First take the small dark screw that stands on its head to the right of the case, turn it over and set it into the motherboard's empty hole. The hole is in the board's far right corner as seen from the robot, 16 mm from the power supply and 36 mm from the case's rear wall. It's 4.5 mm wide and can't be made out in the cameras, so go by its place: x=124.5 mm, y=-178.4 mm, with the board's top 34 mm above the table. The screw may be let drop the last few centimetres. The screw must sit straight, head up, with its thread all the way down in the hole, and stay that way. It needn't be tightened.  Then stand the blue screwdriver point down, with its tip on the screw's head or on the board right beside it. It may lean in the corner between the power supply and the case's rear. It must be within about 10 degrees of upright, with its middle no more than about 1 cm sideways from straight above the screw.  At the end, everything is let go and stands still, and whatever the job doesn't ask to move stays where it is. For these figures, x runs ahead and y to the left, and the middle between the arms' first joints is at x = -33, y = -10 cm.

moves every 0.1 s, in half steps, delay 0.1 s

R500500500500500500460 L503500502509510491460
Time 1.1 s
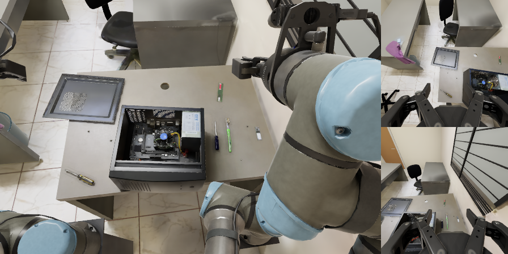C560 R544580337509557582599490497088 L389616347492588547599500515088

R500500500500500500460 L507500504520520481460
R500500500500500500460 L510502503526526473460
R500500500500500500460 L510500503526526473460
R500500500500500500462 L510500503526526473460
R500500500500500500471 L510500503525526475466
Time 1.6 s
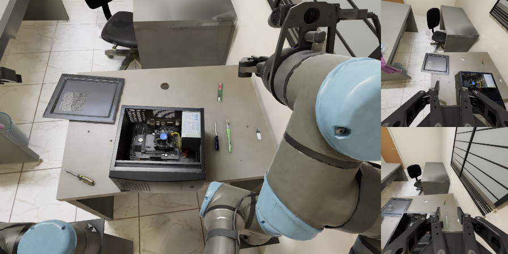C560 R544580337509557582599490497042 L391616347514579560599484498036

R500500500500500500482 L506502501516516484483
L506502501515514485500
L505500503516516484500
L505502503517518482500
L505500503516518484500
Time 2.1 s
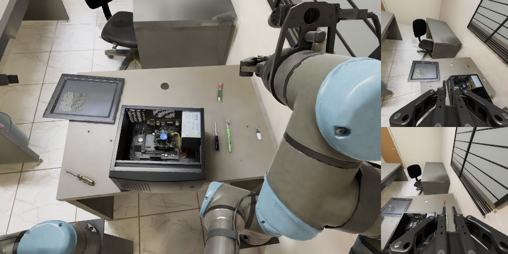C560 R544580337509557582599490497018 L392616348534566567594471480011

L506502501516516484500
L506500501517518482500
L506500501517516482500
L505500503517518482500
L506502501519516483500
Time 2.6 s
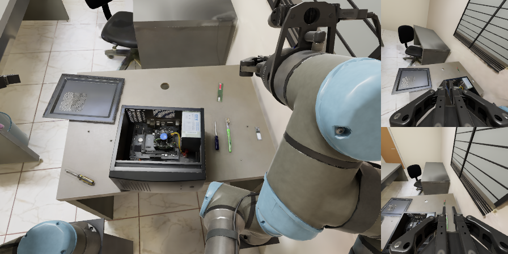C560 R544580337509557582599490497018 L394616348551551569586463464011

L506500501519518483500
L506500501519518483500
L505500503517518482500
L503502502510510490500
L503502499503504495500
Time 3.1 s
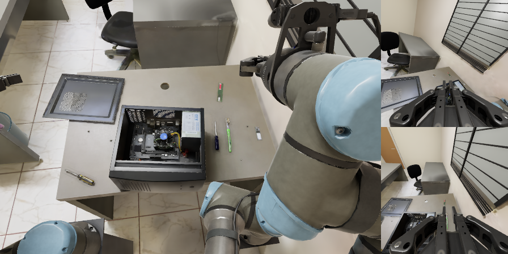C560 R544580337509557582599490497018 L395616349566534567574458447011

L500500500
hold
hold
L501500503
L507506513501502503500
L515516527500504504500
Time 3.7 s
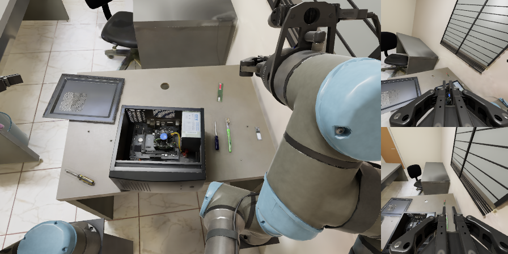C560 R544580337509557582599490497018 L395616349567532567573458446011

L527528542498506508500
L536536555496506507500
L547542568498508508500
L560548577498508508500
L575550583500508509500
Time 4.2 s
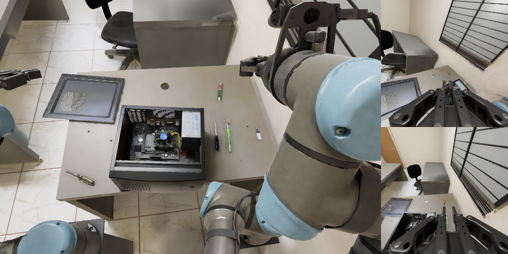C560 R544580337509557582599490497018 L403622360569537563573461443011

L589552587501506507500
L602550589503506506500
L617548586506506506500
L631544580508506502500
L644542571508506498500
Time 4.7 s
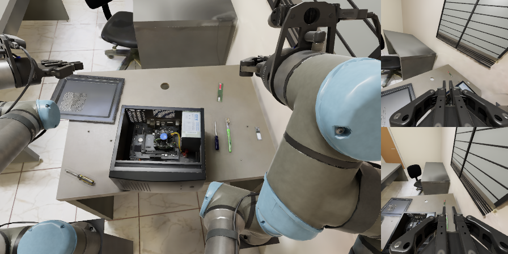C560 R544580337509557582599490497018 L425633380570539560572467438011

L650538559508504493500
L656532544509504491500
L658526529510504487500
L656522516509504484500
L650518502508504482500
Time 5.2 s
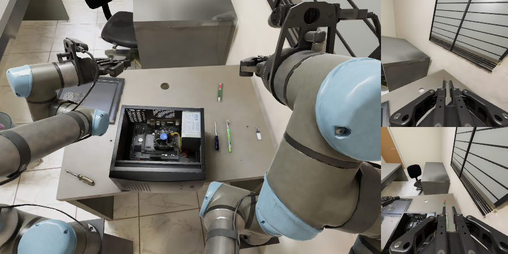C560 R544580337509557582599490497018 L459640391574529560567468433011

L641514490506504481500
L626512479505506480500
L610510475504506481500
L593508474503504483500
L574504475502504485500
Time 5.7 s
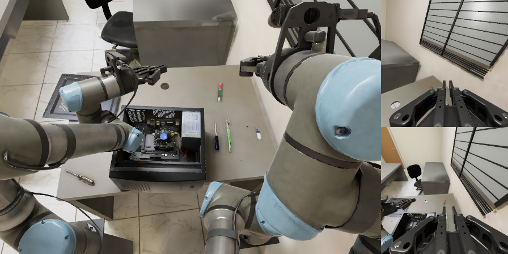C560 R544580337509557582599490497018 L489642388580514558559462429011

L553504479500502488500
L531504485499502493500
L515504494
L503504499
hold
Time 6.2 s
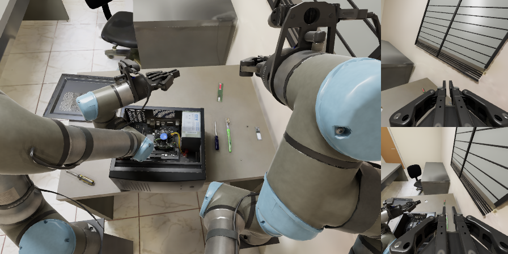C560 R544580337509557582599490497018 L498642384582509557555458428011

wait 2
R503504506
R512514523492500498500
R526530551483502497500
R543548579474502497500
R553566598468502496500
R565586614460502494500
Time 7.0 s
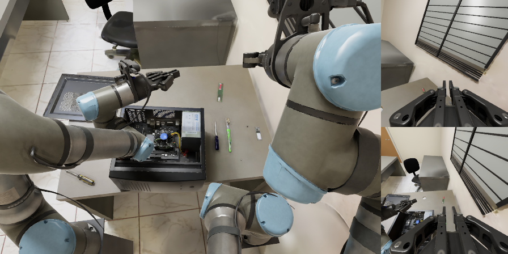C560 R549587347510566575599488497018 L498643384582509557555458428011

R572610625454500492500
R576634630449498492500
R580656627444496494500
R581676621439496494500
R580694607438494493500
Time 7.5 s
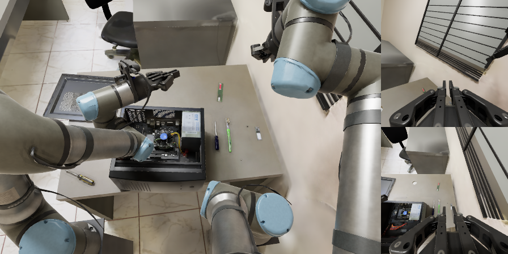C560 R566615374514589544598483504018 L498643384582509557555458428011

R577710591438490493500
R572718572438488495500
R564722554439486498500
R558716532441488499500
R550710517443486500500
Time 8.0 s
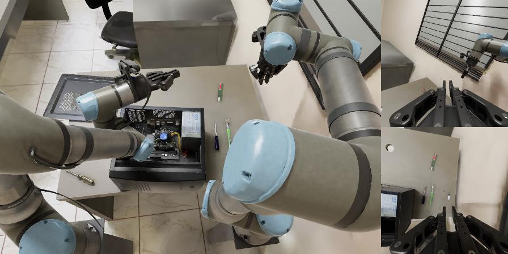C560 R582663392516599499597485521018 L498643384582509557555458428011

R543694501447486500500
R535676487453486501500
R528652479460488503500
R522624478469490503500
R515592481476492502500
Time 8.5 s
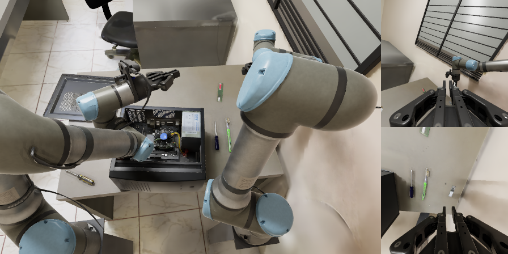C560 R590704391517592464594496534018 L498643384582509557555458428011

R509556489486494501500
R504526493493498501500
R502506501
R500500500
hold
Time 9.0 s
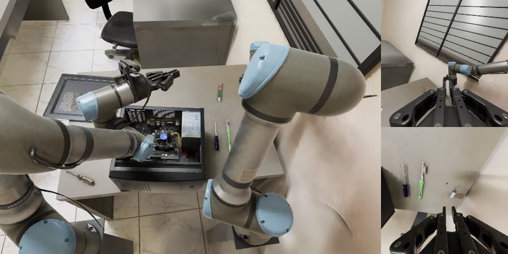C560 R591714388517588456593500537018 L498643384582509557555458428011

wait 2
R500530504
R499594511
R495654509
R492644502
R494578499
R498522499
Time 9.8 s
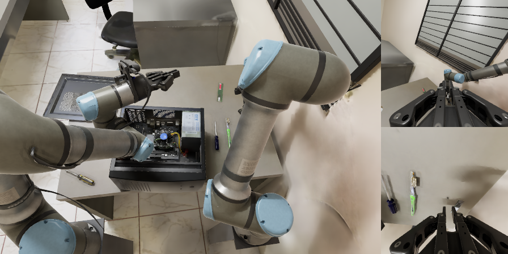C560 R591736390517588456593500537018 L498643384582509557555458428011

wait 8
R500502500
R499504502
R499506502
R499506502
R498504503
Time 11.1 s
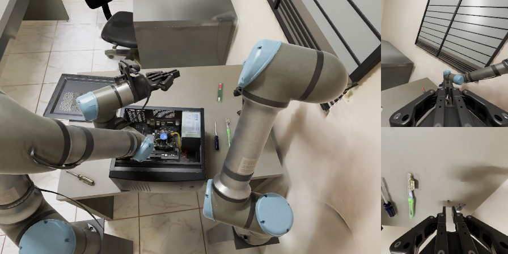C560 R591738390517588456593500537018 L498643384582509557555458428011

R498504503
R498504503
R500504504
R500504504
R500504504
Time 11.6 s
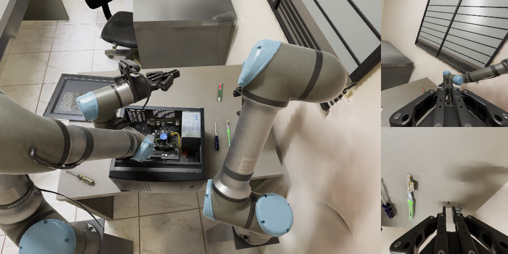C560 R591739390517588456593500537018 L498643384582509557555458428011

R500504504
R500504504
R498504503
R498504503
R498504503
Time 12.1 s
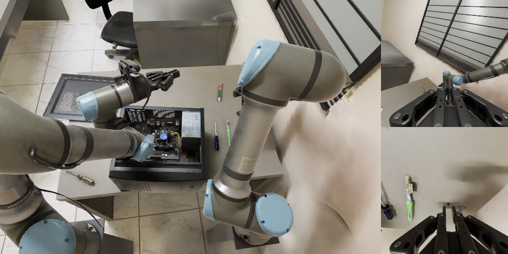C560 R591740390517588456593500537018 L498643384582509557555458428011

R498506503
R498504503
R499504502
R501504503
hold
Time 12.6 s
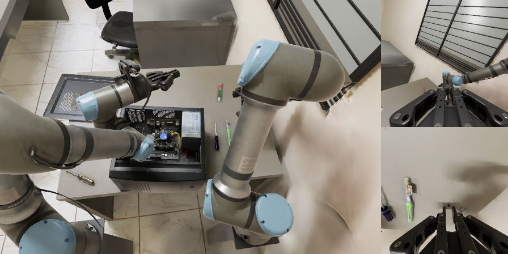C560 R590741391517588456593500537018 L498643384582509557555458428011

hold
R501502503
hold
R499504502
R500504500
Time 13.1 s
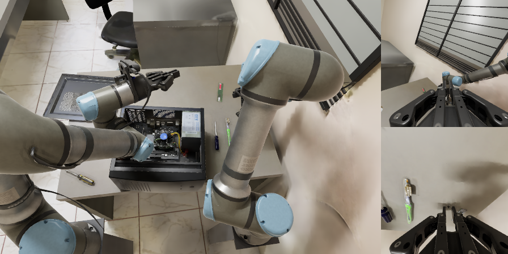C560 R590742391517588456593500537018 L498643384582509557555458428011

R500504500
R500504500
R498504499
R500506500
R500506500
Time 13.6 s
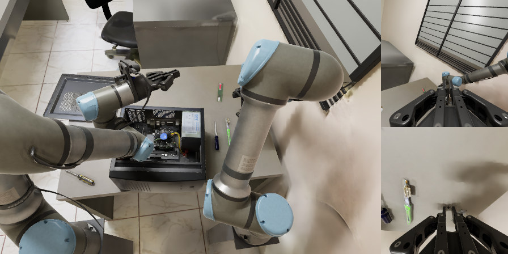C560 R590743391517588456593500537018 L498643384582509557555458428011

R500506500
hold
R500504500
R500504500
R500504500
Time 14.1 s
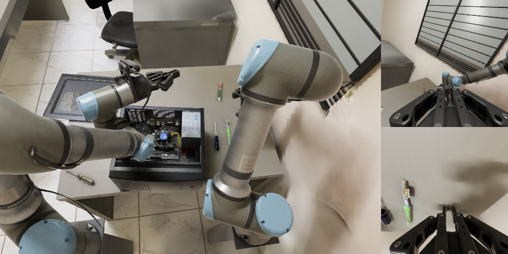C560 R590744391517588456593500537018 L498643384582509557555458428011

R500504500
R498504499
R500500500
hold
R500498500
hold
R500500500
R500502500
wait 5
R500500496
R502496492
R502496492
R503496495
hold
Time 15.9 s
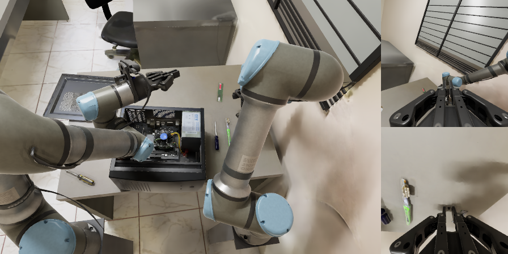C560 R591744390517588456593500537018 L498643384582509557555458428011

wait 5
R500498500
R499496502
hold
hold
hold
hold
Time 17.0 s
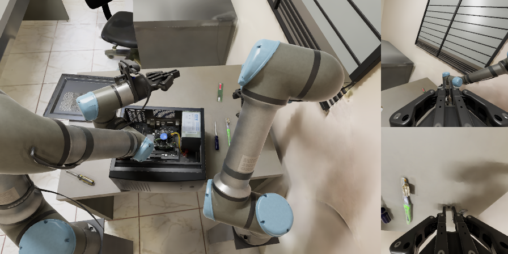C560 R591743390517588456593500537018 L498643384582509557555458428011

hold
hold
R500500500500500500482
R500500500500500500482
R500500500500500500483
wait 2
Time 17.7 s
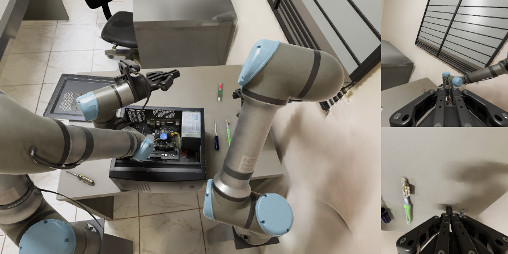C560 R591743390517588456593500537002 L498643384582509557555458428011

hold
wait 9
R500500500500500500515
R500500500500500500515
R500500500500500500515
hold
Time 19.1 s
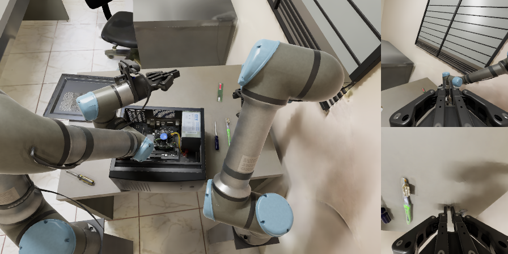C560 R591743390517588456593500537015 L498643384582509557555458428011

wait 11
R500502500
hold
hold
hold
hold
hold
hold
hold
hold
hold
R500500500500498500484
R500500500500498500484
R500500500500498500484
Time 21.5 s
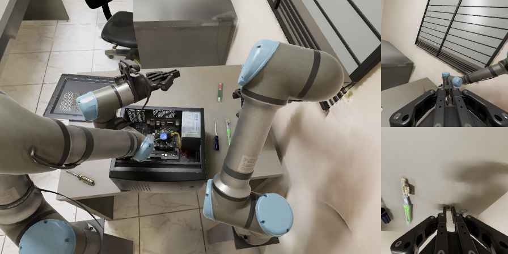C560 R591743390518588456593500538009 L498643384582509557555458428011

hold
hold
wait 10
R500500500500500500515
R500500500500500500515
R500500500500500500515
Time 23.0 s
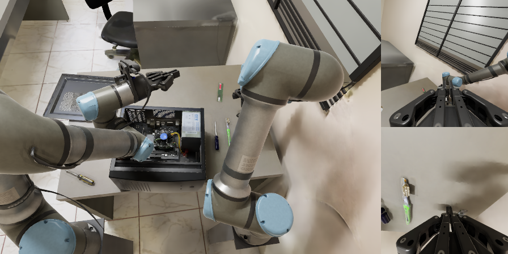C560 R591743390518588456592500538007 L498643384582509557555458428011

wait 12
R499500502
R499502502
hold
hold
hold
hold
hold
hold
hold
hold
R500500500500502500484
R500500500500502500484
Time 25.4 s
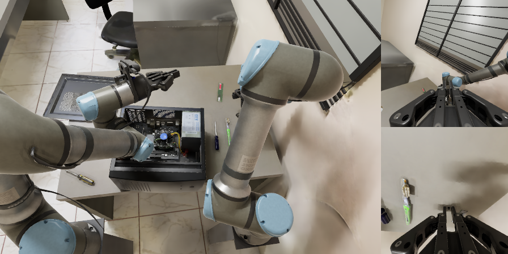C560 R591743390518588457592500538016 L498643384582509557555458428011

R500500500500500500484
hold
hold
hold
hold
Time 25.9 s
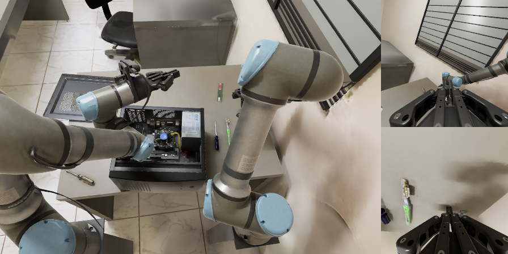C560 R591743390518588457593500538002 L498643384582509557555458428011

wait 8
R498500499500500500515
R498500499500500500515
R500500500500500500515
hold
hold
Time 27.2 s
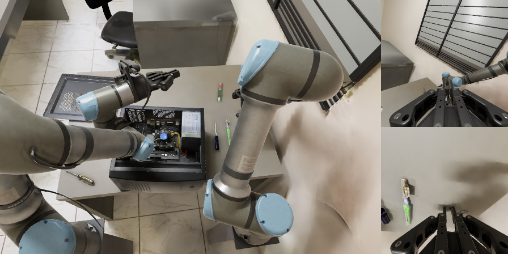C560 R591744390518588456593500538016 L498643384582509557555458428011

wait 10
R501498498
R504498497
R505498496
R506498497
R506498497
R505498498
hold
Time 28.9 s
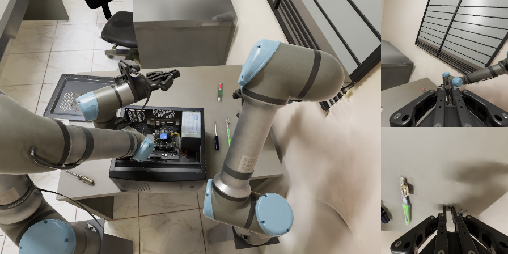C560 R591743390518588456592500538016 L498643384582509557555458428011

hold
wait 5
R500500500500502500484
R500500500500502500484
R498500499500502500484
hold
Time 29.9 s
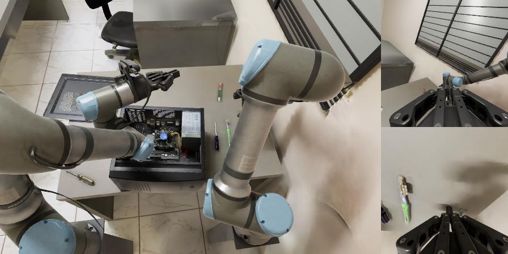C560 R592743390518588456593500537002 L498643384582509557555458428011

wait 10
R494454499498496503499
R488408498495494509499
R472394493491486520499
R458418488486482529499
R447436484483478534499
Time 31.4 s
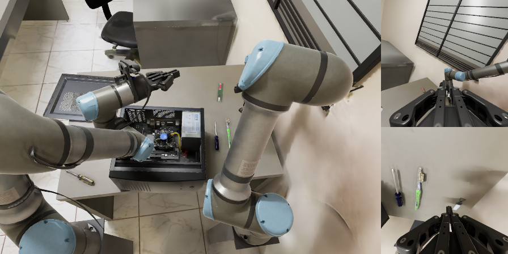C560 R588729389513588454590509542002 L498643384582509557555458428011

R446436486483480534499
R446436486485480535499
R447436484487480536499
R445436483487480536499
R445434483488480537499
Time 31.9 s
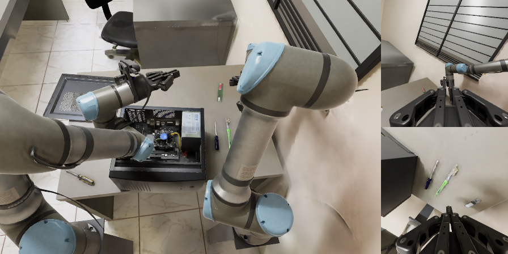C560 R576715385497583444576538552002 L498643384582509557555458428011

R444434485488482537499
R444434485490482538499
R444436485490484538499
R444436485489484540499
R444434485489486540499
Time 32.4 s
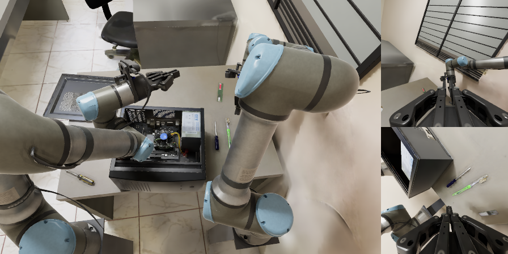C560 R563700381482574435553562557002 L498643384582509557555458428011

R443434487491486541499
R445436488493488542499
R445434488493488542499
R465458492495492525499
R486484497499496511499
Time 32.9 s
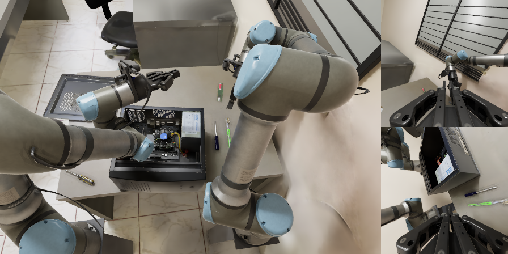C560 R551685378467562428525579556002 L498643384582509557555458428011

hold
hold
R498500499499500502499
R489494496498498508499
R474486493496496519499
R461476492497494530499
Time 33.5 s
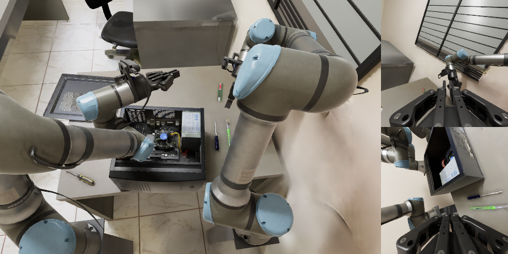C560 R549683377466559427520580556002 L498643384582509557555458428011

R449468492496494539499
R440460492495494545499
R430454493496496553499
R427446496498498556499
R422440500499500559499
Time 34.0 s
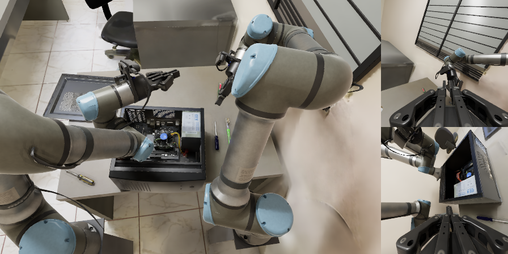C560 R536674376451543424490584554002 L498643384582509557555458428011

R422436504501502560499
R423434510501506560499
R427432516504510559499
R428434522505514556499
R431438525508516551499
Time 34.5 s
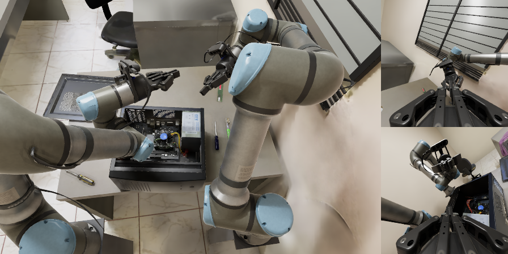C560 R519659377434517427456570556002 L498643384582509557555458428011

R439444528509518546499
R444448531507518541499
R453456531508518534499
R458464529508516527499
R467472525506514522499
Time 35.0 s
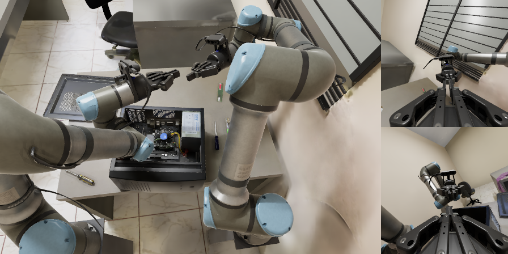C560 R506647384422497438445550567002 L498643384582509557555458428011

R476480519505512516499
R486488513503508511499
R493496505
hold
hold
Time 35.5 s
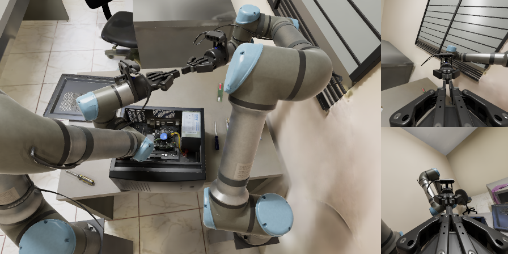C560 R502643387418491443445542572002 L498643384582509557555458428011

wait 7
L502498501
L503498502
L505498503
L504498505
L504498505
L504500505
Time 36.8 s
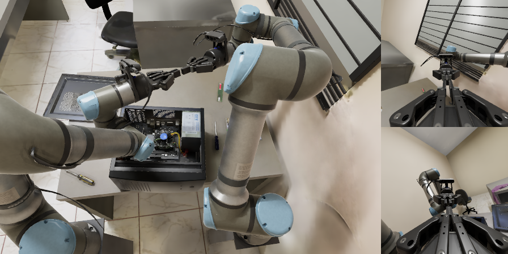C560 R502643387418491443445542572002 L499642385582509557555458428011

L503500502
L505500503
L505500503
L504500505
L503500504
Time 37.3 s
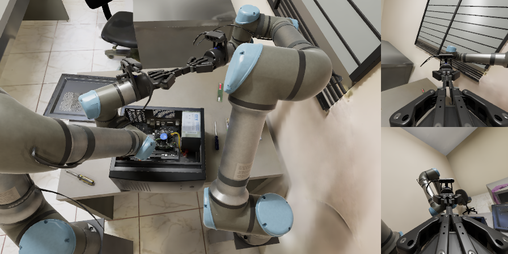C560 R502643387418491443445542572002 L500642386582509557555458428011

L504500505
L505502503
L503502502
L503502502
hold
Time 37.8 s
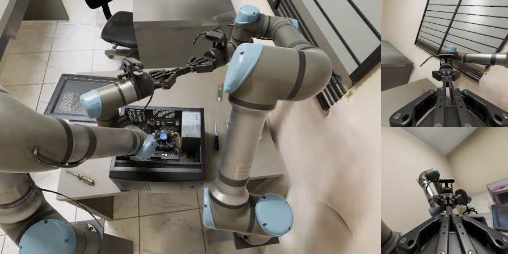C560 R502643387418491443445542572002 L501642386582509557555458428011

L503500504
L503502504
L505502503
L505502503
L503500502
L503500504
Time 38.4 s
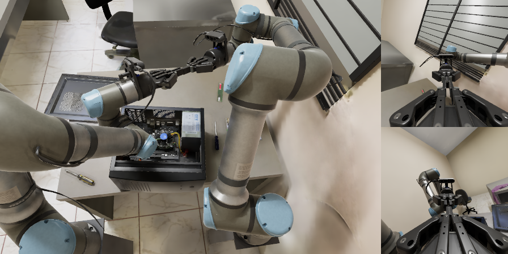C560 R502643387418491443445542572002 L501642387582509557555458428011

L500500500
hold
L498500499
hold
hold
L502500501
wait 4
L500500500500500500489
L500500500500500500489
L500500500500500500490
L500500500500500500495
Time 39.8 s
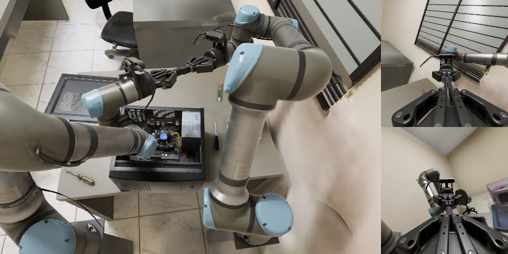C560 R502643387419491443445542572002 L501642387581509557555458428006

L500500500500500500495
L500500500500500500495
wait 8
R502500501501500498535
R502500501501500498535
R500500500500500500535
R500498500500500500523
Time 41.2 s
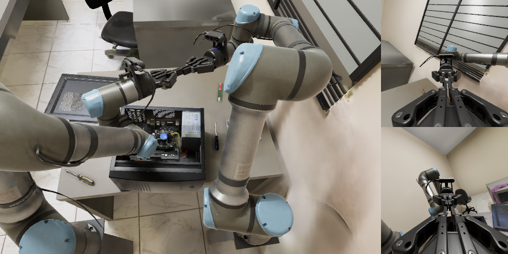C560 R502644387418491443445542572020 L501642387581509557555458428006

R500500500500500500511
hold
hold
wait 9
R526502519
R572506552
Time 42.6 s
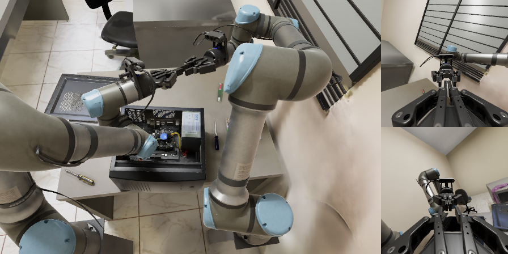C560 R502644387419491443445542572037 L501642387581509557555458428006

R595510564
R563508542
R520504513
hold
hold
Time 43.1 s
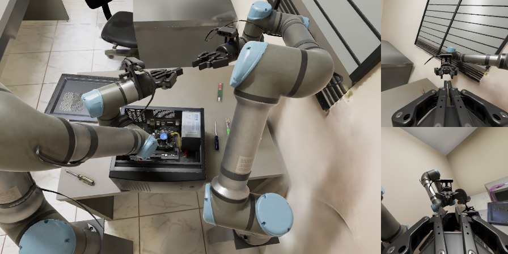C560 R514645395418491443445542572037 L501642387581509557555458428005

hold
L502502501
L503510499499500506495
L504524500495500513495
L503538499492500523495
L500550496491500529495
L497562489489500535495
L492572482488502542495
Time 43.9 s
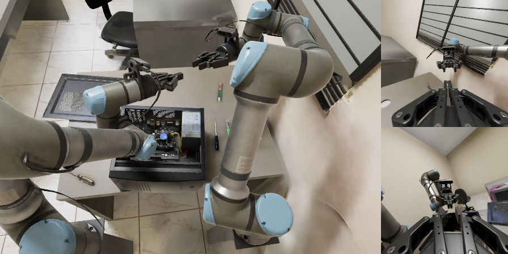C560 R514645395418491443445542572037 L502650387579524556561463430005

L486578476486504545495
L477584467487508548495
L471588458486510549495
L462590449486512549495
L455586445486512549495
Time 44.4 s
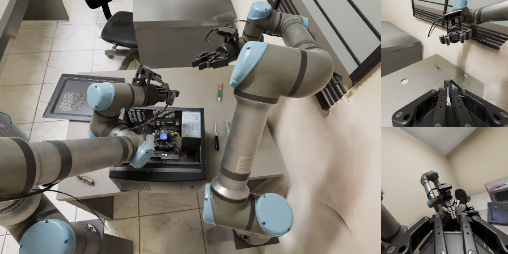C560 R514645395418491443445542572037 L497669380567556549568479430005

L449582439487514548495
L445574439486516545495
L445566439486516541495
L448556446488516537495
L456544452490514531495
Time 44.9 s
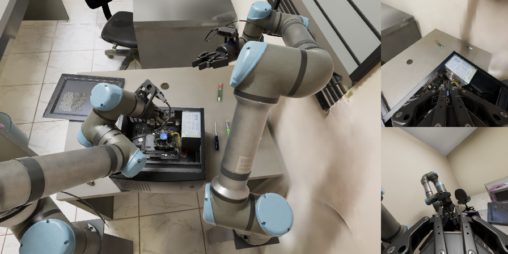C560 R514645395418491443445542572037 L486686367547581534564495424005

L463530463493512521495
L476518477495506513495
L488508489499502506495
L497502498
hold
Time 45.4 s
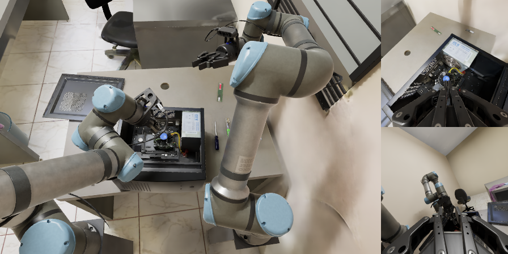C560 R514645395418491443445542572037 L480692360537588528560500420005

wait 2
L508510507
L529538526
L554578546
L573614557
L571634553
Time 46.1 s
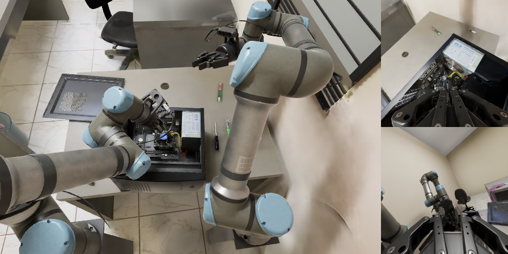C560 R514645395418491443445542572037 L486700366538588528560500420005

L559628542
L536594525
L517546510
L503512502
hold
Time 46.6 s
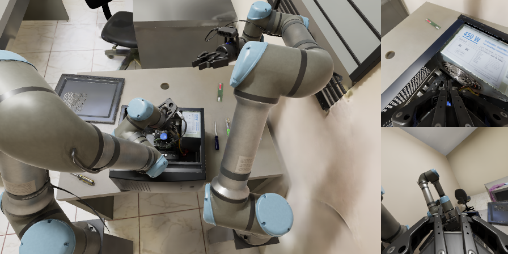C560 R514645395418491443445542572037 L496721373537588528560500420005

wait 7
L502502501
L503504502
L503504504
L501506503
L501506503
L502508501
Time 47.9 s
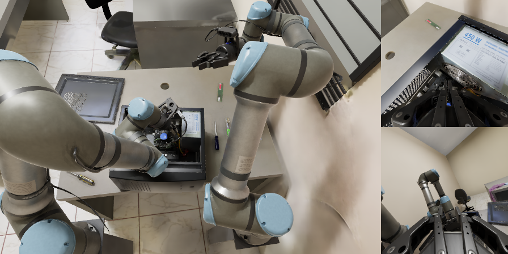C560 R514645395418491443445542572037 L496721373537588528560500420005

L502508501
L502508501
L502508501
L503506502
L502506501
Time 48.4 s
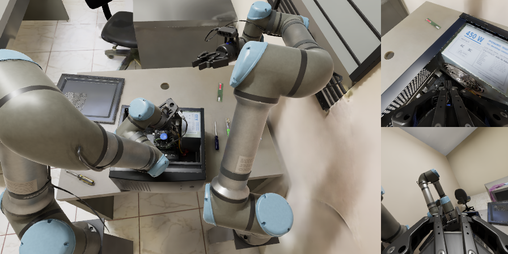C560 R514645395418491443445542572037 L496722374537588528560500420005

L503506504
L501508503
L501508503
L502506501
L502506501
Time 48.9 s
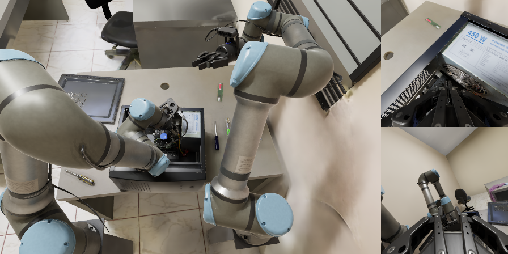C560 R514645395418491443445542572037 L497723374537588528560500420005

L502506501
L502508501
L503508502
L502508501
L502508501
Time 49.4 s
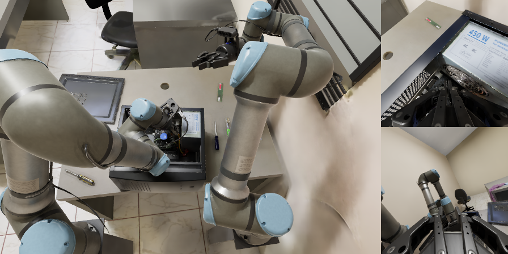C560 R514645395418491443445542572037 L497724375537588528560500420005

L502506501
L502508501
L502506501
L502508501
L501506503
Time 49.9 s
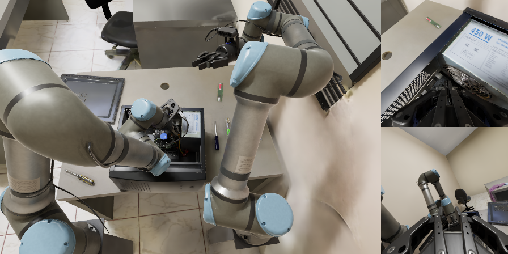C560 R514645395418491443445542572037 L498725375537588528560500420005

L501508503
L501506503
L503508502
L502506501
L502508501
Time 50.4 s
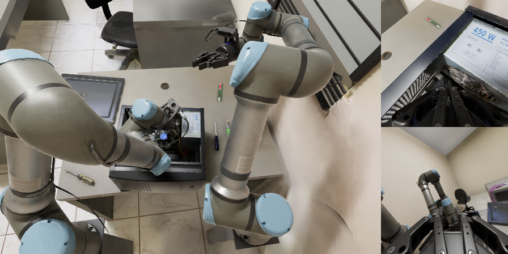C560 R514645395418491443445542572037 L498726376537588528560500420005

L502508501
L502508501
L502508501
L502506501
L502506501
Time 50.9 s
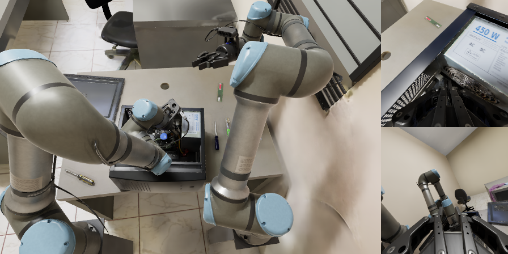C560 R514645395418491443445542572037 L498727377537588528560500420005

L502506501
L502508501
L502508501
L502508501
L500506500
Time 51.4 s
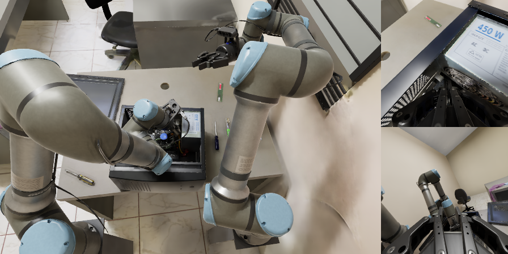C560 R514645395418491443445542572037 L499728377537588528560500420005

L502506501
L502506501
L502506501
L500508500
L500508500
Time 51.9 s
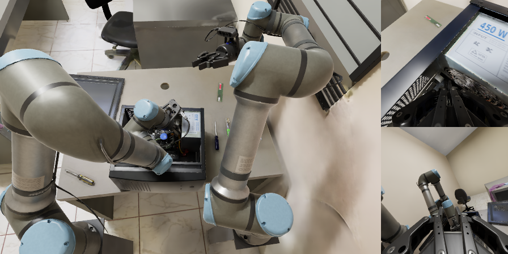C560 R514645395418491443445542572037 L499729377537588528560500420005

L502508501
L502504501
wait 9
L498500499
hold
hold
hold
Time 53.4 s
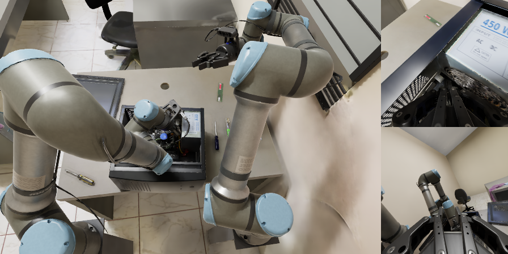C560 R514645395418491443445542572037 L499730377537588528560500420005

hold
hold
hold
hold
L501498498
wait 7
L500500500501504498495
L500502500502506497495
L500502500502506497495
L498504499
hold
hold
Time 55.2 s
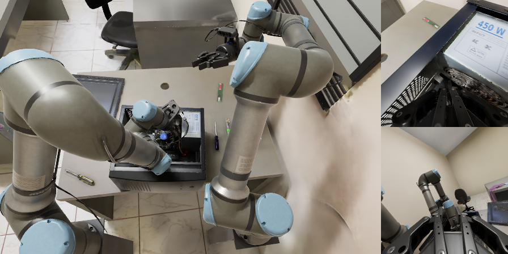C560 R514645395418491443445542572037 L499729377540587528557500418005

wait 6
L500502500498500503495
L500500500496500507495
L501498503497500505495
L503494504
L503496504
L503496502
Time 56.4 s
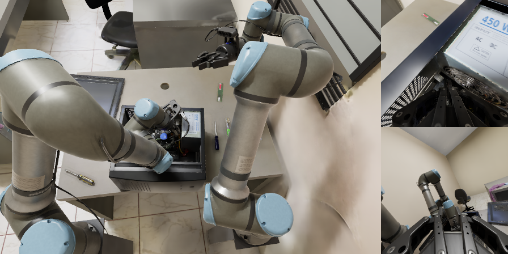C560 R514645395418491443445542572037 L499730377537589526557500418005

hold
hold
hold
hold
hold
hold
hold
hold
L498500499
L497502501
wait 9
L501500498
L501500498501498498495
hold
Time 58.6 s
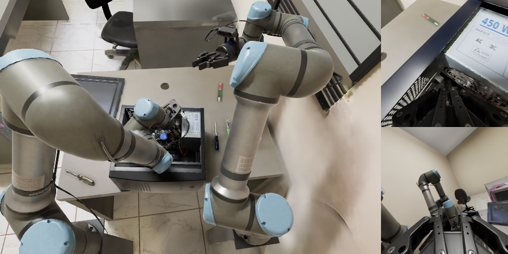C560 R514645395418491443445542572037 L499730378537589526557500418005

hold
hold
hold
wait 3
L502498501501504498495
hold
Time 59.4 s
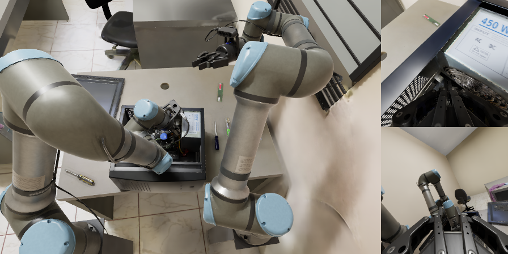C560 R514645395418491443445542572037 L499730377538589527558500418005

hold
hold
hold
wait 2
L500500500499498502495
L500500500499494502496
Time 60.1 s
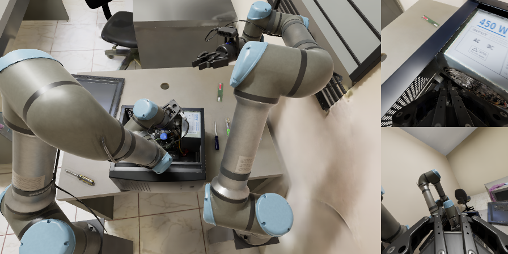C560 R514645395418491443445542572037 L499730377539588527557500418005

L500500500499494502496
hold
hold
hold
hold
hold
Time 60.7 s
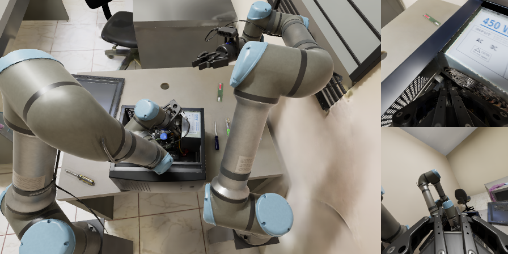C560 R514645395418491443445542572037 L499730377537589527559500419005

hold
hold
L500500500500502500496
L500500500501504498496
hold
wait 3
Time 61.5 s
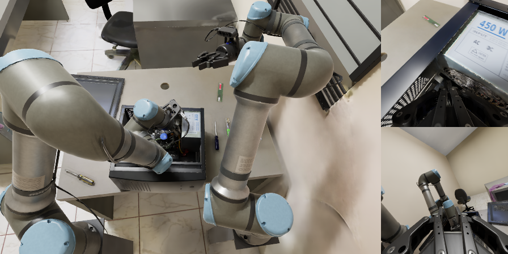C560 R514645395418491443445542572037 L499729378538588527558500418005

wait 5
L500500500499498502496
hold
hold
L501496503
L502496501
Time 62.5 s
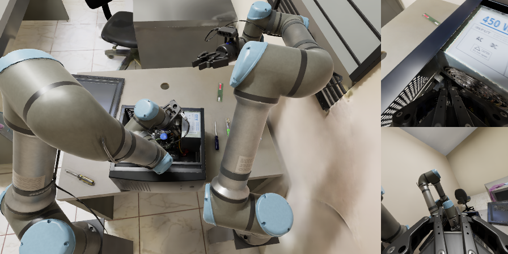C560 R514645395418491443445542572037 L499730377537589527558500419005

hold
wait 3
L500500500500502500496
L499500502501504498496
hold
hold
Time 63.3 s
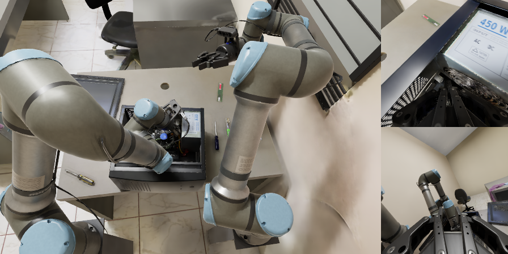C560 R514645395418491443445542572037 L499729378538589527557500418004

L499504497
L499504497
hold
hold
hold
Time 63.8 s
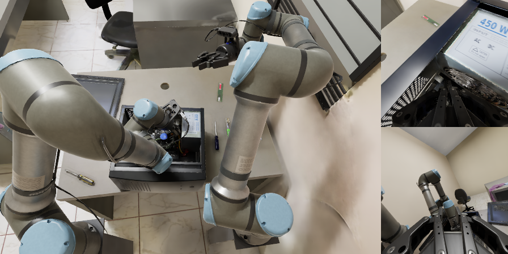C560 R514645395418491443445542572037 L499730377538588527557500418004

hold
L500500500500500500514
L500500500500500500507
L500500500500500500507
hold
hold
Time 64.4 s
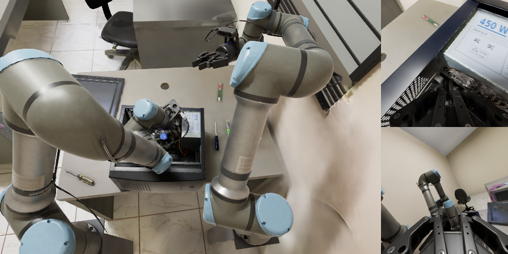C560 R514645395418491443445542572037 L499730377538588527557500418011

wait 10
L493484492500496500500
L487470482500494500500
L484456475
L485456473
L491470483
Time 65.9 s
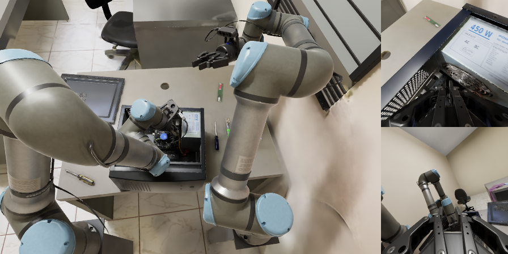C560 R514645395418491443445542572037 L497725374538589527559500419011

L497486494
hold
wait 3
L495490502
L477466501
L450432499
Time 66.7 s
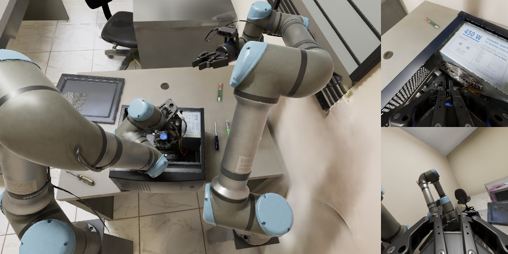C560 R514645395418491443445542572037 L495722373538589528559500419011

L423402494
L401382484
L383372471
L373372456
L369380443
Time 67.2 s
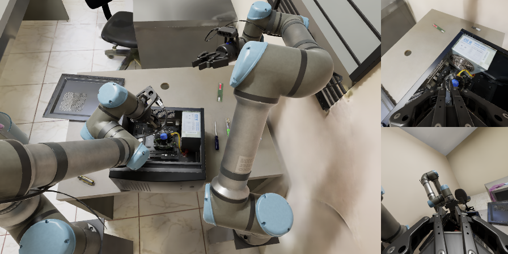C560 R514645395418491443445542572037 L476698370537589528559500419011

L373396431
L385414427
L404434430
L428452441
L455472461
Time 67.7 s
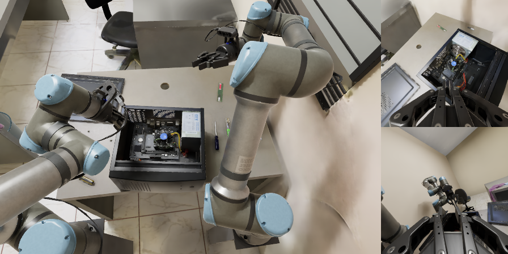C560 R514645395418491443445542572037 L450678355538588528559500419011

L481488480
L495498493
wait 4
R500498500500502500500
R494494503499508502500
R488486509498516503500
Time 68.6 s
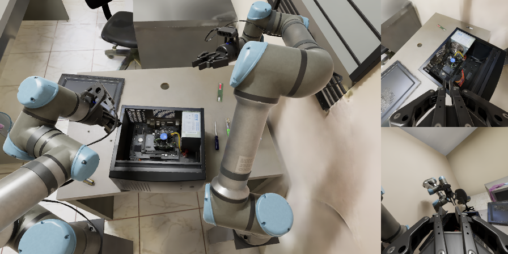C560 R514645396418491443445542572037 L446675351538588528559500419011

R482478515499524506500
R478472522498532508500
R475470528496540507500
R476472535495548504500
R482476540496554503500
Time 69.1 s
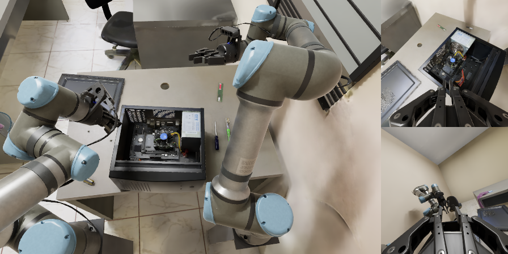C560 R509640400408486464461542582037 L446675351538588528559500419011

R488484546497558501500
R498496549496560495500
R507508550494562490500
R518522546493564484500
R530538540493564480500
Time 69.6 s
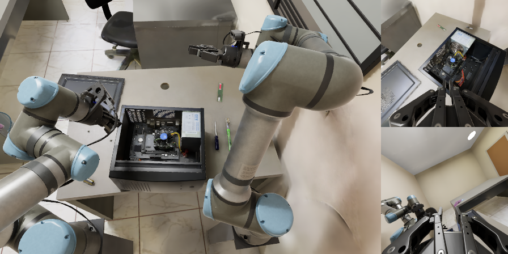C560 R508638410401489509503546589037 L446675351538588528559500419011

R542556531491564475500
R555570517488560468500
R562584500486556464500
R570594482484550459500
R573600463481546457500
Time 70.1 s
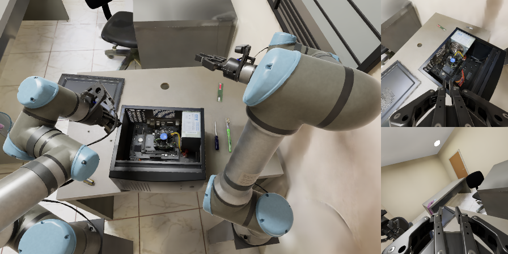C560 R518653415417513554553546571037 L446675351538588528559500419011

R577604449479542456500
R574604434476536457500
R572602421475530459500
R567594414474524460500
R559586411475518463500
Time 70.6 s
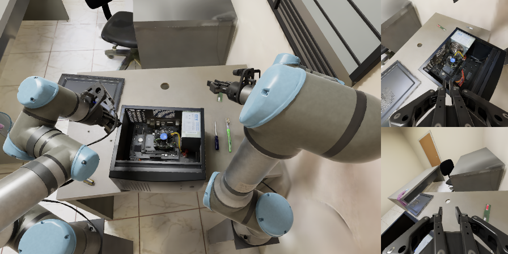C560 R534677401446548569584532544037 L446675351538588528559500419011

R551574414477514467500
R543562419479510472500
R535548430482508479500
R525534447488504484500
R514520467491502491500
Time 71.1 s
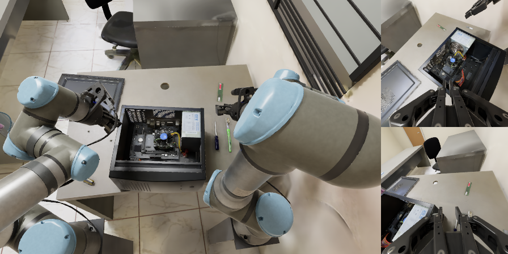C560 R545691383465570563593518531037 L446675351538588528559500419011

R508510486
R502502497
hold
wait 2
R502508501501502498500
R501534494500506496500
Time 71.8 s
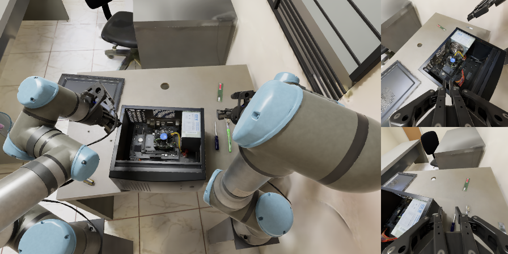C560 R546693380468572561594516530037 L446675351538588528559500419011

R502568485498510492500
R501598473496514491500
R502614464497516489500
R501620453498520487500
R503616445498522487500
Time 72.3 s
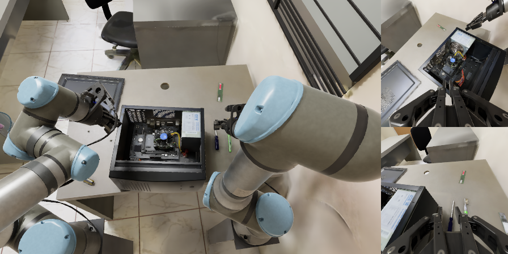C560 R547711375479575563597510521037 L446675351538588528559500419011

R505604441500524488500
R506586439503522490500
R504566443505520491500
R506546453504516493500
R503528470502510497500
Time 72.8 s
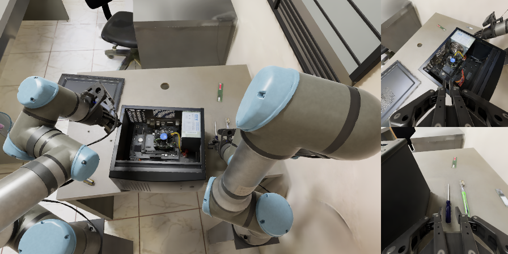C560 R548731363497575566600501504037 L446675351538588528559500419011

R502512485
R498504495
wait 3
R500502500
R500504500
R500506500
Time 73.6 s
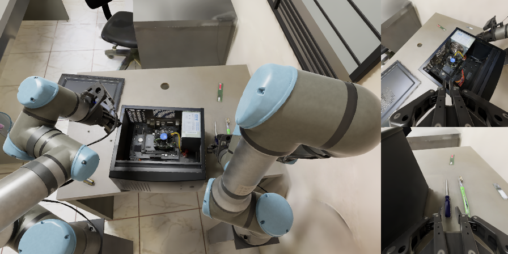C560 R548734360499574567600500501037 L446675351538588528559500419011

R498506499
R498506499
R498506499
R500506500
R500506500
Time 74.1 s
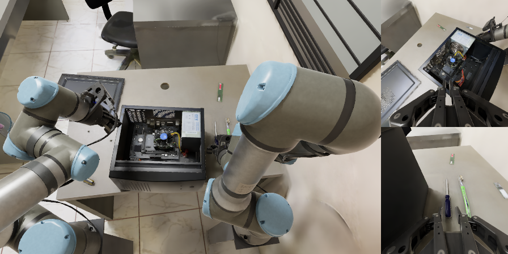C560 R548735360499574567600500501037 L446675351538588528559500419011

R500506500
R498506499
R498506499
R499506497
R501506498
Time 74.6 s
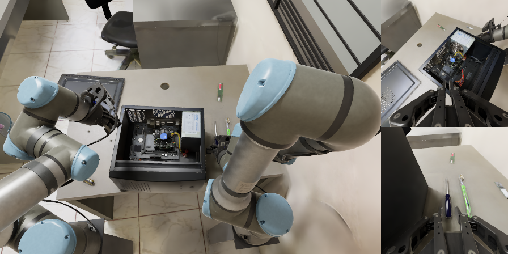C560 R548737360499574567600500501037 L446675351538588528559500419011

R501506498
R500506500
R500504500
R500504500
R500504500
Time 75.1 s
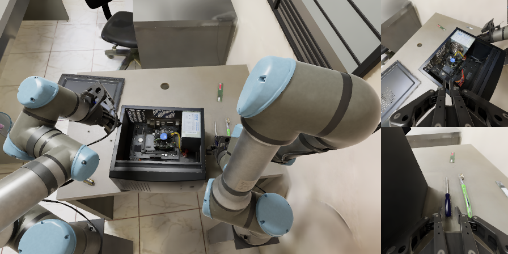C560 R548738360499574567600500501037 L446675351538588528559500419011

R500506500
R498506499
R498506499
R498506499
R500506500
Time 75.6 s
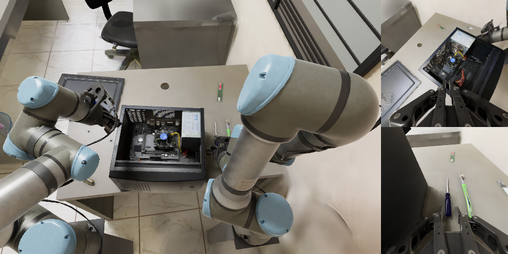C560 R548739360499574567600500501037 L446675351538588528559500419011

R500506500
R500506500
R500506500
R500506500
R501506498
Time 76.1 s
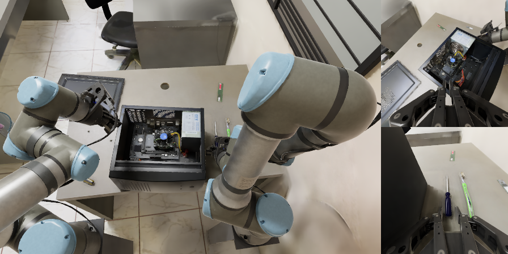C560 R548740360499574567600500501037 L446675351538588528559500419011

R499506497
R499506497
R500504500
R500504500
R500504500
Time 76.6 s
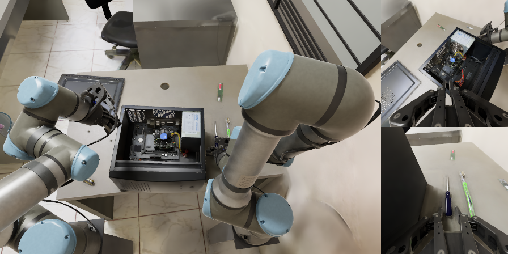C560 R548741360499574567600500501037 L446675351538588528559500419011

R500506500
R500504500
R500504500
R500504500
R500504500
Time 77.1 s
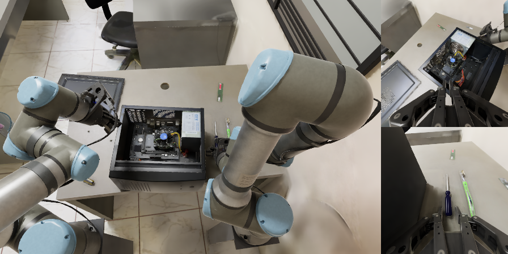C560 R548742360499574567600500501037 L446675351538588528559500419011

hold
hold
hold
hold
R500500500500498500464
R500500500500498500464
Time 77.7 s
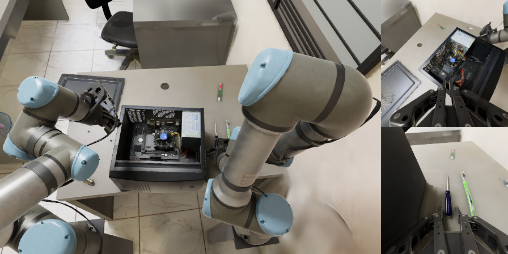C560 R548743360499574567600500501037 L446675351538588528559500419011

R500500500500498500464
R500502500500500500480
R501502498500500500481
R501502498500500500481
R500500500500500500481
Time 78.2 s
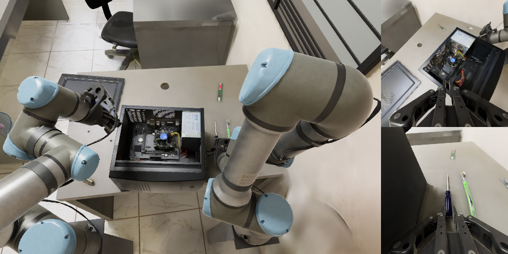C560 R548742360499574567600500501020 L446675351538588528559500419011

R500500500
R501488498
R500490500
R500490500
hold
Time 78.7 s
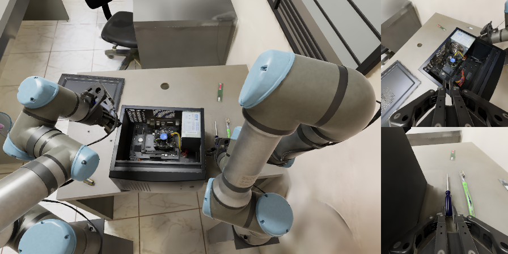C560 R548741360499574567600500501020 L446675351538588528559500419011

hold
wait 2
R501456503496500500490
R501410503493500501490
R501376510481500501490
R500378509470500500490
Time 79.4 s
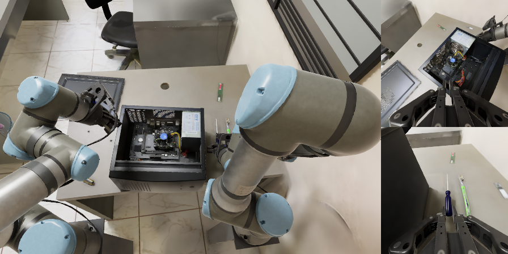C560 R548731360499577564600501501020 L446675351538588528559500419011

R498382515461500501490
R498384512459500500490
R495386513458500502490
R493386512459500500490
R479388513459500500490
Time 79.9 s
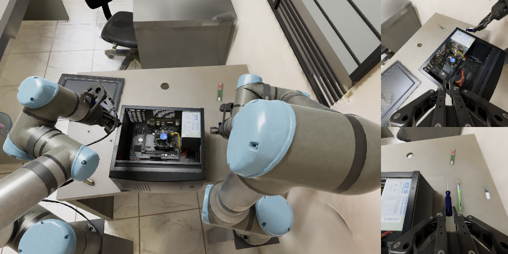C560 R547705362498592538600501501020 L446675351538588528559500419011

R464390514459500500490
R448392515458500502490
R444394514458500502490
R441394515458500502490
R441394515459500500490
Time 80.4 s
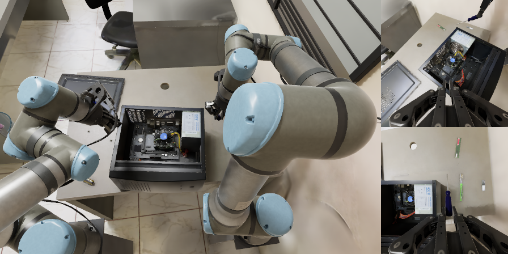C560 R538680365498600506600502501020 L446675351538588528559500419011

R441394515459500500490
R441392515459500500490
R463432509472500500490
R484472505488500500490
hold
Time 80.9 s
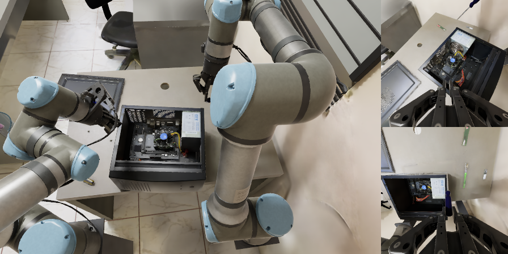C560 R527659368498597478600502500020 L446675351538588528559500419011

hold
R496498503497500501490
R484494507489500503490
R471488516477498503490
R454486525466498504490
R442484530458498502490
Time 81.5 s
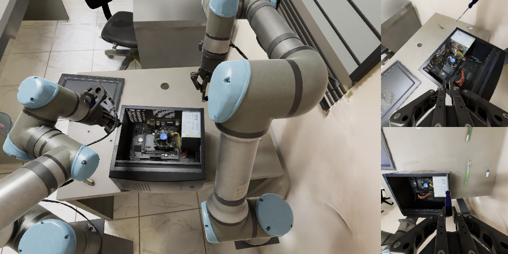C560 R523658370496595469600504500020 L446675351538588528559500419011

R434484532452500503490
R430484532451500502490
R429488529450500499490
R433490526454500497490
R439496523458500497490
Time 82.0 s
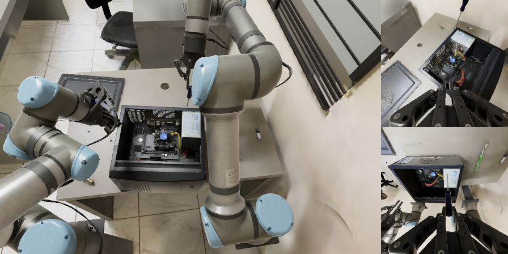C560 R508654376496577437600505499020 L446675351538588528559500419011

R454498518469502499490
R469500510480500498490
R486500504491500500490
R495500502
hold
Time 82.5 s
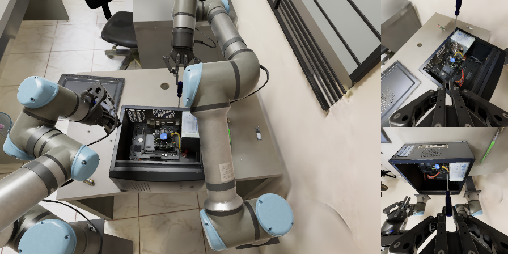C560 R500653379497564423600503498020 L446675351538588528559500419011

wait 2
R499554506
R499666511
R500768504
R502750492
R503634490
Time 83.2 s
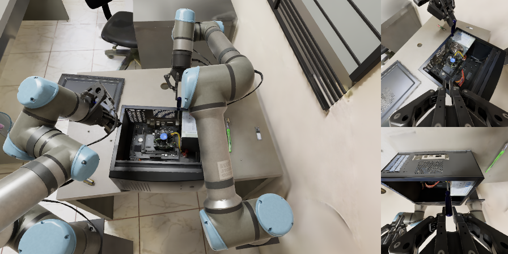C560 R500684380496564423600503498020 L446675351538588528559500419011

R502536497
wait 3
R502502501
R502504501
R500506500
R500508500
R500506500
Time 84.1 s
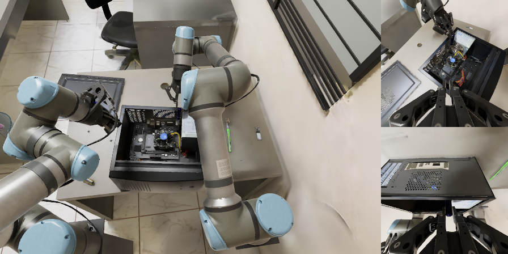C560 R500695379496564423600503498020 L446675351538588528559500419011

R500506500
R500506500
R500506500
R500506500
R500506500
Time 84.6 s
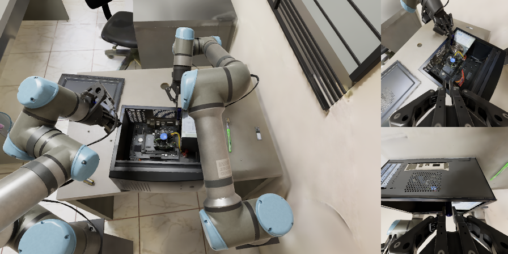C560 R500696379496564423600503498020 L446675351538588528559500419011

R500508500
R500506500
R500506500
R500506500
R500508500497500501490
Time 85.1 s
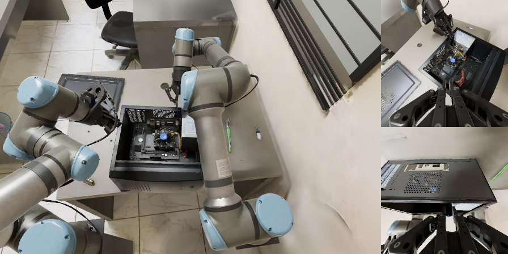C560 R500697379496564423600503498020 L446675351538588528559500419011

R500506500
R500506500
R500504500
R500506500
R500506500
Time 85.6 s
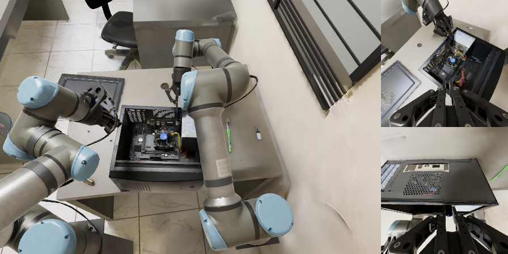C560 R500698379496563422600504498020 L446675351538588528559500419011

R500506500
R500506500
R500506500497500501490
R500508500
R500506500
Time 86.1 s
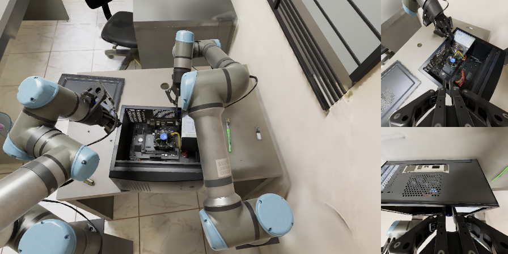C560 R500699379496562422600504498020 L446675351538588528559500419011

R500506500
R500506500
R500500500
hold
R500498500
hold
hold
R500500500
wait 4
R500500500500500500514
R500500500500500500507
R500500500500500500507
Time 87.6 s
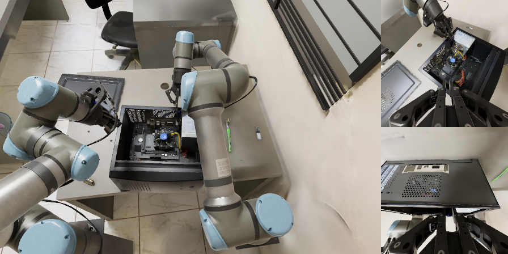C560 R500700379496562422600504498023 L446675351538588528559500419011

hold
hold
hold
hold
hold
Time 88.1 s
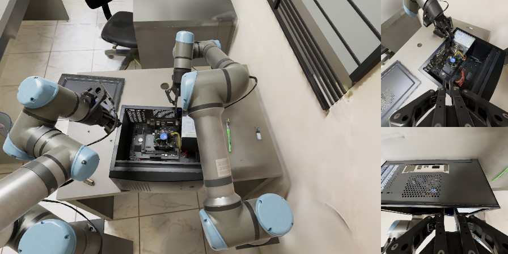C560 R500700379496562422600504498027 L446675351538588528559500419011

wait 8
R500480509
R501462519
R501446523
R503446520
R502444517
R502442517
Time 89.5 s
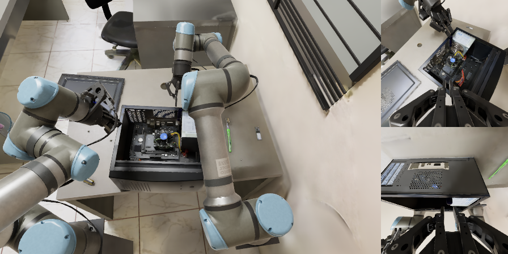C560 R501690383496562422600504498027 L446675351538588528559500419011

R502444517
R502444517
R502444517
R500444516
R502446517
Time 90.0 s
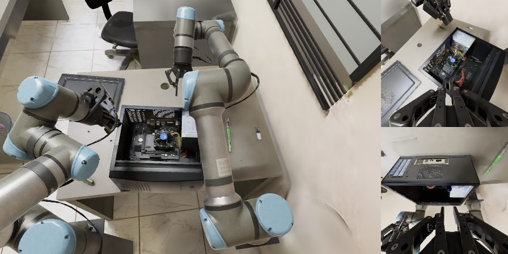C560 R501677387496562422600504498027 L446675351538588528559500419011

R502448517
R502468513
R500488504
hold
hold
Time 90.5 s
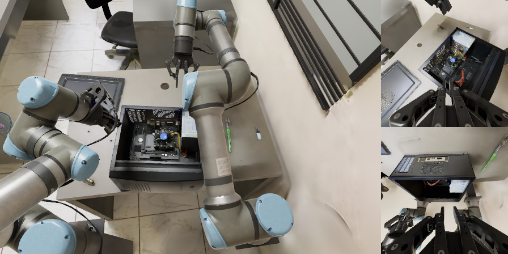C560 R501669389496562422600504498027 L446675351538588528559500419011

hold
hold
hold
hold
hold
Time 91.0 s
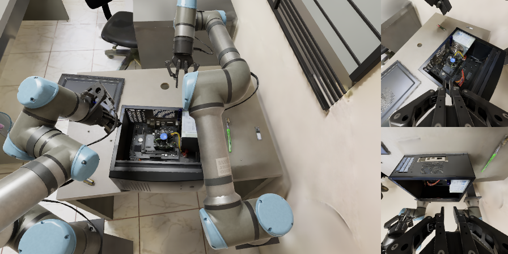C560 R501669389496562422600504498027 L446675351538588528559500419011

hold
hold
hold
hold
hold
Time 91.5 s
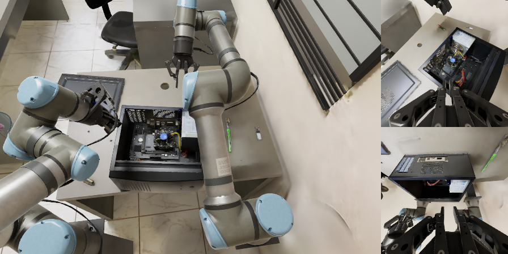C560 R501669389496562422600504498027 L446675351538588528559500419011

hold
hold
hold
hold
hold
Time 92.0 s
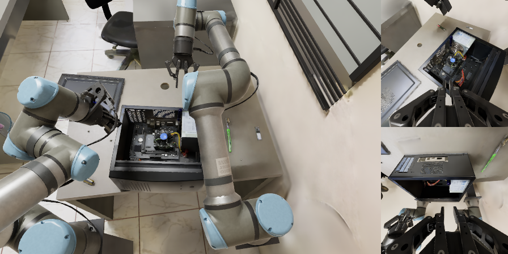C560 R501669389496562422600504498027 L446675351538588528559500419011

done
